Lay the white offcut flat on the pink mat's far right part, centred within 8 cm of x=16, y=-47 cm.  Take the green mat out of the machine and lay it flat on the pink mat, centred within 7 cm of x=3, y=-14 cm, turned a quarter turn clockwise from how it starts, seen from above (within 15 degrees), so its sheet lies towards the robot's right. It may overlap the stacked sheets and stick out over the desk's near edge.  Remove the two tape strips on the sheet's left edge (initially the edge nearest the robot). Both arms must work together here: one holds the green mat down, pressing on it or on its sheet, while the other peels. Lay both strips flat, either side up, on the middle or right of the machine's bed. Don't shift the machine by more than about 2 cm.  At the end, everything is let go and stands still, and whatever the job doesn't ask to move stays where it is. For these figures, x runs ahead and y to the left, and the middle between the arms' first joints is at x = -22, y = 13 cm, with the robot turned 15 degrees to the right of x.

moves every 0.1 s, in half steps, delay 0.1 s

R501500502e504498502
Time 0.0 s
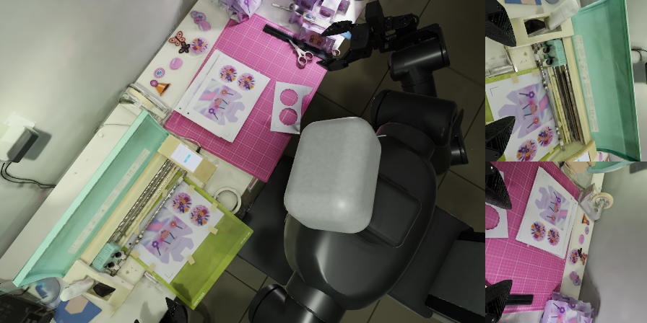C580 R556722378421559518520498598093e630702290 L436724190453559566581499559093e547703161

R502498509502500499500e512492509
R506496518504500495500e526482521
R509496528504500492500e539470531
R511496534504502492500e549458538
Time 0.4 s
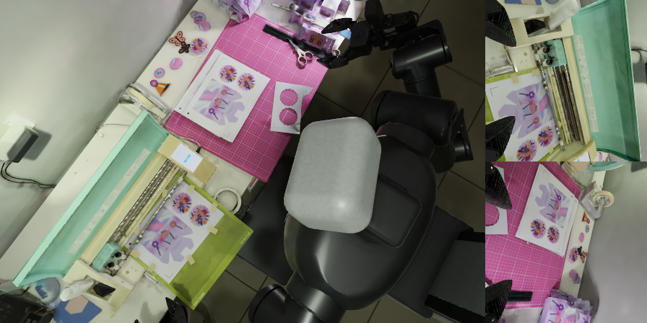C580 R556721381422560519520496598093e633700293 L436724190453559566581499559093e547703161

R508496537504502489500e555446546
R505498539503500488500e557436557
R499500538502500486500e554426567
R495506539502500483500e548416576
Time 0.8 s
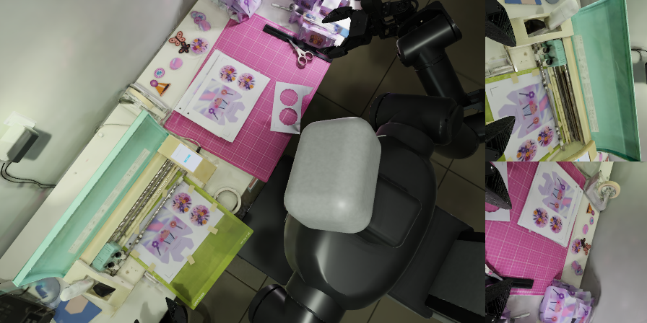C580 R556719389426564521521491597093e643689304 L436724190453559566581499559093e547703161

R486512534501498482500e539408584
R479522526497498480500e527404591
R475532517496500478500e510402596
R469542506495500476500e494402600
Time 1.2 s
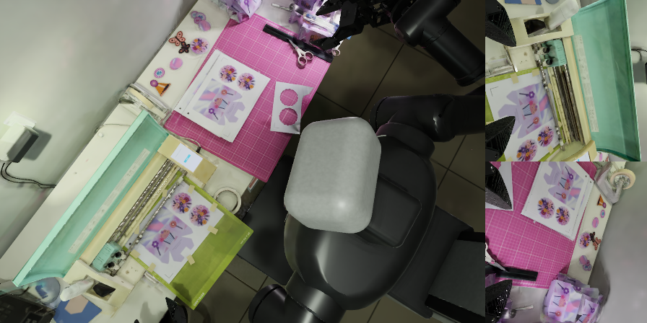C580 R552722395434572522520489597093e650671321 L436724190453559566581499559093e547703161

R467556493492498473500e475408602
R468568482491498469500e456418604
R470578468491498469500e441430601
R474584452490496467500e428442593
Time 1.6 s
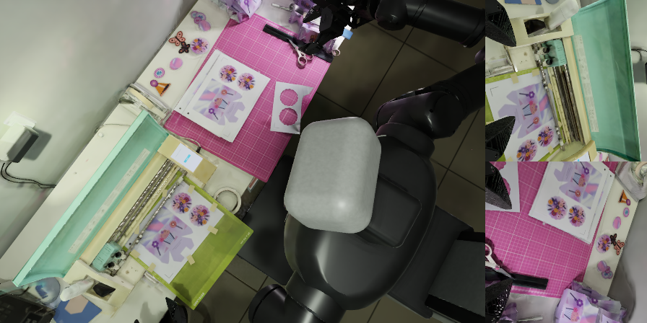C580 R544733394448584518518490598093e644654341 L436724190453559566581499559093e547703161

R481592439489496466500e417458586
R486592430490496467500e410472577
R498590418490494467500e407486566
R506586412490492467500e407500556
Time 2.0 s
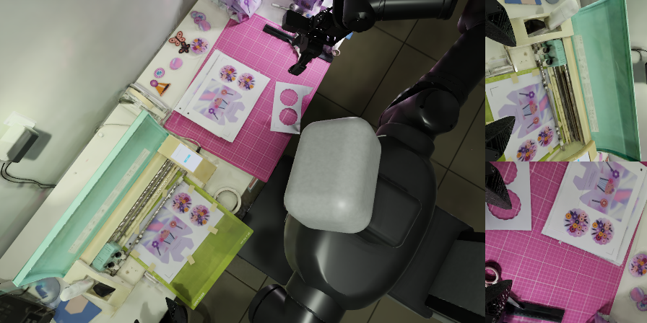C580 R540748383465593512515493599093e630646357 L436724190453559566581499559093e547703161

R512580410490492467500e408512545
R516570412492492470500e414518536
R518558418495492474500e424520526
R518546428495494476500e438522517
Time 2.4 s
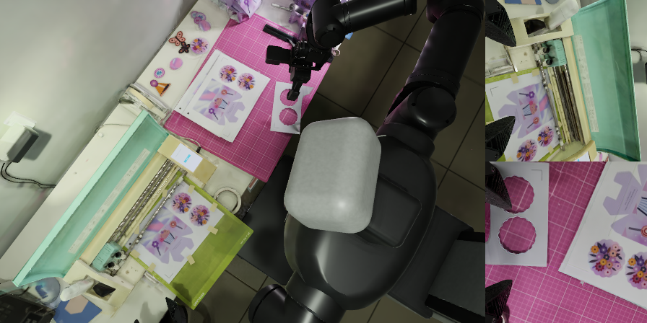C580 R542765364488599505508496600093e611647366 L436724190453559566581499559093e547703161

R518536438494494482500e450522511
R514526456496494488500e466516506
R511516474498496491500e480510503
R506506491e491504502
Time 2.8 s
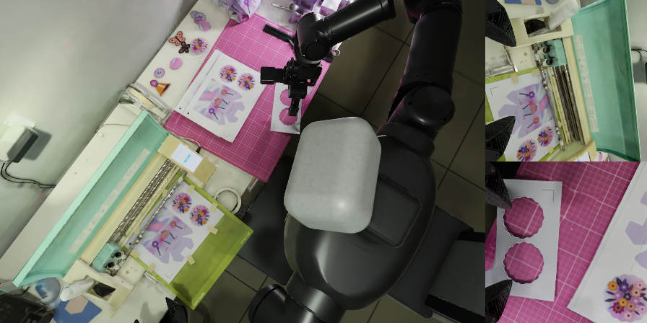C580 R544772353499600501504499600093e601651369 L436724190453559566581499559093e547703161

hold
hold
hold
hold
R500506500500500500480
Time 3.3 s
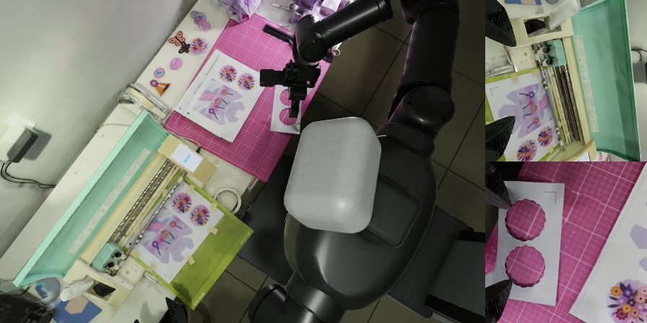C580 R545772352501600501504499600093e600651369 L436724190453559566581499559093e547703161

R497514500500500500480
R496516498500500500463
R498516497500500500473
R499516498500500500464
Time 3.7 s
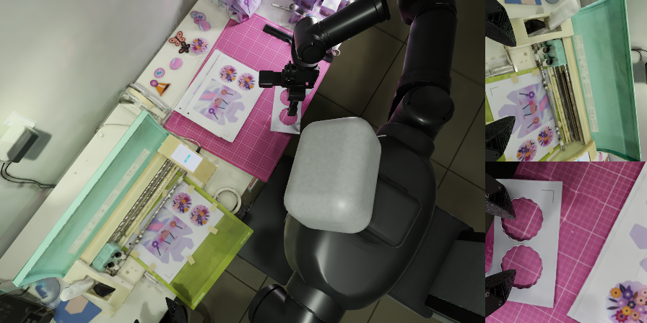C580 R544774352501600501504499600069e599652369 L436724190453559566581499559093e547703161

R500518497500500500475
R500518497500500500477
R500516497500500500487
R500514500500500500493
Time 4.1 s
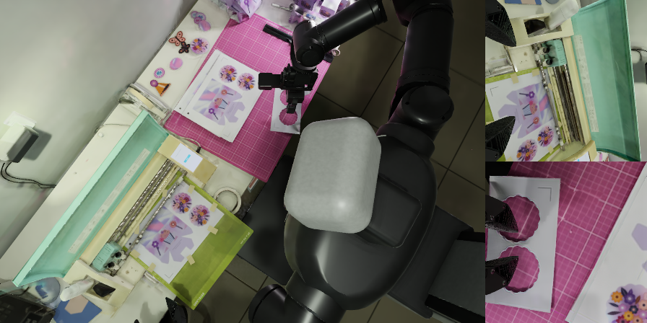C580 R544777352500600502504498600031e597654369 L436724190453559566581499559093e547703161

R502514499
R502510499500500500473
R502506499500500500473
R500502500498500501482
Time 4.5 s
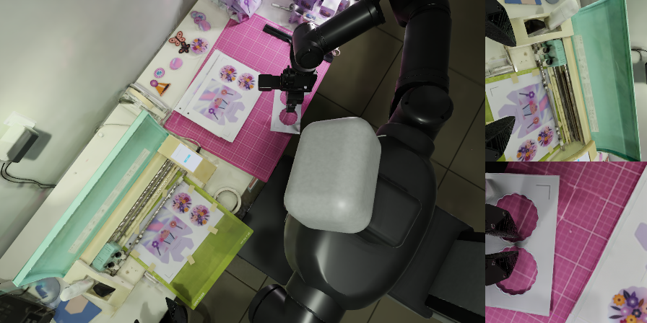C580 R544779351501600502504498600018e596655369 L436724190453559566581499559093e547703161

R500500500498500501495
R500500500500502500495
R500500500500502500495
R500492500
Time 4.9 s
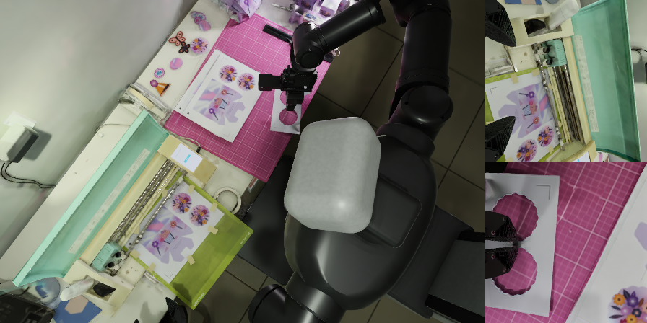C580 R544779351500600501504498600006e597654369 L436724190453559566581499559093e547703161

R500484500
R500478500
R497476500
R499476498
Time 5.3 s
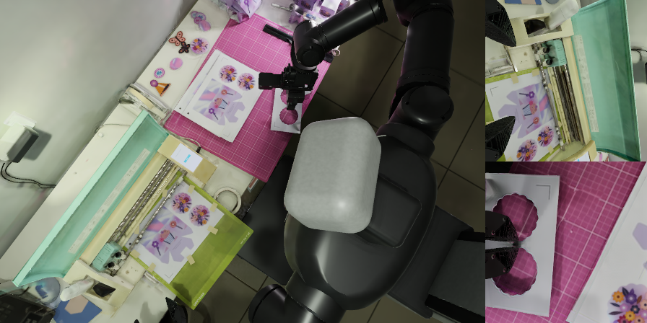C580 R544777351500600501504499600006e598654369 L436724190453559566581499559093e547703161

R499476498
R500486500
R498494501
hold
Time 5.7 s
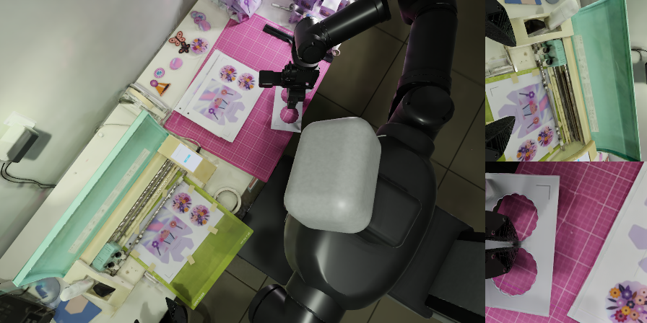C580 R544773351500600501504499600006e599652369 L436724190453559566581499559093e547703161

hold
R494496509
R489492521
R483492531
R485492527
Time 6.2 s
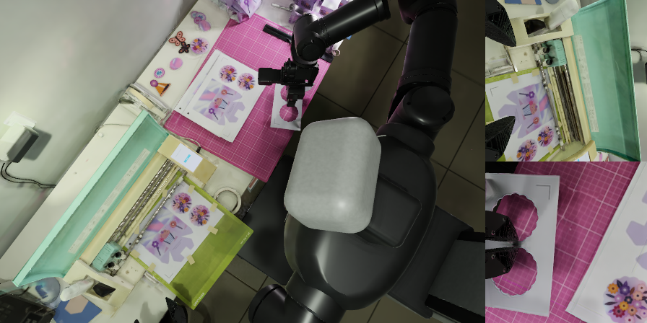C580 R543772354500600501504499600006e599652369 L436724190453559566581499559093e547703161

R487494525500496500495
R485496527500494500495
R482496529503494500495
R487496525503494500495
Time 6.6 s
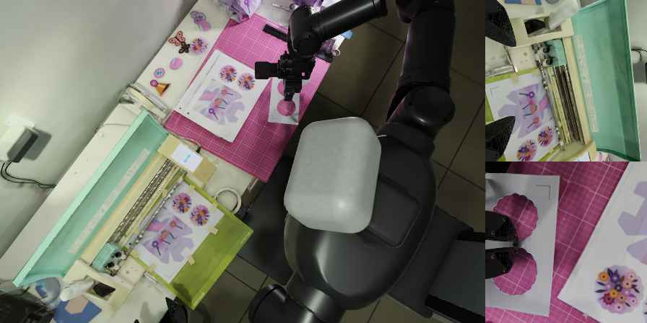C580 R541771359500600501501499600006e597651370 L436724190453559566581499559093e547703161

R487496525500490500495
R485498527500486500495
R485498529500484500495
R490500523500486500495
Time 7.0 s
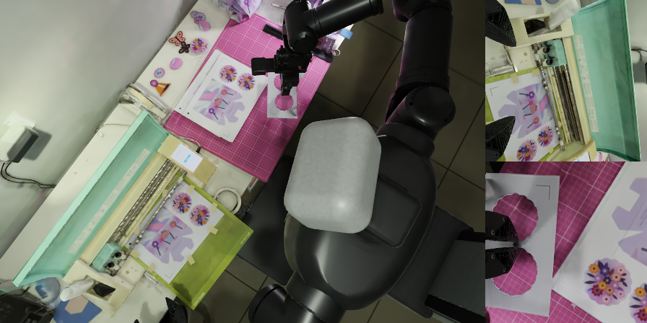C580 R538771363500600501495499600006e595651370 L436724190453559566581499559093e547703161

R489500526502484499495
R488502524502482499495
R485500527500480500495
R488500524500484500495
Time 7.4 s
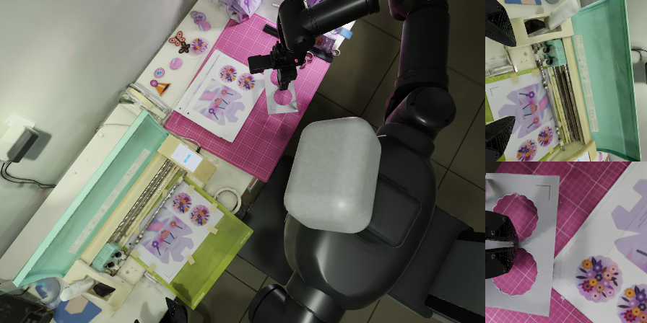C580 R536771369500600501480499598006e592650370 L436724190453559566581499559093e547703161

R487500525501484502495
R487502525500482500495
R488502527500480500495
R488500524500482500495
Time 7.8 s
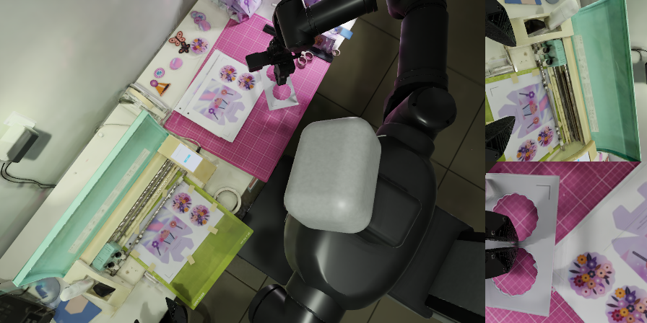C580 R533771373500600501468499595006e590649370 L436724190453559566581499559093e547703161

R490500523502484499495
R485502527503482500495
R485502527501480502495
R491502524500484500495
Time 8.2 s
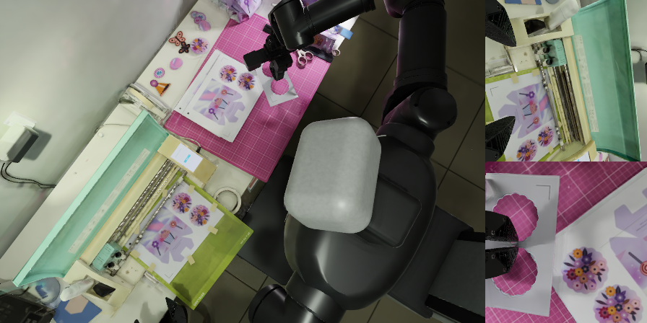C580 R531771378500600501457498590006e589648371 L436724190453559566581499559093e547703161

R491500524500484500495
R488500527500482500495
R488502530502482499495
R489502526502484499495
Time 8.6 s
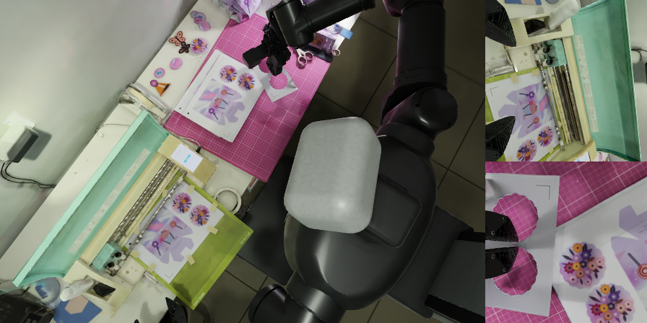C580 R529771383499600501444499583006e587648371 L436724190453559566581499559093e547703161

R489500526500482500495
R489500529500482500495
R489502531502482499495
R489502526502484499495
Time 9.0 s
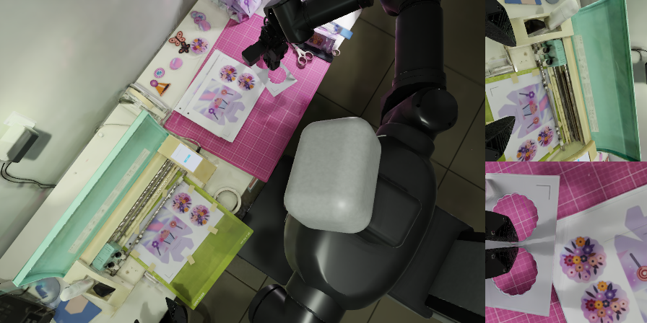C580 R527771388499600501434499575006e585647371 L436724190453559566581499559093e547703161

R489500526500482500495
R488500527500482500495
R489502531502482499495
R489502526502484499495
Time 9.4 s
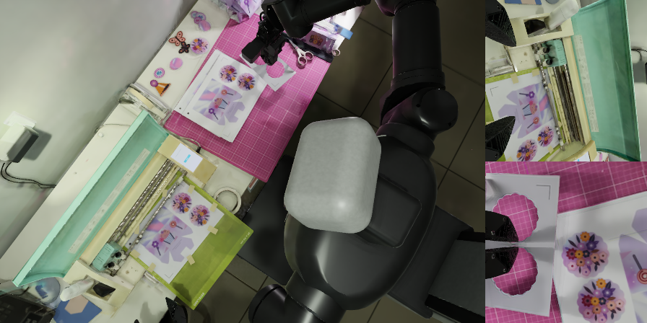C580 R524771393499600501424499565006e583648371 L436724190453559566581499559093e547703161

R492502526502484499495
R489502526500482500495
R489502529500480500495
R492504526502484499495
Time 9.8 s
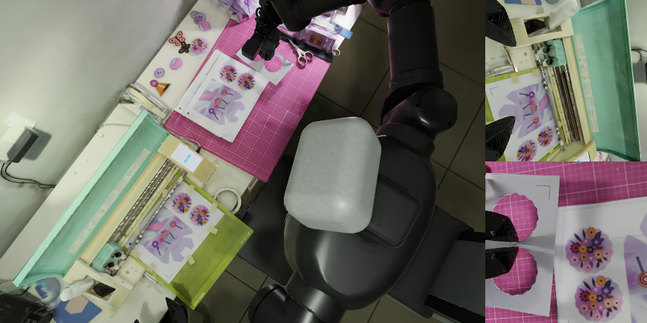C580 R522771397499600501417499556006e580648370 L436724190453559566581499559093e547703161

R492506526502488499495
R491510524500488500495
R491510527500488500495
R491510524502492499495
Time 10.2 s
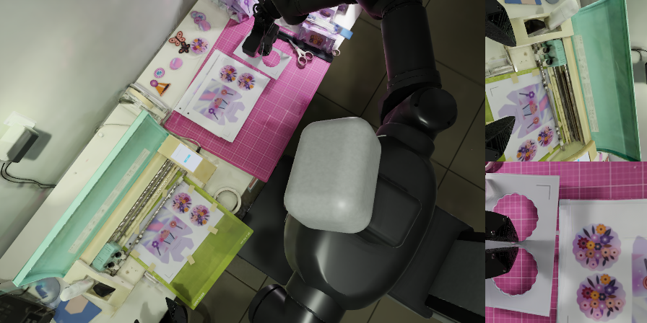C580 R520772402499600501412498547006e576650370 L436724190453559566581499559093e547703161

R491510522
R491514517
R492514516
R494514515
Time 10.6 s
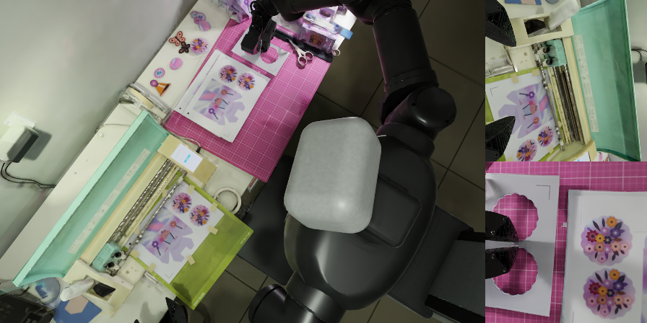C580 R518775407499600501410498544006e571654369 L436724190453559566581499559093e547703161

R494512515
R494508509
R497508502
R499508498
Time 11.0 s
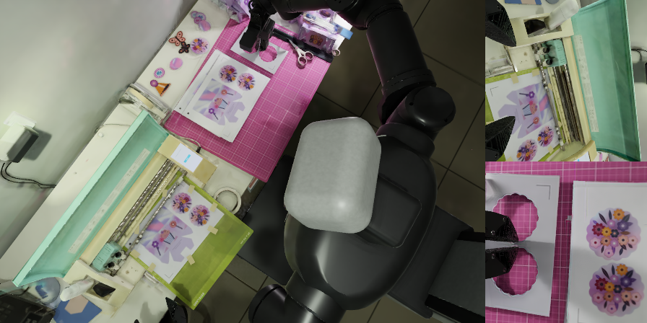C580 R517776410499600502410499544006e568657367 L436724190453559566581499559093e547703161

R499510498
R496510498
R496506498498498501519
R496502498498498501519
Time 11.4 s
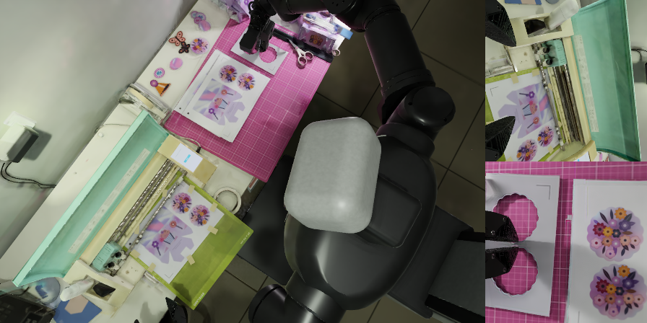C580 R517778410499600501410499544006e567658367 L436724190453559566581499559093e547703161

R498500501500500500516
R499502498500500500506
hold
hold
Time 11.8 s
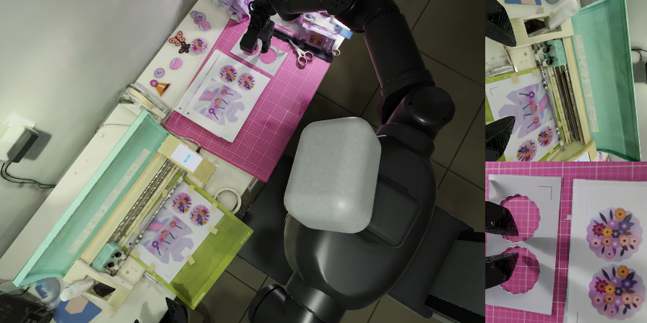C580 R517778410499600501410499543023e567658367 L436724190453559566581499559093e547703161

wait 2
R500488500
R500478500
R501470502
R501472502
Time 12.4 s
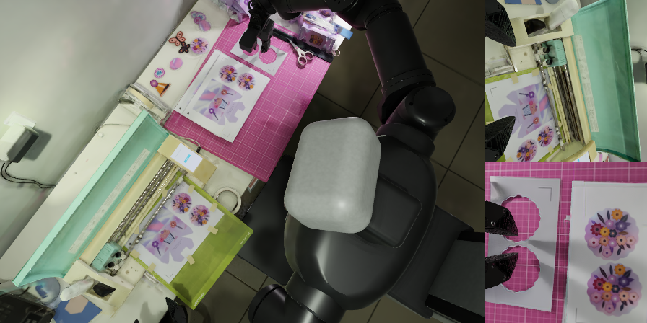C580 R517776409499600501410499543023e568657367 L436724190453559566581499559093e547703161

R501482502
R501494502
R503500500
hold
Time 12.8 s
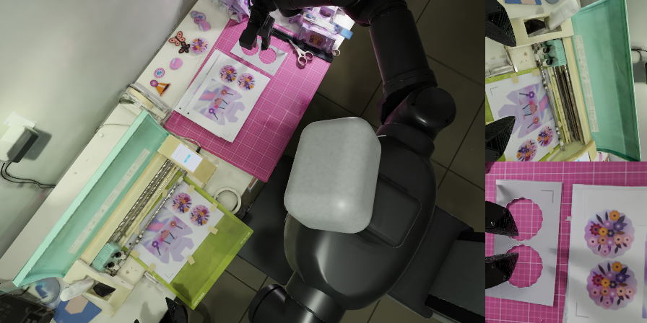C580 R516773410499600501410498543023e569654368 L436724190453559566581499559093e547703161

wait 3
L502502506502502499500e500500500
L509508526506508498500e502498499
L520516553514516495500e503498498
L533524576520522493500e506496498
L547526595527526489500e508494497
L562524611535530486500e511492494
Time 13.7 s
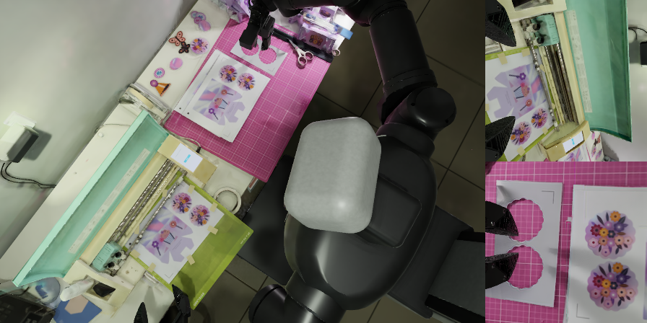C580 R517773410499600501410499543023e569654368 L441727202464552577587490548093e548702161

L576520618541532484500e511492494
L587510620545530480500e514490495
L596500615551528478500e515488493
L600488607556524477500e518488494
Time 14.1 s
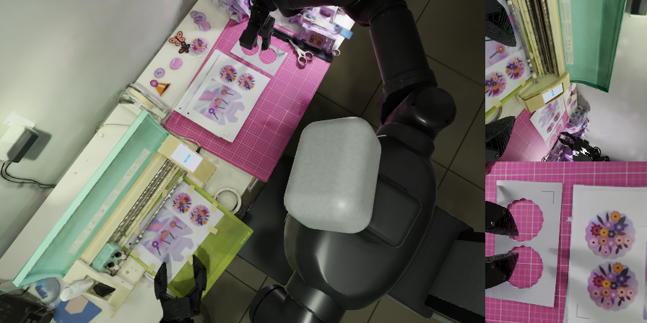C580 R517773410499600501410499543023e569654368 L457727227487527595593469521093e550701160

L598482591558516471500e521486494
L592474573560508467500e522484493
L580476555559502462500e522484493
L567484535557494459500e522482493
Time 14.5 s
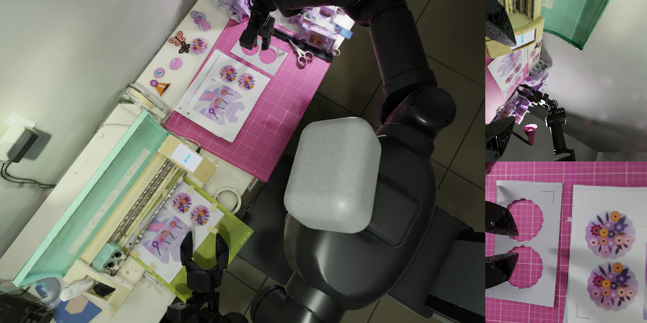C580 R517773410499600501410499543023e569654368 L474720244497484599586449495093e554698159

L552496515552484455500e524480492
L543518500544478449500e527478492
L536540488536474445500e525478493
L536560478527472444500e525478493
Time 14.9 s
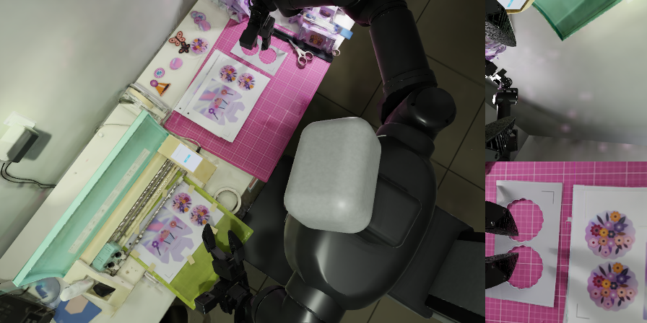C580 R517773410499600501410499543023e569654368 L482719245473454585568429482093e558694158

L541580468519470445500e525476493
L549596462510468444500e522476493
L561606458501470446500e522476493
L573608457497476450500e521476494
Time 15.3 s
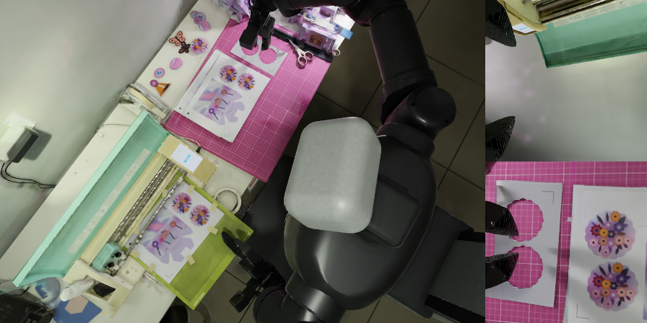C580 R517773410499600501410499543023e569654368 L488735237438461568541410485093e563690156

L577604456492478453500e518478494
L578594458490482457500e515480493
L578580463489486463500e514482495
L568564468488490471500e510486497
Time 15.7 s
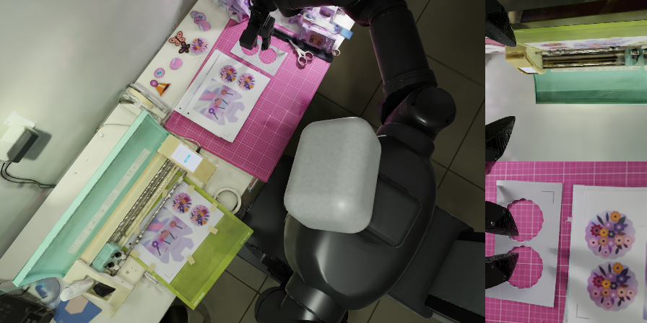C580 R517773410499600501410499543023e569654368 L502755227419487557512401495093e566686155

L555546476491492479500e508490497
L535528486496496488500e504494499
L516510495e502498499
L504502499
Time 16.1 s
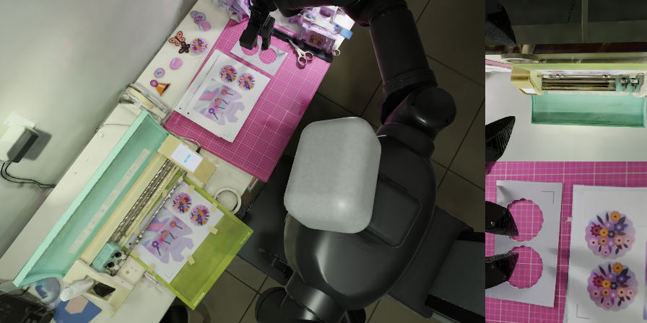C580 R517773410499600501410499543023e569654368 L511763223416500554500400500093e568684155

hold
hold
hold
L495506506500500500490
L489512511500500500490
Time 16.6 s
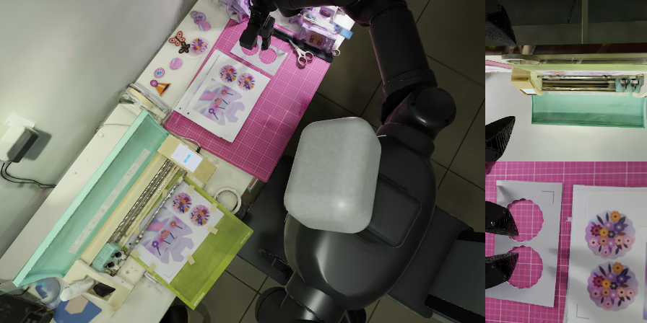C580 R517773410499600501410499543023e569654368 L511763223416500554500400500092e567685155

L484516515500500500481
L482518516500500500486e476524501
L483518518500500500481e472526499
L486514521500502500487
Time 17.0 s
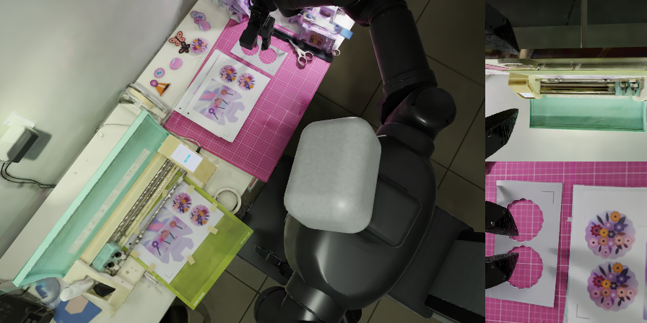C580 R517773410499600501410499543023e569654368 L508766225415501553499400500075e566687156

L483512518500502500481
L481514515500500500486
L481510515500500500483
L481508515500500500489e476516498
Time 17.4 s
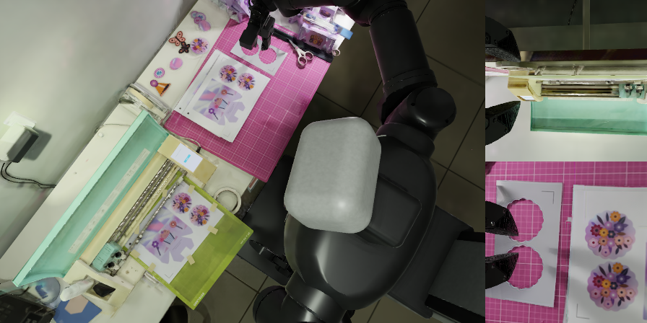C580 R517773410499600501410499543023e569654368 L505769229416501554500400500053e562691157

L481504515500500500486e474516495
L482498519501502502490
L482498516503500500486
L480500513500500500490
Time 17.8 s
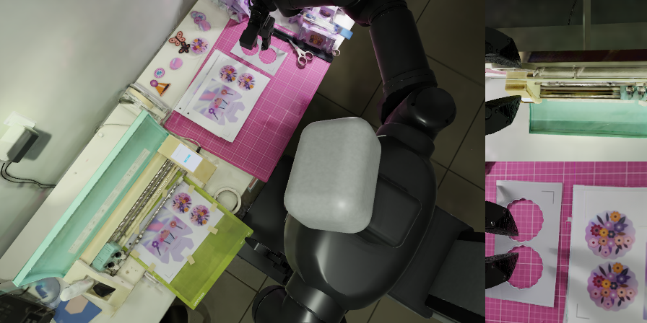C580 R517773410499600501410499543023e569654368 L502770231416501554500400500038e559694157

L480500513500500500487
L480500513500500500491
L486500508500500500472e482508496
L492498503501500502475e485506497
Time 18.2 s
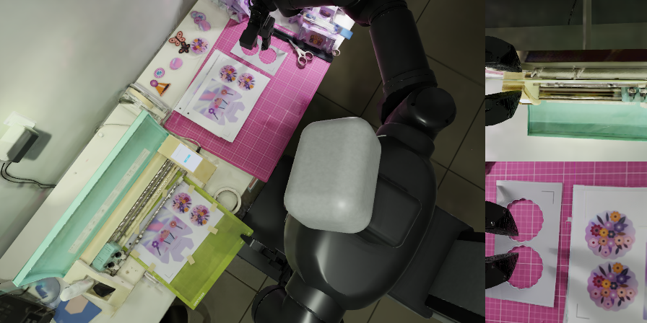C580 R517773410499600501410499543023e569654368 L499770233415501553499400500025e558695158

L498496504501502502485
hold
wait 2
L509498496
L519498488
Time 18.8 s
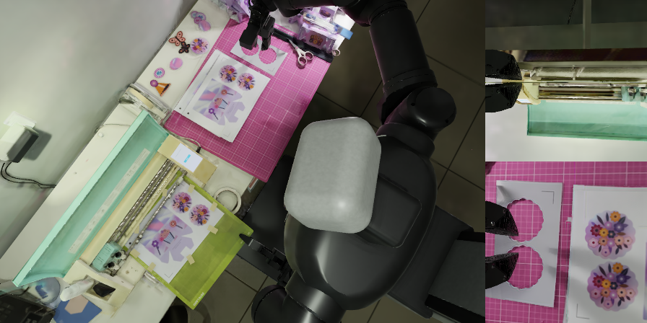C580 R517773410499600501410499543023e569654368 L498770233416501554499400500002e556695157

L528500484
L526500485
L523500485
L525500483
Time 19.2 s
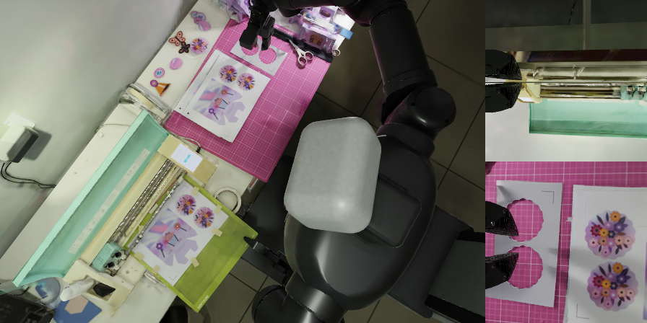C580 R517773410499600501410499543023e569654368 L501770231416500554500400500002e557694157

L527500482
L523502485e495498494
L523502485e494500495
L526500488
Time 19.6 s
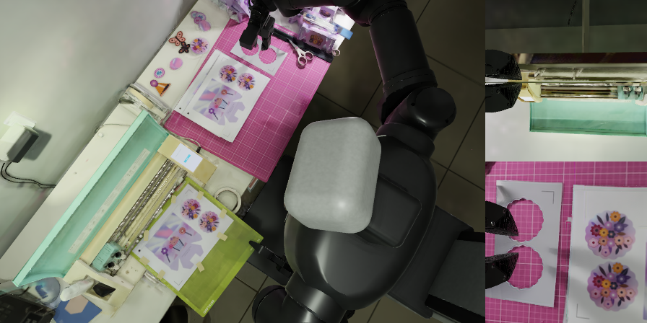C580 R517773410499600501410499543023e569654368 L506770228415501553499400500002e558693156

L526500485
L525502483
L523498485
L523494485
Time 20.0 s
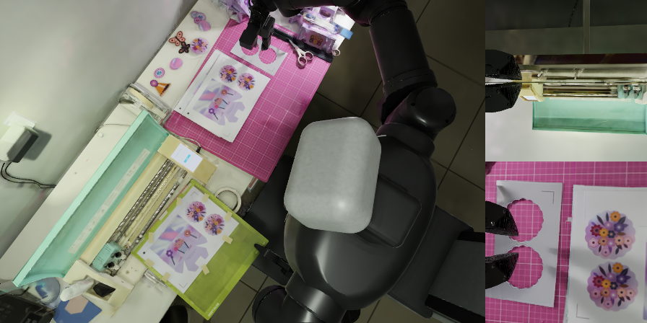C580 R517773410499600501410499543023e569654368 L510770225416500554500400500002e558693155

L525494483
L522496486
L516486491
L509476496e495486481
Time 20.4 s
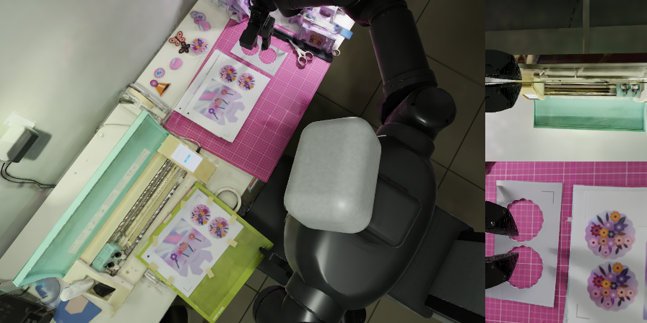C580 R517773410499600501410499543023e569654368 L515769222416500554500400500002e560691154

L506470495e493484478
L506474498
L506474498
L505472496
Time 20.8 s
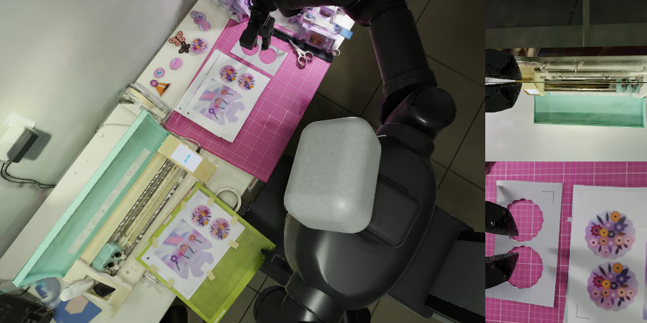C580 R517773410499600501410499543023e569654368 L516763222416500554500400500002e559687151

L505470496
L505474496
L503486498
L502496499
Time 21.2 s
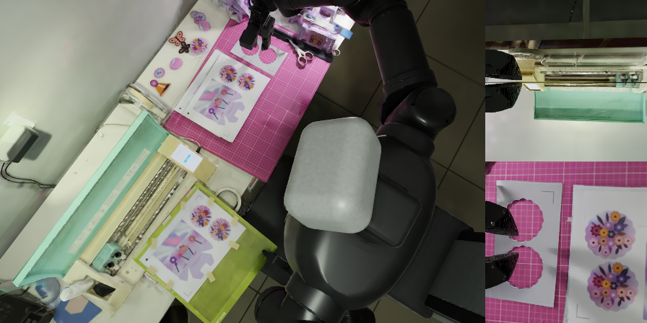C580 R517773410499600501410499543023e569654368 L517758221416500554500400500002e560684148

hold
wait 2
L502488499
L504476499500502500499
L507470500
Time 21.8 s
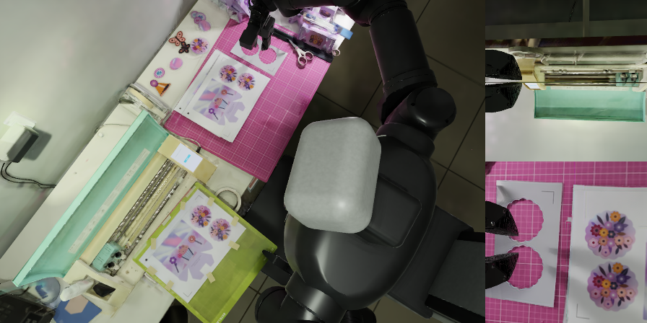C580 R517773410499600501410499543023e569654368 L517757221416500554500400500002e560683147

L506476501500504500499
L508478507500508500499
L511478511500512500499
L514478515500514500499
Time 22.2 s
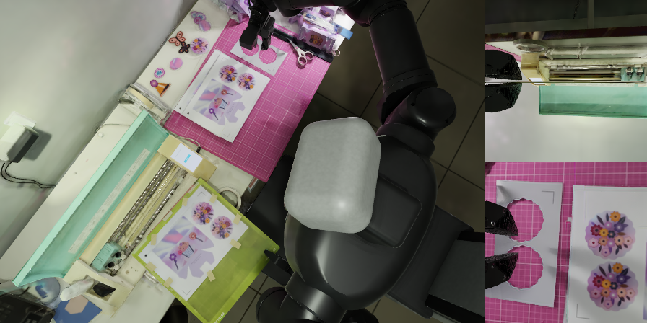C580 R517773410499600501410499543023e569654368 L518751222418500558500400500002e558680144

L511482511500512500499
L509486516500514500499
L514490522500518500499
L515490523500520500499
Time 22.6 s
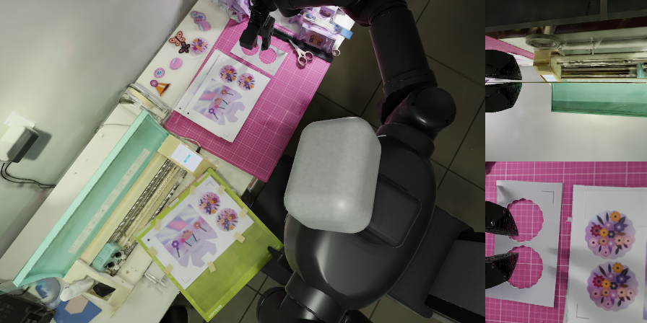C580 R517773410499600501410499543023e569654368 L521748226425500566500400500002e554678141

L511492521500518500499
L510492523500518500499
L512494526502520499499
L513494527502522499499
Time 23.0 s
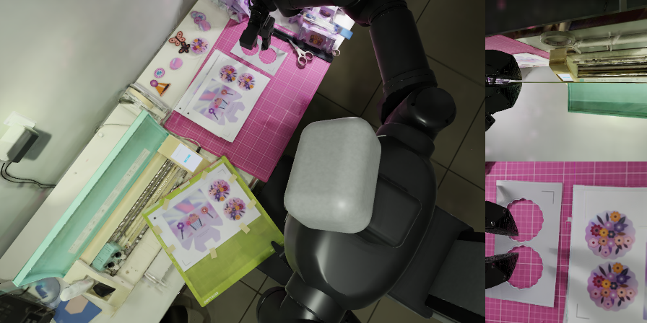C580 R517773410499600501410499543023e569654368 L523747230433501574500400501002e550677138

L511496524501518502499
L511494524501518502499
L512496526500520500499
L512496526500522500499
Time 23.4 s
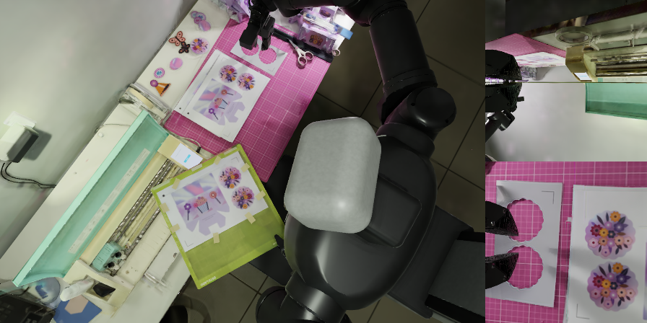C580 R517773410499600501410499543023e569654368 L527746235445501584500400501002e543677136

L511496524503518500499
L509496526503518500499
L509498528500520500499
L509496528500522500499
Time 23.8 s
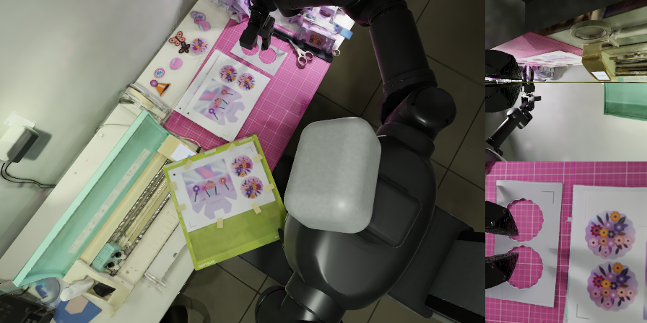C580 R517773410499600501410499543023e569654368 L529746240458501591499400501002e537678134

L508496524501518502499
L507498525501516502499
L508500530500518500499
L508498530502520499499
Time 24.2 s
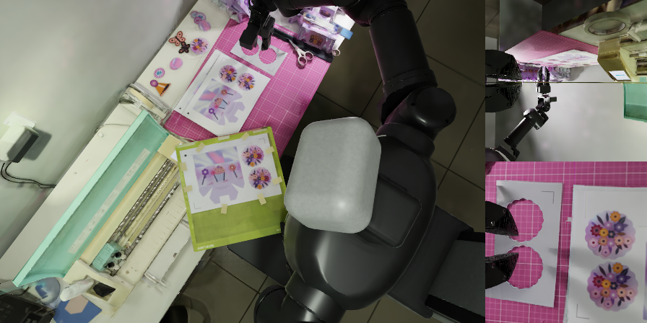C580 R517773410499600501410499543023e569654368 L532746245470501595500400501002e531679134

L507498525503516500499
L505500526501516502499
L505502529500518500499
L503500530501518502499
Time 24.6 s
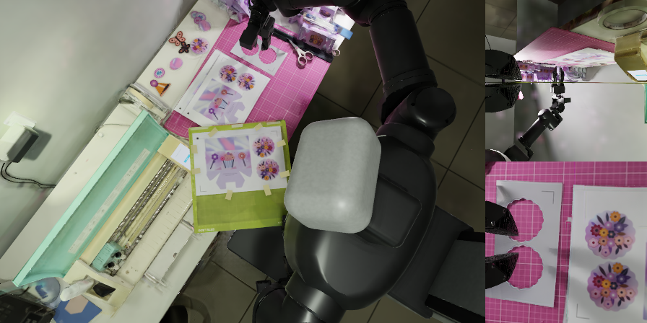C580 R517773410499600501410499543023e569654368 L534746250481501598499400501002e526680134

L502500526501514502499
L502500526501514502499
L503502528501516502499
L502502532503516500499
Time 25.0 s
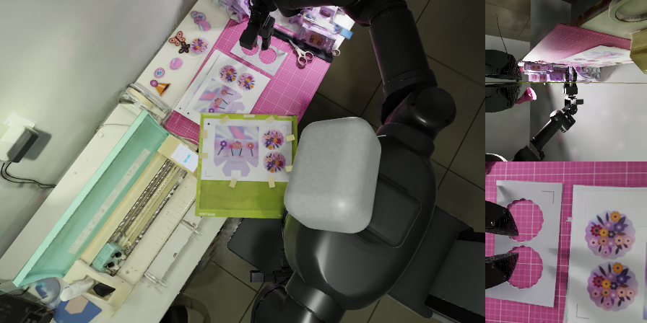C580 R517773410499600501410499543023e569654368 L535747256493501600500400501002e520682136

L501502527502514499499
L499504526500514500499
L501504527501514502499
L502504532501516502499
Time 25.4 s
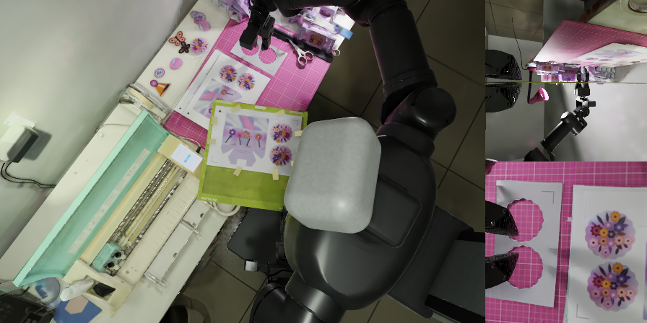C580 R517773410499600501410499543023e569654368 L536748261504501600499400501002e516685138

L501504527500514500499
L498504527501512502499
L502506529501514502499
L502506532500516500499
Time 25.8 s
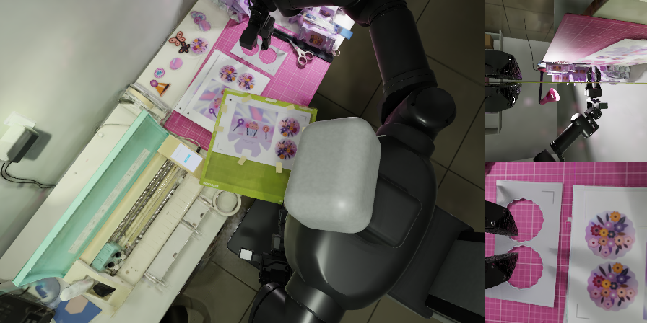C580 R517773410499600501410499543023e569654368 L537748266513501599500400501002e513688140

L499504528500514500499
L498504527501512502499
L502504529502514499499
L502504532502516499499
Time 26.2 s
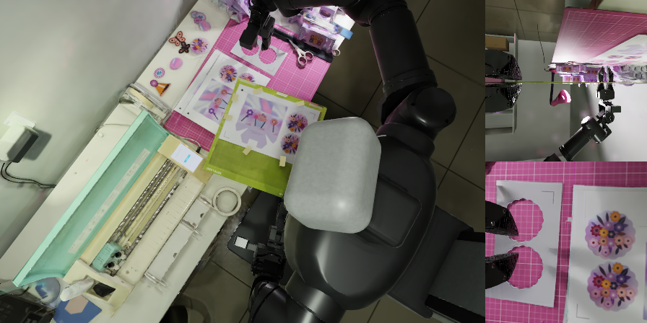C580 R517773410499600501410499543023e569654368 L538750271524501597500400501002e509691144

L498504530501512502499
L498508527501512502499
L499512526500512500499
L496516528498512501499
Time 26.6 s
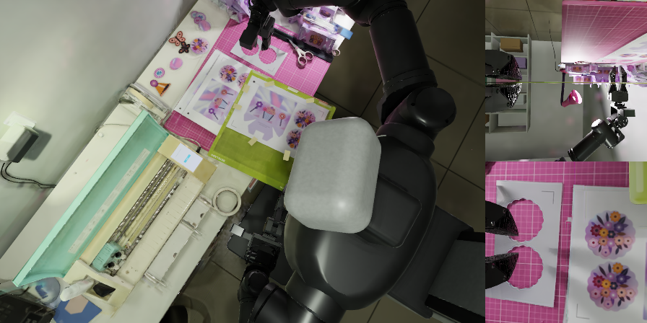C580 R517773410499600501410499543023e569654368 L539751276534501594500400501002e506695149

L497512525500510500499
L496514521500506500499
L495520516498504501499
L497524515498506501499
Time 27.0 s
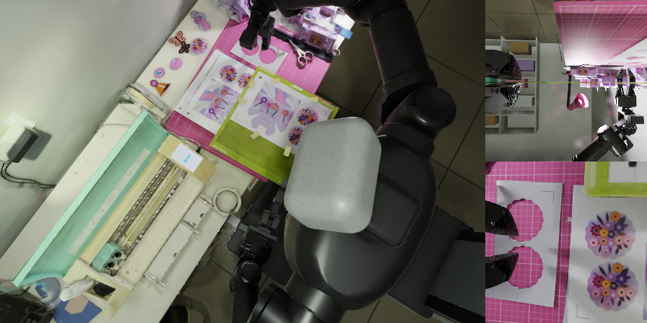C580 R517773410499600501410499543023e569654368 L539755280541502591501400502002e504700155

L495522514
L494520512500502500499
L494524509497500500499
L493526508
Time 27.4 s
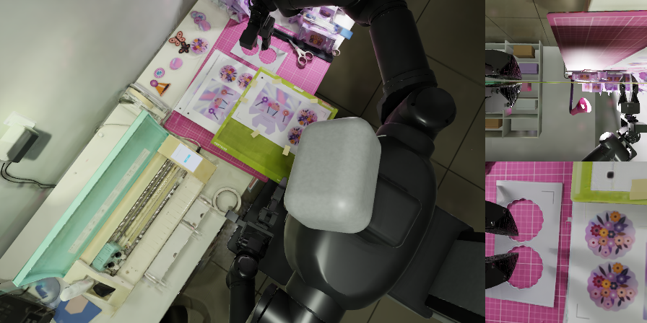C580 R517773410499600501410499543023e569654368 L538760282543504590502400503002e503702158

L495522506498500501499
L495522506
L493524508498500501499
L493528508
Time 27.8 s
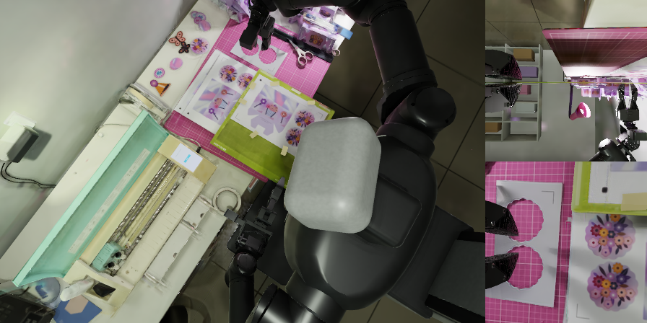C580 R517773410499600501410499543023e569654368 L537765283543505590503400505002e503704161

L495522506498500501499
L498516504
L498512504
L500510503
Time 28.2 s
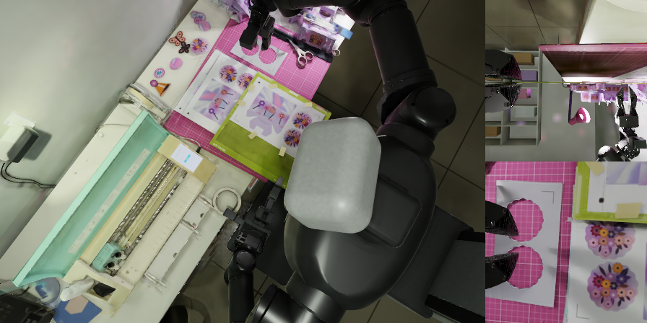C580 R517773410499600501410499543023e569654368 L536770283543508590504400506002e504706164

L500510503
L500504503499500498540
L498500504499500498540
L500498503500500500540
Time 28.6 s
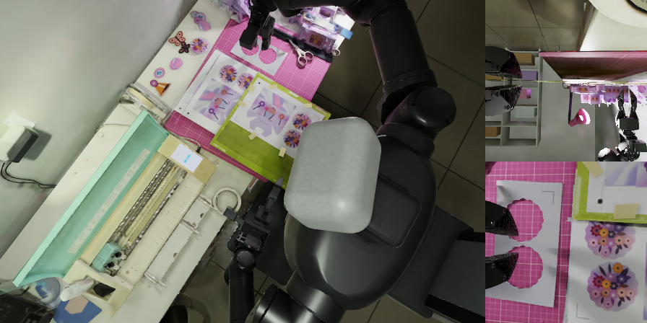C580 R517773410499600501410499543023e569654368 L536772284543508590504400507018e504706165

L498500501500500500540
L498500501500500500540
L498500501500500500540
L498500501500500500529
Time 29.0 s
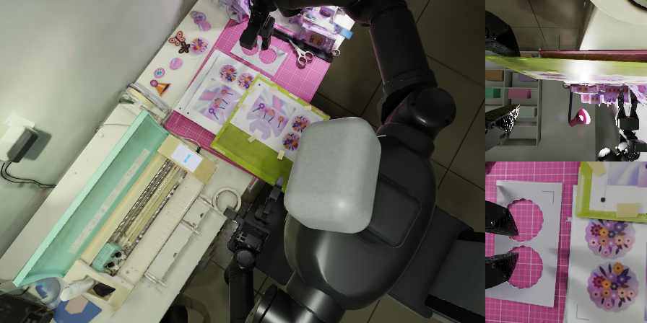C580 R517773410499600501410499543023e569654368 L536771284543508590504400507070e504706165

L498500501500500500516
L500500500500500500506
hold
hold
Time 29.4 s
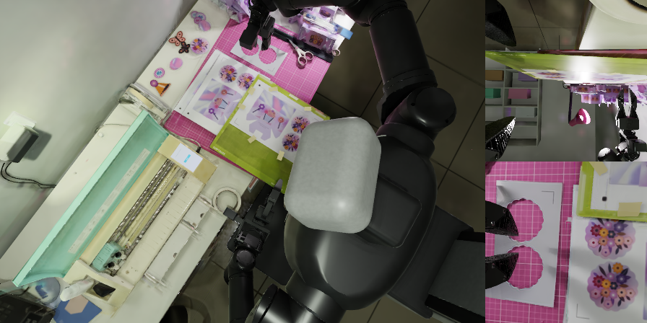C580 R517773410499600501410499543023e569654368 L536771284543508590504400507093e504706165

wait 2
L497500490
L493500480
L491502472
L489500473
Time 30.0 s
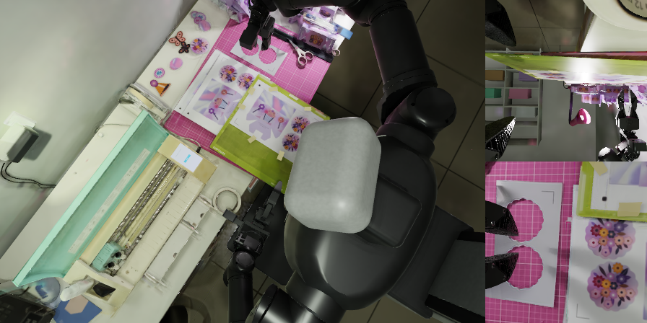C580 R517773410499600501410499543023e569654368 L535772281543508590504400507093e503705163

L489500473
L491498474
L492500483
L493496485
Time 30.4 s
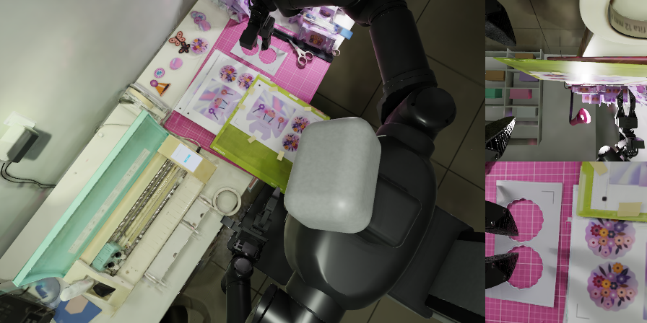C580 R517773410499600501410499543023e569654368 L534772277543508590504400507093e502703161

L492494483
L492496483
L496486491
L498476497
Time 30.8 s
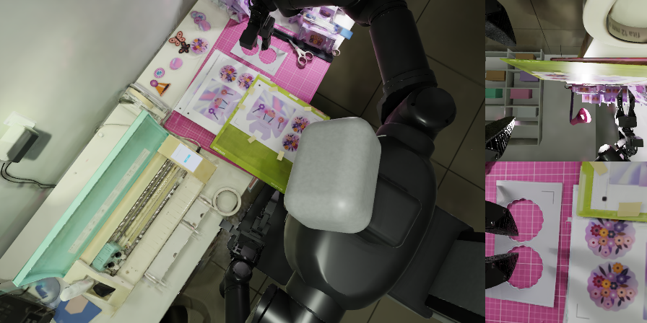C580 R517773410499600501410499543023e569654368 L533771274543508590504400507093e502702159

L499472498
L499472498
L499470498
L499470498
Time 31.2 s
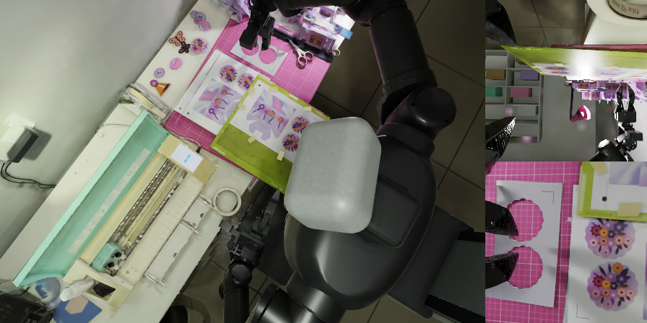C580 R517773410499600501410499543023e569654368 L533765274543508590503400507093e500699156

L499482498
L499494498
hold
hold
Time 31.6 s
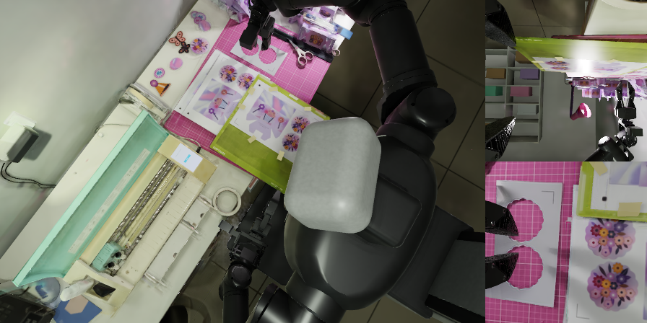C580 R517773410499600501410499543023e569654368 L533762273543507590504400506093e500698154

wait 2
R504500489498502501500 L500500503499502511500
R507500480497506502500 L500498503500504523500
R509500473495508504500 L502492503501506527500
R507498472495506504500 L504494502498506527500
R507498472495506504500 L502492503499506526494
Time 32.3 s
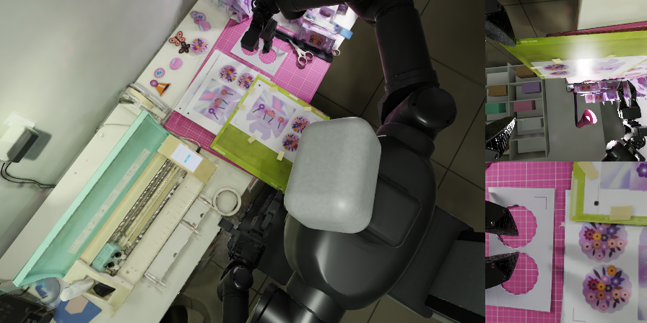C580 R518773406497600499412498547023e573653369 L533763274544516589520402508093e499695152

R507500472495506504500 L502492503499508526494
R508500474495506504500 L502492503499508526493
R508500474495506504500 L501492504501506527495
R508500474495506504500 L499494506501506527495
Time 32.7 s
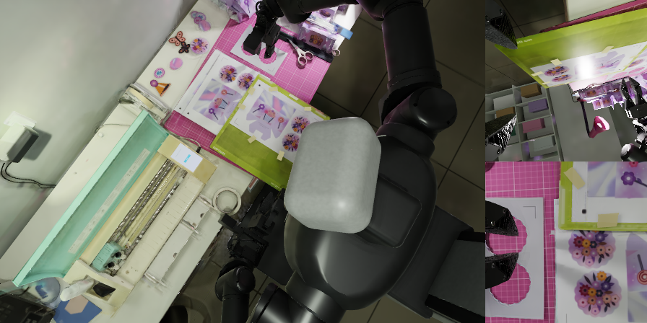C580 R520773400495600496414497551023e578651370 L533762274544525586539408507086e497693150

R509500473495506504500 L504494505499508526500
R508500474495508504500 L506496508497510525495
R508500474495508504500 L506496511497510525500
R507500472495506504500 L504496512498510524495
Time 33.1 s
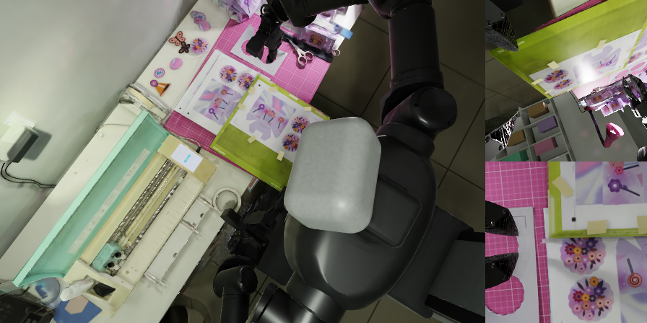C580 R521773395492599493417497555023e582650370 L533762276543535583556417506081e495692150

R507500472495506504500 L505500514498512524500
R507500472495506504500 L505502516497512525494
R508498474495506504500 L506500521497512522495
R508498474495508504500 L506500521497512520493
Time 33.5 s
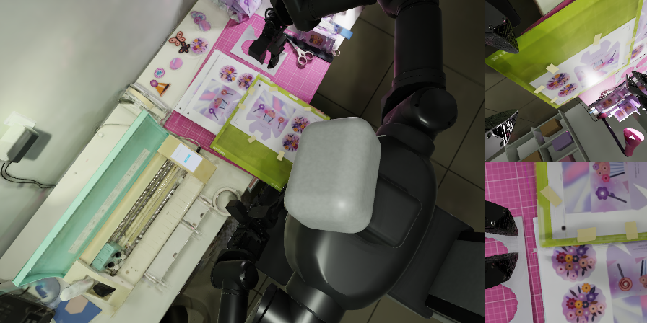C580 R523773391489599491419497558023e586649371 L533763278542544579569428504077e494692151

R508500474495508504500 L503504520496512518495
R507500472495506504500 L506504521496512518494
R508500474496506505500 L504502522496512518500
R508500474496506505500 L506502521497512515495
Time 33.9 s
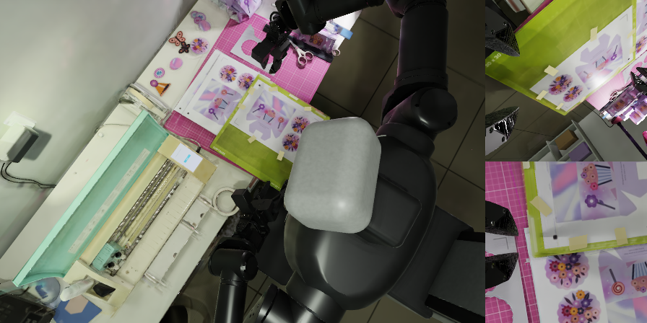C580 R524773385486598488422497563023e590649371 L533764281541553574579438501070e492695156

R509500473495508504500 L504504522497512515500
R507500472495508504500 L506504521496512518494
R508500474495506504500 L504502522496510518495
R508498474497506502500 L506502521497510515494
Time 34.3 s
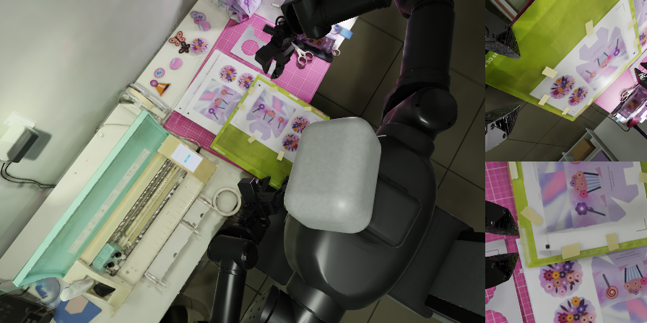C580 R526773380482597486426496567023e595648370 L533766285539561568586449496064e490699163

R508500474497506502500 L506504521497512515500
R505498471495506504500 L503504520496512518494
R509500473495508504500 L504504522496512518500
R509500473495506504500 L506504521498512517494
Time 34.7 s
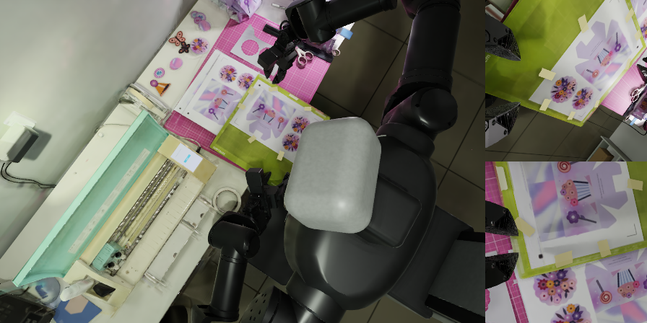C580 R527772375479597484429496570023e598648370 L534767288537568564591458492058e489703170

R511502471494506502500 L504506522497512515500
R511502471494508502500 L502508519495512516494
R512502473495508504500 L503506520496510518500
R511502474495506504500 L505506519496510518494
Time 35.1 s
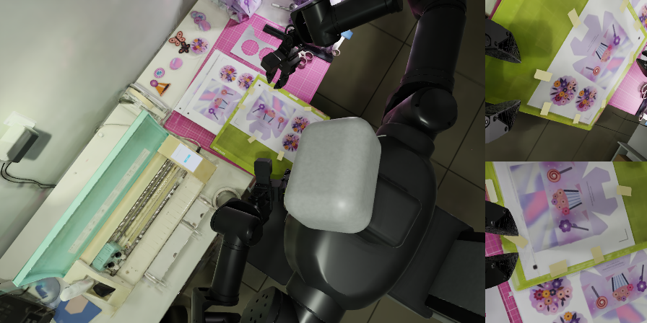C580 R528772369476595482433497574023e603648369 L534769292532574558594471485051e488706180

R511502474497506502500 L506506518494512515500
R507500482 L503502513497508510500
R507500482496504501500 L501502514499506508500
R507502482496504501500 L503508510497508512500
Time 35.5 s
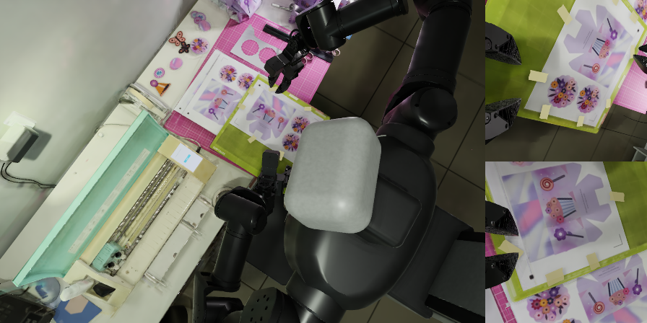C580 R530772365473594481436497576023e606648368 L534770295529579554596479480047e488708188

R507502482497504502500 L503504513497508512500
R507502482 L504504512497506510494
R508502484497504502500 L501506512497506510494
R505502484 L503506510496506508495
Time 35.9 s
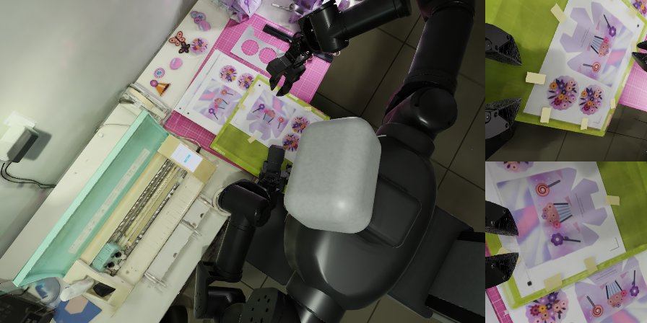C580 R531772362471594480438497578023e608648367 L535771297525582552596486476044e489709194

R506504485497504500500 L502504509498506507500
R504506489 L502502509498506507500e485494527
R505510494 L499504506499506508500e483492528
R504510495 L499504508499504508500
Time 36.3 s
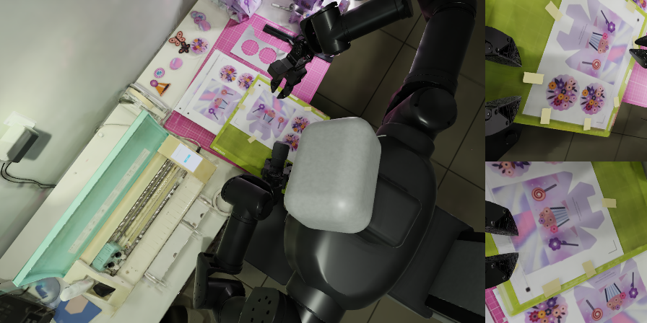C580 R531773360470593479439498579023e609649367 L535771298522584549596490473041e488709199

R502510496498500501500 L502504506498504507500
R500510497 L504502505498504504500
R504510499 L501504504498504504500e483490523
R502506499 L500504503e477486520
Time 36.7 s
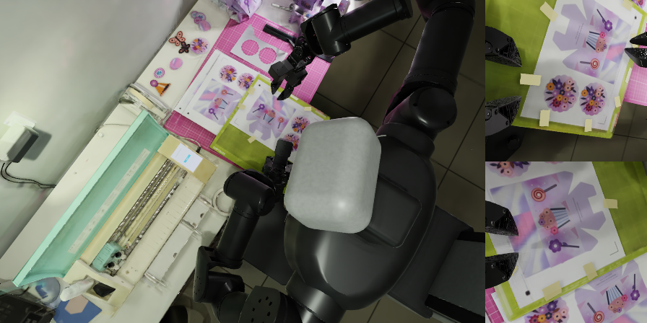C580 R532774359470593479439498580023e608649367 L535772300520585548595493471041e488709203

R502506499 L496504505499504506494
R502508499 L498504504498504507494
R502510499 L501504504498504507495
R503510500 L502502506499504506500e487490523
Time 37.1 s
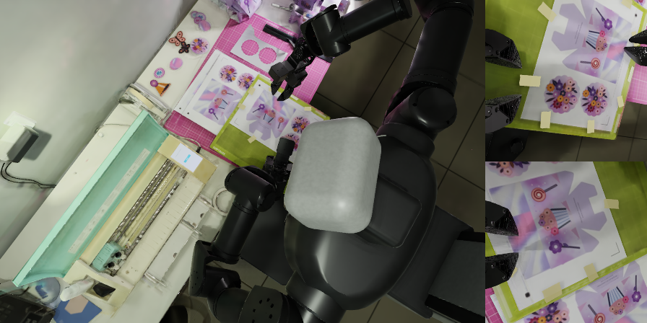C580 R532775359470593479439498580023e608649367 L535772300519586547595496469037e486707206

R504508499 L501504504499504506500e481486525
R504508499 L496504505498504507500
R502508499 L499504506498504507500
R502506499 L501502504
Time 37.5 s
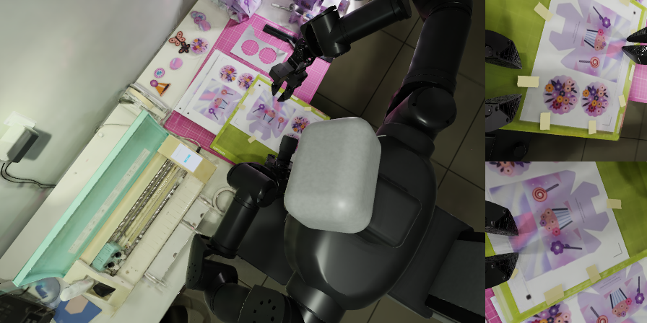C580 R532777359470593479439498580023e607650367 L535772301516588545595500467035e484706210

R502504499 Le490494507
R503504500 Le490492503
R503504500
R503504500
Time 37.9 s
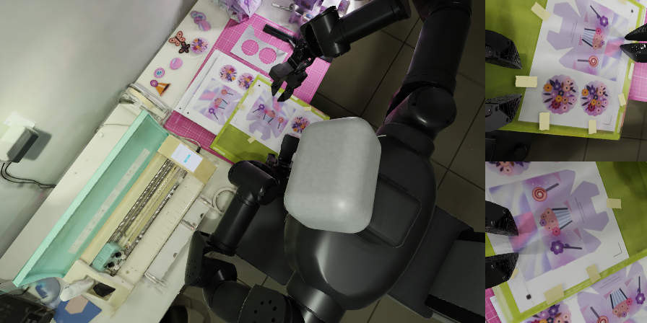C580 R532777359469593479439498580023e607650367 L535772302515588545594501466035e483705211

R503504500
R503504500
R503504500
R503504500
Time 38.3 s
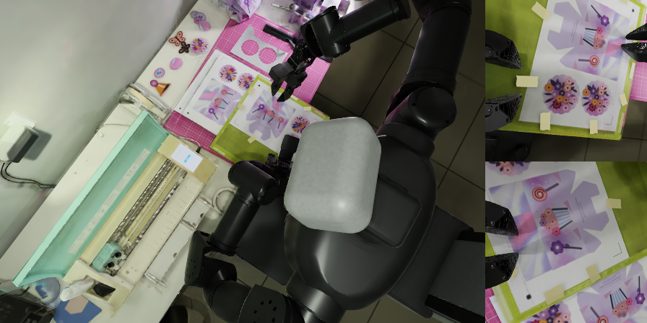C580 R532777359469593479439498580023e607650367 L535773302515588545594501466035e483705212

R503504500
R503504500
R504504499
R504504499
R504504499 L502508506
R506506498 L503518510
R506506498 L506522511
R506506498 L506522508499502498500
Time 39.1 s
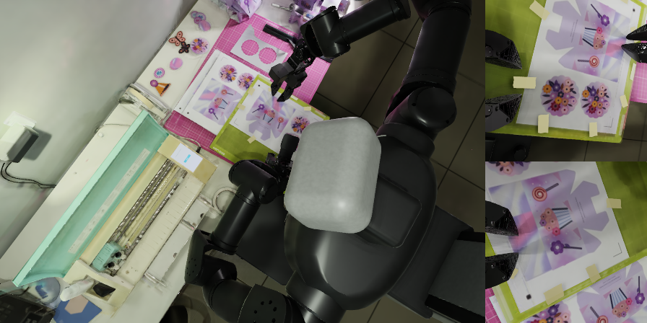C580 R532777359469593479439498580023e607650367 L535775303515588545594501467035e483705212

R506506498 L505518504e489492509
R506506498 L501514502e489492506
R506506498 L500510500501502502466
R506506498 L500504500500500500466
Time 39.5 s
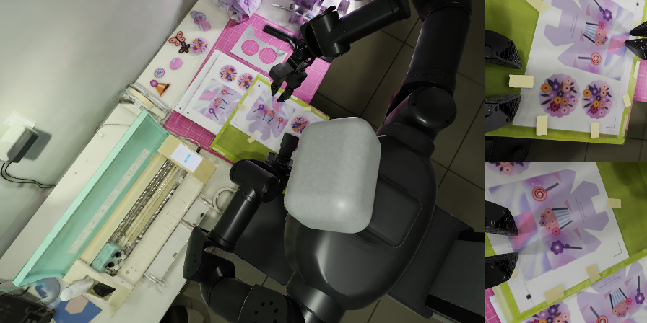C580 R532777359469593479439498580023e607650367 L536778304516588545594500466030e482704214

R506506498 L502500499500500500475
R506506498 L500500500500500500484
R506506498 L500500500500500500484
R506506498 L502500499500500500484
R506506498 L502494499
R506506498 L500488500
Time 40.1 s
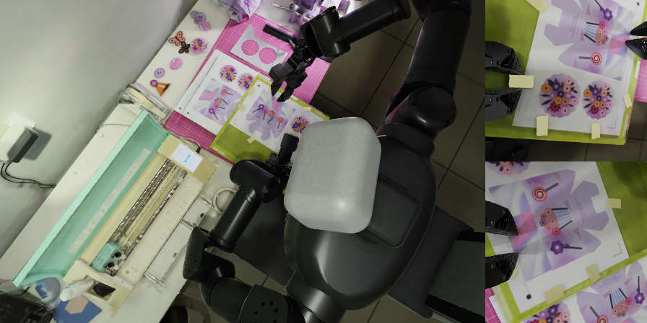C580 R532777359469593479439498580023e607650367 L535778304516588545594501466017e482704214

R506506498 L500484500
R506506498 L500482500
R506506498 L501482502
R507506500 L502486503
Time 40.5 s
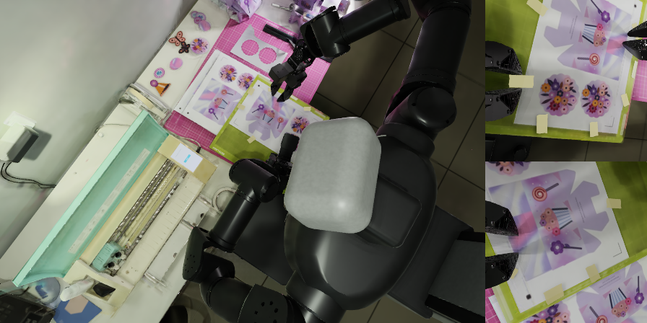C580 R532777359469593479439498580023e607650367 L535776303516588545594501466017e482704214

R507506500 L504488502
R506506498 L504488502e489490506
R506506498 L501488502e486488508
R507506500 L497490502
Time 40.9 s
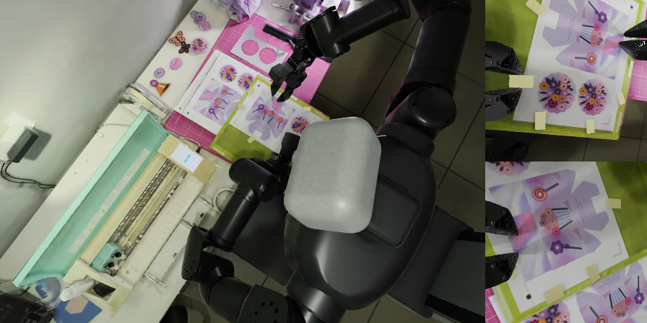C580 R532777359469593479439498580023e607650367 L536774304516588545594500466017e481703214

R507506500 L498492501
R506506498 L501490502
R506506498 L500490503
R504500499 L500484503
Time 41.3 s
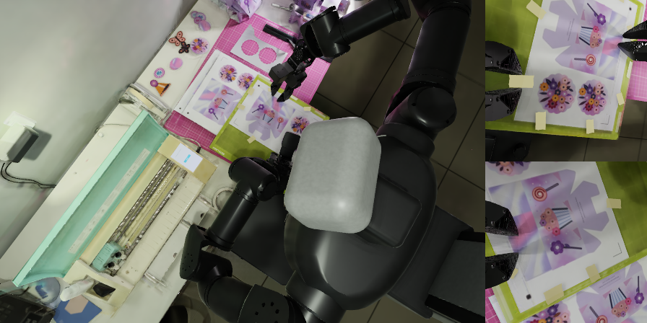C580 R532777359469593479439498580023e607650367 L536772303516588545594500466017e480702215

R503494500 L500476503
R503496500 L499480506e489490509
L502490506e489490509
hold
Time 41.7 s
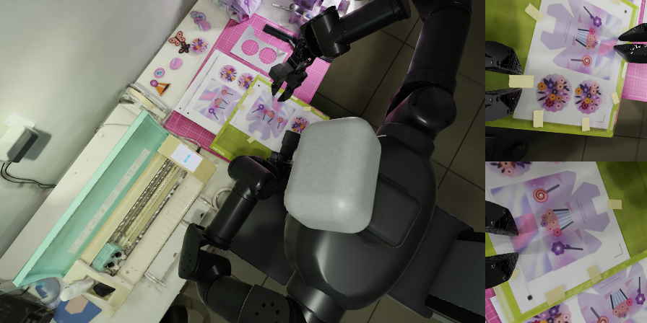C580 R532777359470593479439499580023e607650367 L536769304516588545594500466017e480702216

hold
hold
hold
L489500496499496498490e494498489
L458498482498488494490e486500458
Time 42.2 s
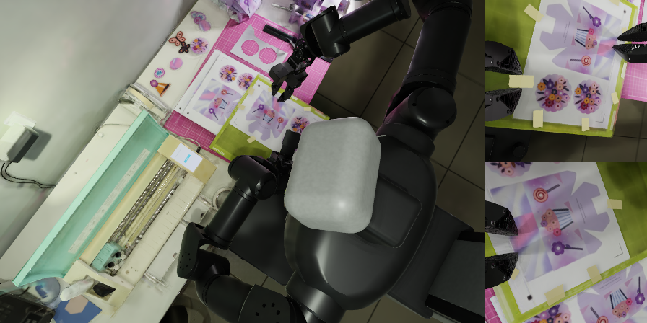C580 R532777359470593479439499580023e607650367 L536769304516588545594500466017e479701214

L416496463500474493490e478498416
L381492443501464492490e474492381
L359488421500460493490e476480360
L345482407499460498490e479464355
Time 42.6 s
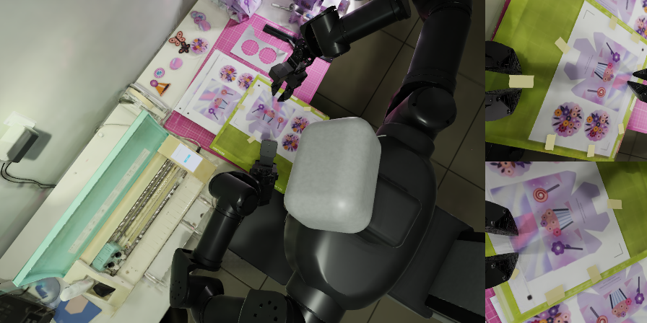C580 R532777359470593479439499580023e607650367 L518768295512587547599495484017e475699198

L351476400498464504490e485452363
L369470401499472508490e490444379
L398470419499480508490e495448405
L440480448499488506490e499464443
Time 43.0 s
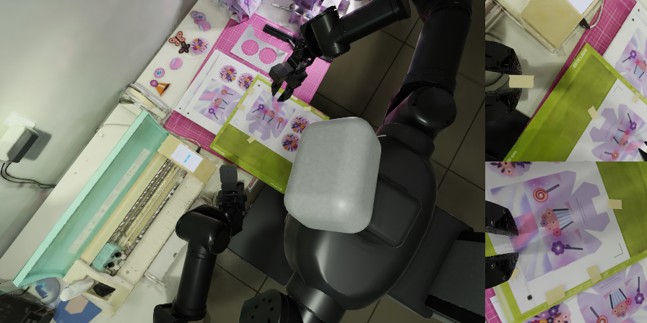C580 R532777359470593479439499580023e607650367 L492764278500588547600497505017e472692175

L477490480e500486477
L499496496
hold
hold
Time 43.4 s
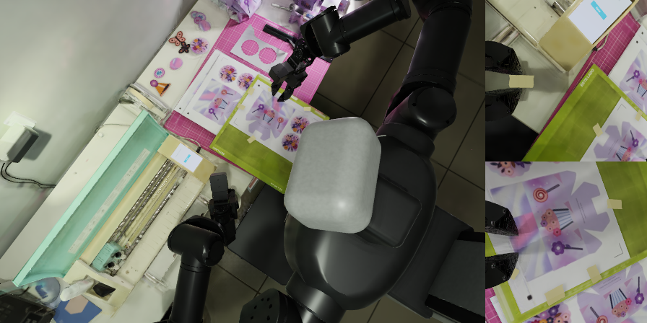C580 R532777359470593479439499580023e607650367 L484762271495588547599500511017e472686167

hold
L457508490500490500490e502492486
L352522462499468498490e504472459
L259522425500450503490e505452441
L275508420500456507490e504456449
L391500453498478504490e502478476
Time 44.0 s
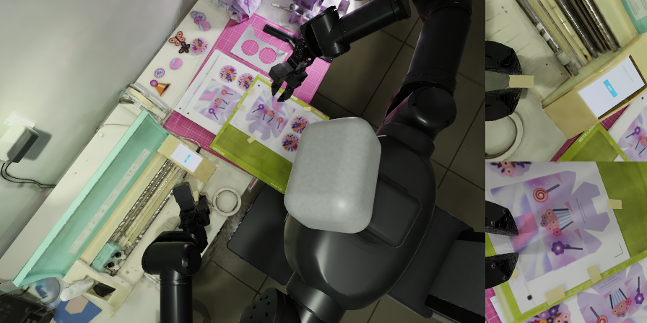C580 R532777359470593479439499580023e607650367 L455765263485588546595499532017e472682161

L477500487
hold
hold
hold
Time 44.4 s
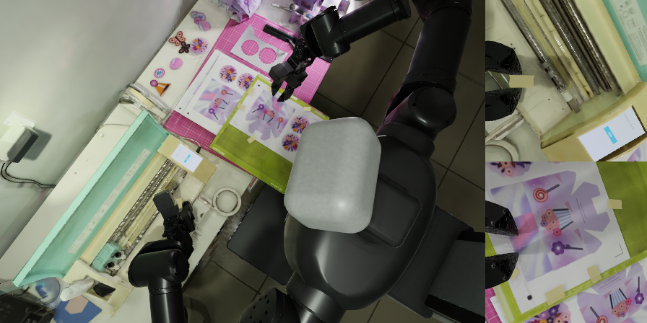C580 R532777359470593479439499580023e607650367 L447765259482588544593500537017e472680158

L500508500
L500516500
L501516502
L504516499
L503516500
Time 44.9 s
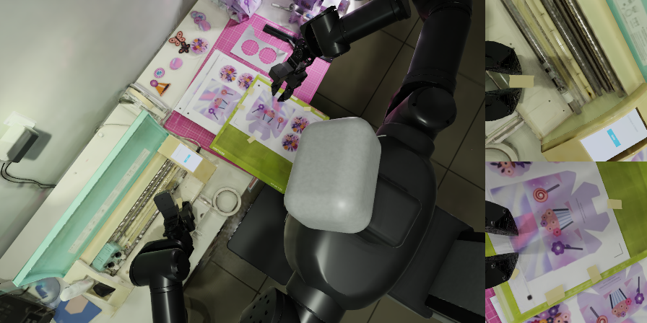C580 R532777359470593479439499580023e607650367 L446767259482588544593501537017e473680159

L504516499
L503512500
L503512500
L502508499502500499516
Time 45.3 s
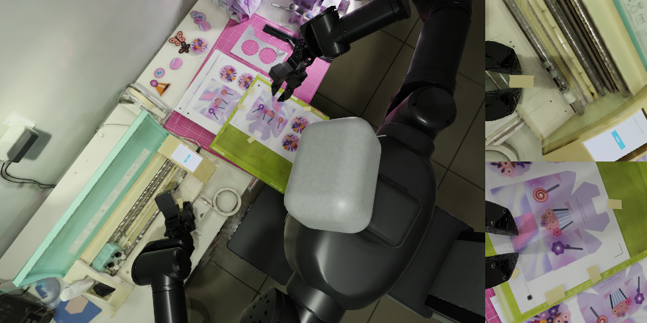C580 R532777359470593479439499580023e607650367 L446769259482588544593501537017e473681159

L504504499502500499516
L500504497500500500514
L499502498500500500506
hold
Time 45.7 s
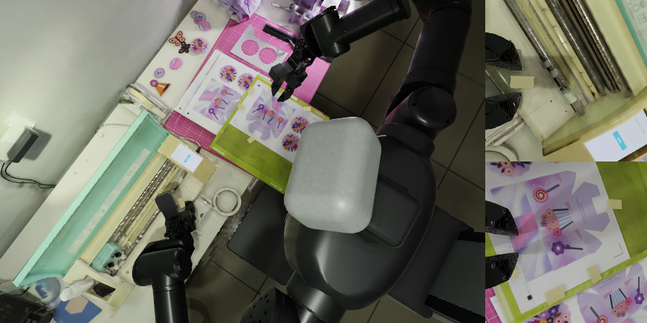C580 R532777359470593479439499580023e607650367 L447770259482588544593500537031e473681159

hold
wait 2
L502490499
L502478499
L498470501
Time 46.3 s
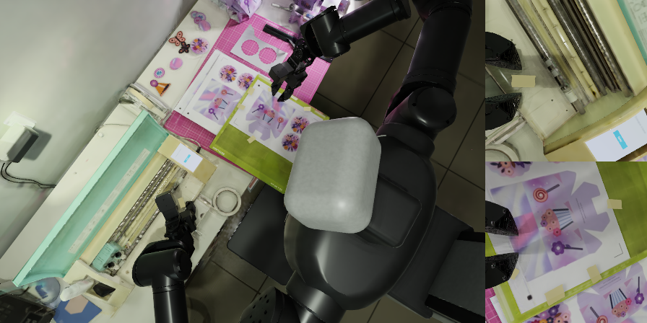C580 R532777359470593479439499580023e607650367 L447769259483588544593499537032e473681158

L492468503
L492478503
L494488502
L497496502
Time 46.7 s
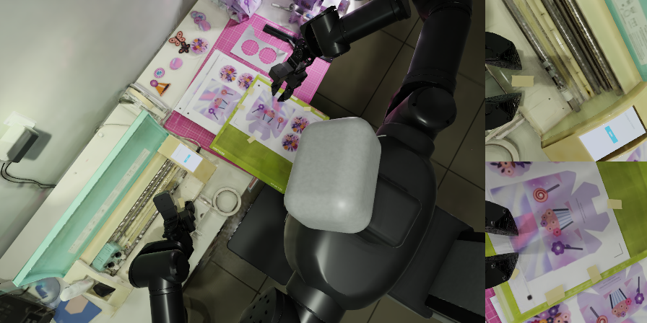C580 R532777359470593479439499580023e607650367 L447765259483588544593500537032e473679158

L497496502
L497496502
L497496502
hold
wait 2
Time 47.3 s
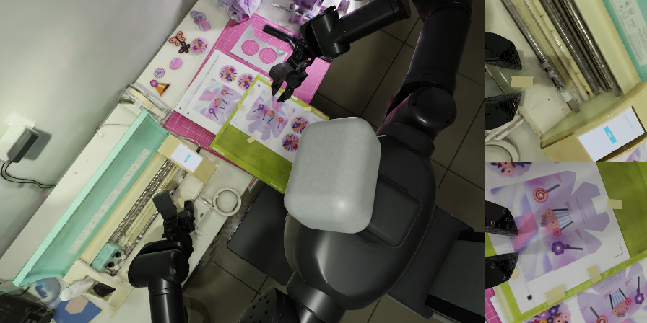C580 R532777359470593479439499580023e607650367 L447765259482588544593500537032e472679158

hold
L519500511500508500500e496502505
L567500535500526500500e491508517
L628500558500548497500e483512533
L669498562501562494500e477512545
L671496548500564497500e474508548
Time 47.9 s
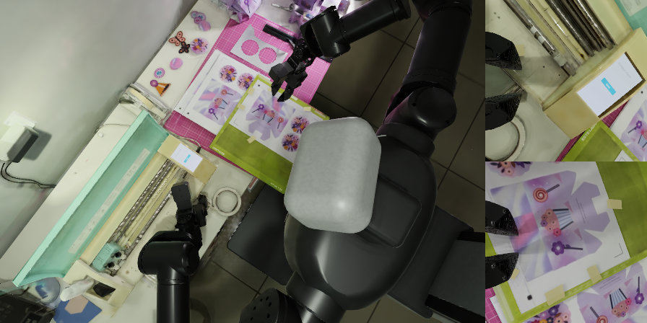C580 R532777359470593479439499580023e607650367 L463764267493588547599500515032e470681162

L643496526499556498500e477504543
L596496510497538500500e485502529
L538498501498516501500e493500513
L512502499
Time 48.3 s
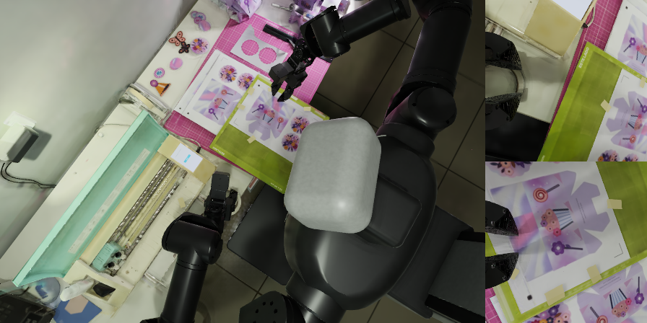C580 R532777359470593479439499580023e607650367 L486763272509588547599499483032e466682170

L503502498
hold
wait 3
L503504508502502499500e499502506
L511508534504506495500e495510524
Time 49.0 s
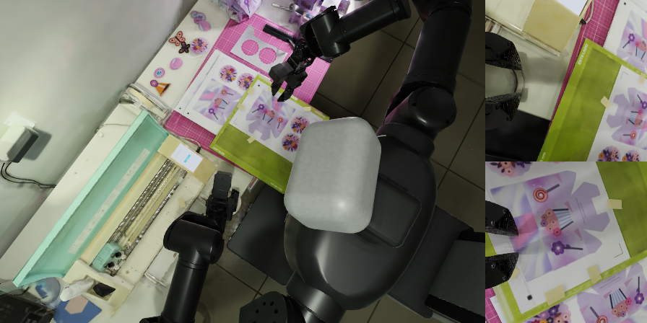C580 R532777359470593479439499580023e607650367 L487763272509588547598499482032e466682171

L522512569507512490500e490518553
L532514601511520489500e485522579
L543516616510528490500e482520602
L554516620508536494500e482512622
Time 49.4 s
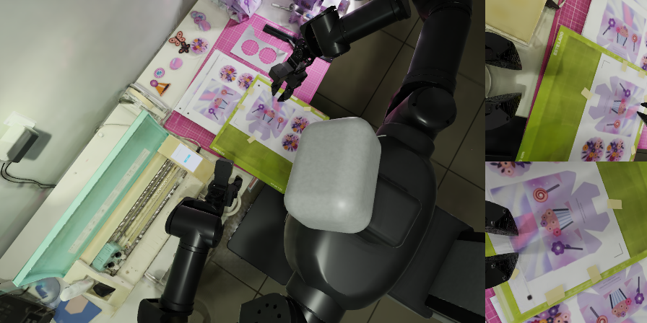C580 R532777359470593479439499580023e607650367 L492765288520584550596494471032e464685182

L556516616506544498500e484500631
L551520599502548503500e490488631
L539520581500550510500e496478626
L527520562497548515500e502472614
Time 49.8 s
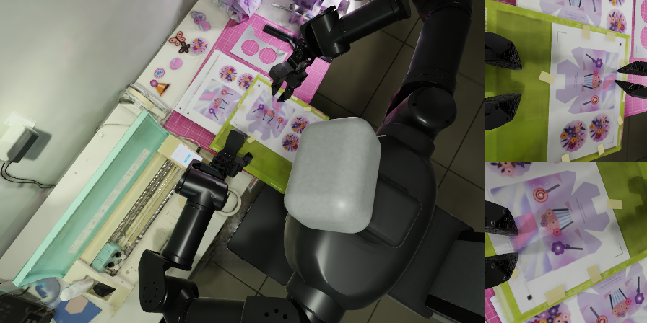C580 R532777359470593479439499580023e607650367 L503769309536582544582495442032e462685206

L514518545493542518500e507470598
L503514530494532515500e507474575
L498508517496518511500e507482545
L495506506496506505500e502492519
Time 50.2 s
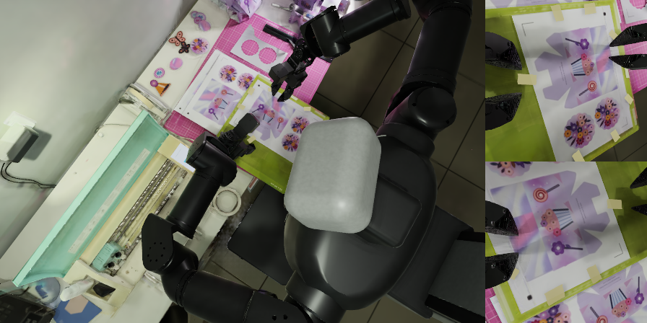C580 R532777359470593479439499580023e607650367 L507771317538587532565500424032e462680223

hold
hold
hold
hold
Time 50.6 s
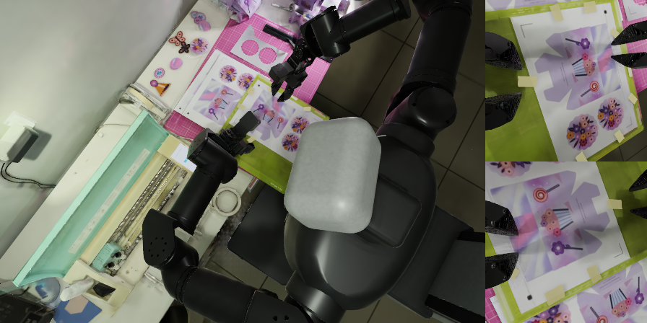C580 R532777359470593479439499580023e607650367 L506772318537588530563500422032e463679226

R502504499 L505508504
R504510499 L510518507
R504510499 L513524507
R504508499 L511524504500502500500
R506506498 L507520502
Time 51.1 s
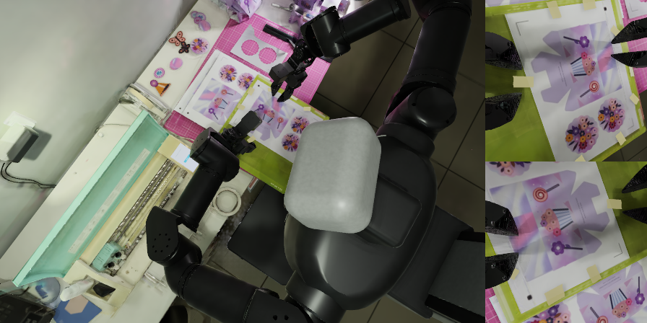C580 R532777359469593479439498580023e607650367 L508775319537588530562500422032e465681227

R506506498 L504518499
R504506499 L502512499500500500469
R504506499 L502506499500500500469
R506506498 L503502500502500499477
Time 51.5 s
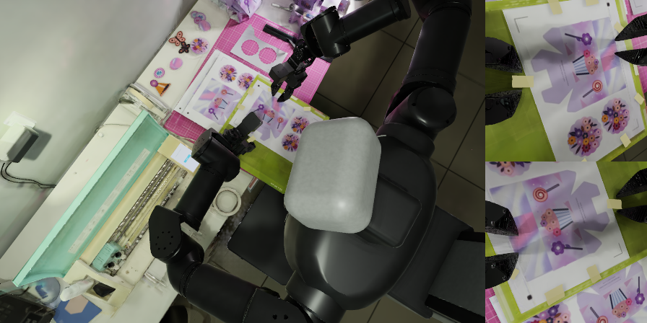C580 R532777359469593479439498580023e607650367 L508778319537588529562500421020e466682228

R506506498 L503502500502500499485
R506506498 L503502500500500500485
R506506498 L503500500500500500485
R506506498 L503494500
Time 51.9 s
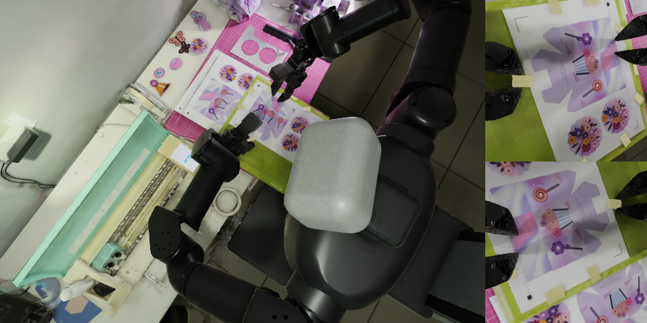C580 R532777359469593479439498580023e607650367 L508778319537588530562500421016e465682228

R506506498 L503488500
R506506498 L503482500
R506506498 L501482502
R506506498 L501484502
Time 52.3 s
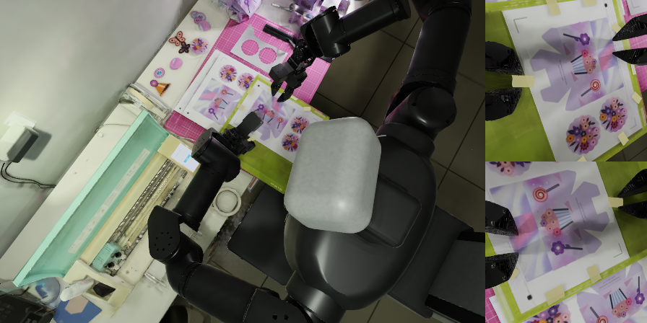C580 R532777359469593479439498580023e607650367 L508776319537588530562501421016e465681228

R506506498 L498484501
R506506498 L498486501
R506506498 L497486502
R506506498 L498488501
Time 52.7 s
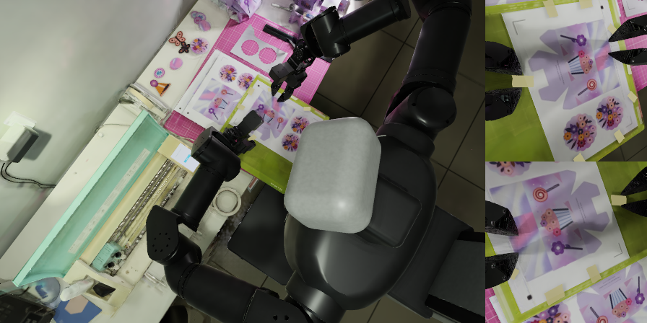C580 R532777359469593479439498580023e607650367 L508773319537588530562501421016e464680228

R506506498 L498488501e501506494
R506506498 L498488501e500506493
R506506498 L503490500
R506506498 L502494499
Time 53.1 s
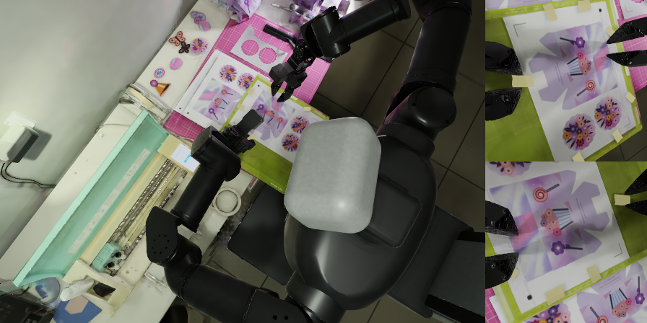C580 R532777359469593479439498580023e607650367 L508772320537588530562501421016e464681227

R503500500 L500486500
R500494500 L498478501
R500496500 L500480503
L498490501
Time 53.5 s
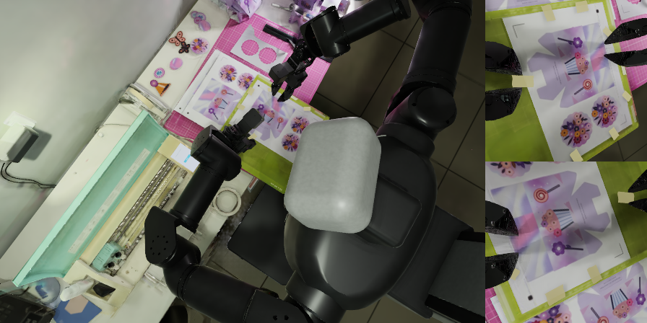C580 R532777359470593479439499580023e607650367 L508770319537588529562500421016e464680227

hold
hold
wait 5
L498498497500496497490e498502491
L495494486502486493490e493510468
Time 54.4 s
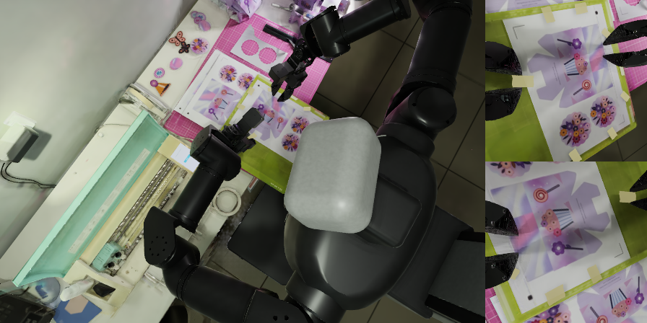C580 R532777359470593479439499580023e607650367 L508768319537588530562500422016e463680225

L487490470504474489490e487518437
L480484447505464486490e485522408
L467478427503458488490e488520386
L457474407501456492490e493514372
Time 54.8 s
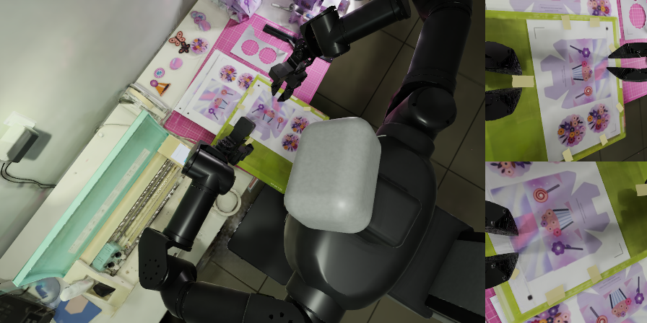C580 R532777359470593479439499580023e607650367 L505765312537584540577497436016e461682212

L452472391499458498490e501506366
L450474379495464504490e507494368
L456474377493470508490e512484380
L462478388493476510490e513478399
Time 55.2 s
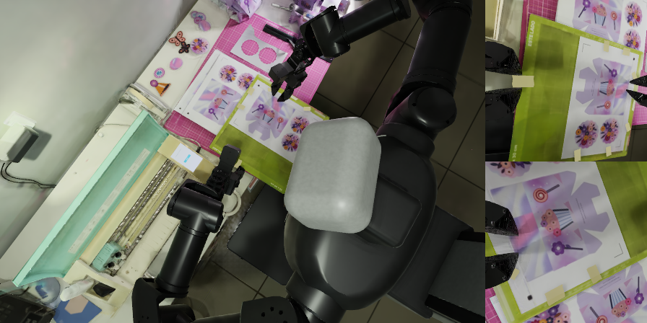C580 R532777359470593479439499580023e607650367 L495760289524585546591496460016e461682187

L475482408493484510490e512478423
L486488443495492506490e509486453
L496494478e505494481
L499500496
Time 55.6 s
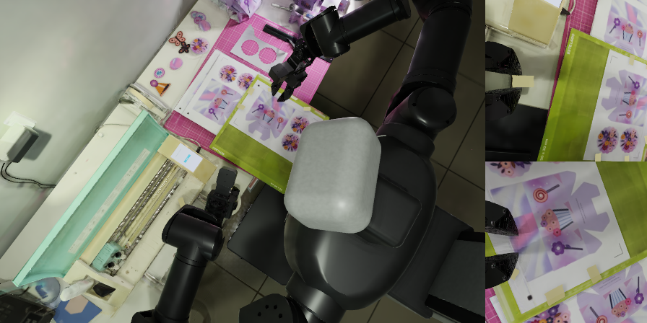C580 R532777359470593479439499580023e607650367 L490757274515588545595500469016e463679174

hold
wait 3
L482506496500490497490e506500488
L433518481501468494490e517492457
L362534452500440493490e530480424
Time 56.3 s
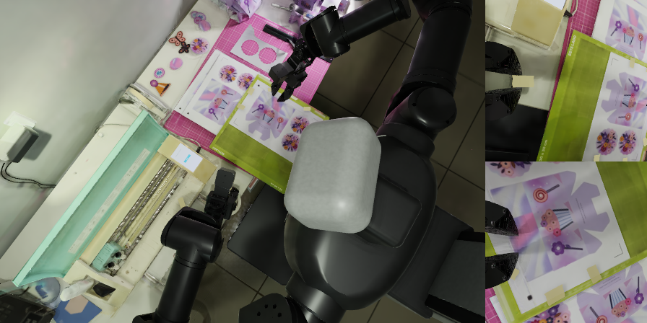C580 R532777359470593479439499580023e607650367 L488758273514588546597498474016e464678170

L303542411498422497490e538462405
L277538376497420502490e538448408
L295522367494432509490e531446426
L359508399494454509490e519460455
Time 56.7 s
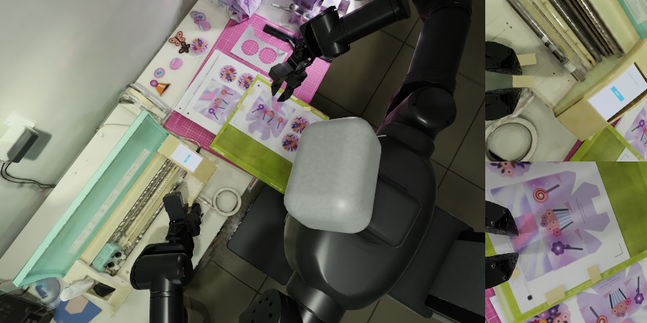C580 R532777359470593479439499580023e607650367 L451764256491588547597497524016e470672155

L442500457498482504490e508482481
L487502490
hold
hold
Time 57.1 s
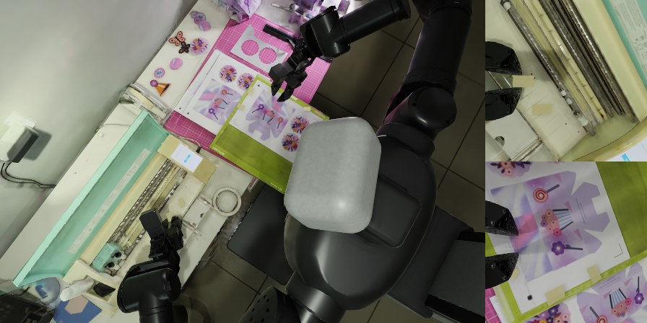C580 R532777359470593479439499580023e607650367 L438765247482588544593500537016e472668150

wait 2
L500508500
L500516500
L503514500
L504516499
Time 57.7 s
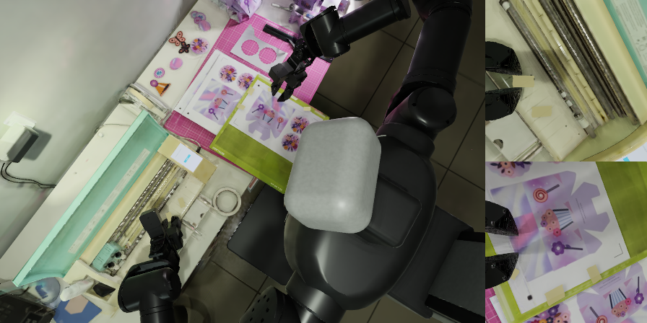C580 R532777359470593479439499580023e607650367 L438766247482588544593501537016e472668151

L502516499
L504516499
L504512499
L503512500
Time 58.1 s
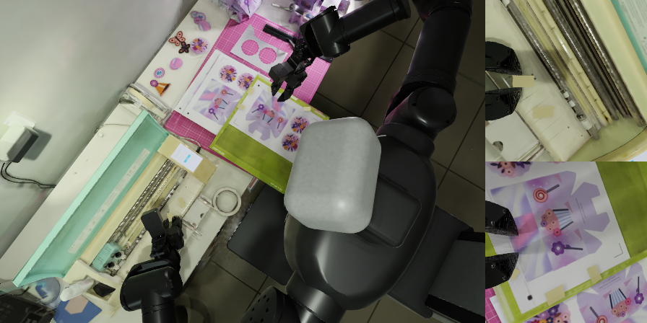C580 R532777359470593479439499580023e607650367 L438768247482588544593501537016e472670151

L503508498500500500517
L504504499500500500517
L503502498500500500515
L502502499500500500506
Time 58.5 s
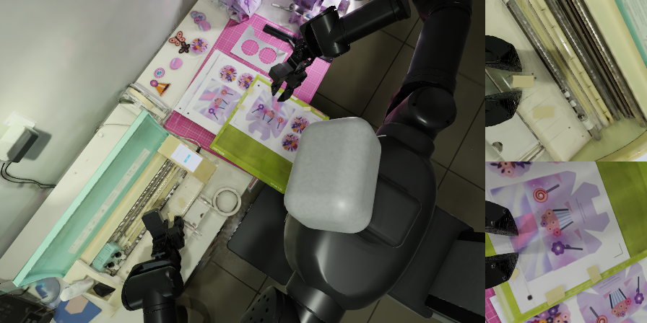C580 R532777359470593479439499580023e607650367 L438770247482588545593500537028e472670151

hold
hold
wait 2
L500488500
L500478500
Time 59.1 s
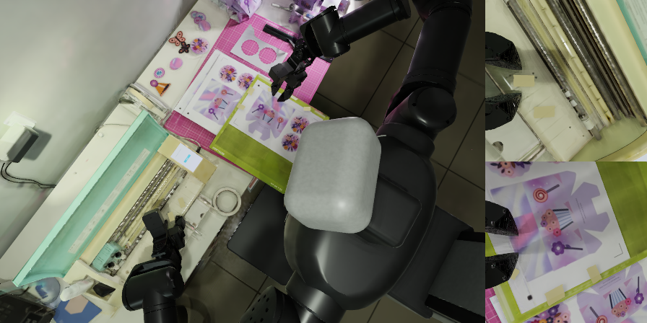C580 R532777359470593479439499580023e607650367 L439770247482588544593500537032e472670151

L496470501
L494468502
L494478502
L494490502
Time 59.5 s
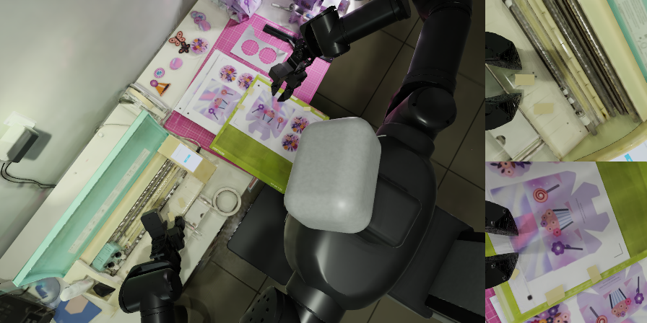C580 R532777359470593479439499580023e607650367 L439765246482588544593500537032e472668150

L496496501
hold
hold
hold
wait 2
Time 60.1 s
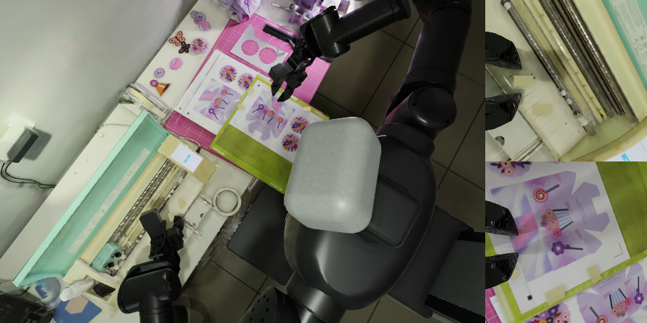C580 R532777359470593479439499580023e607650367 L438764247482588544593500537032e472667150

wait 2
R503488500 L503490498500500500512
R503478500 L505480496500500500512
R502472503500502500522 L505474496500500500522
R504472505500500500522 L505474496500500500516
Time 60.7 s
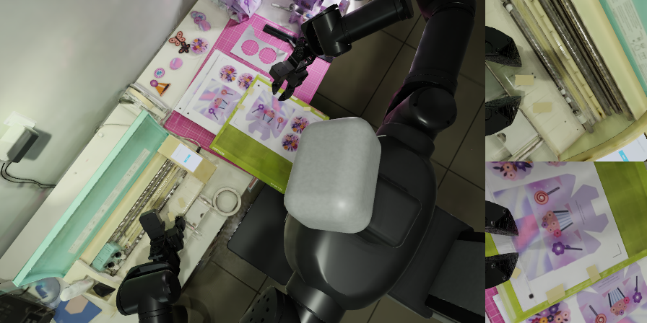C580 R533775359470593479439499580023e609649367 L439763246482588545593500537040e472666149

R506472505501500502534 L505472496500500503522
R506472505501500502523 L505472496500500503516
R508474504500500500532 L506474498500500500522
R505472506500500500523 L505474496500500500516
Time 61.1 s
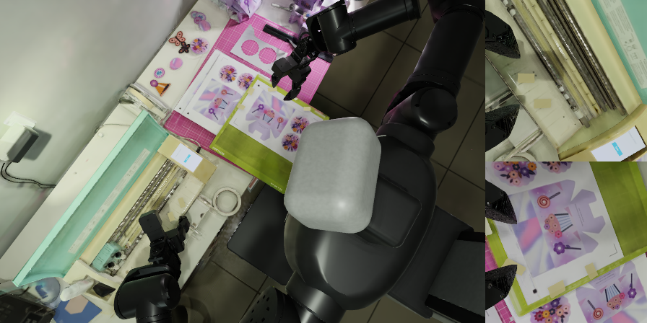C580 R534769360470593479440498580061e614648365 L441757245482588544593500537067e472662148

R502482503500500500515 L500484497500500500510
R500494500500500500505 L499494498
hold
hold
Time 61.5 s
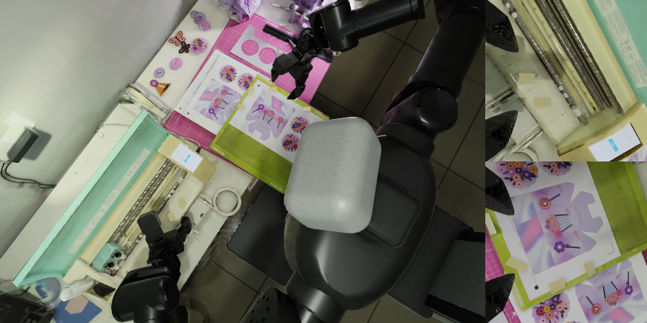C580 R534766361470593479440498580080e616647364 L441754245482588544593500537080e472660147

hold
hold
hold
hold
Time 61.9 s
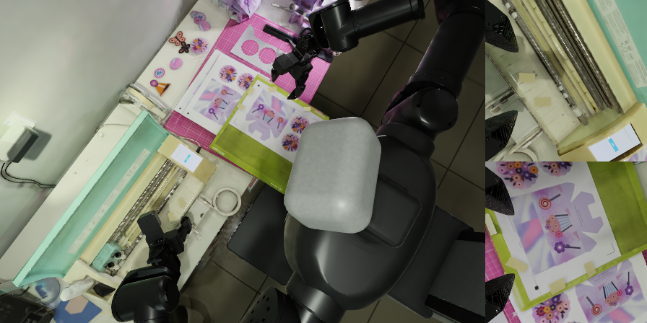C580 R535766361470593479440499580080e616647364 L441754245482588544593500537080e472660147

hold
hold
hold
hold
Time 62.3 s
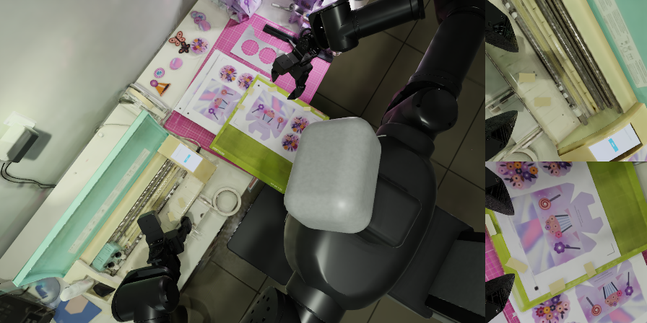C580 R535766361470593479440499580080e616647364 L441754245482588544593500537080e472660147

hold
hold
hold
hold
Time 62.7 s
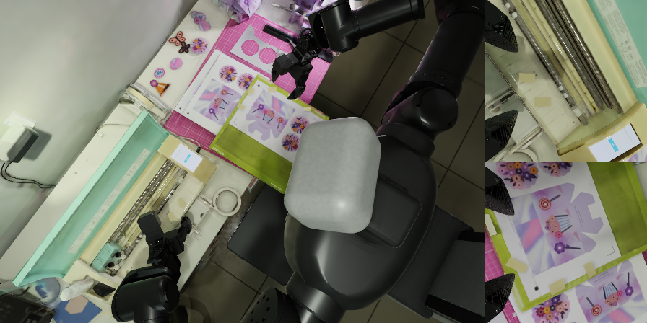C580 R535766361470593479439499580080e616647364 L441754245482588544593500537080e472660147

done
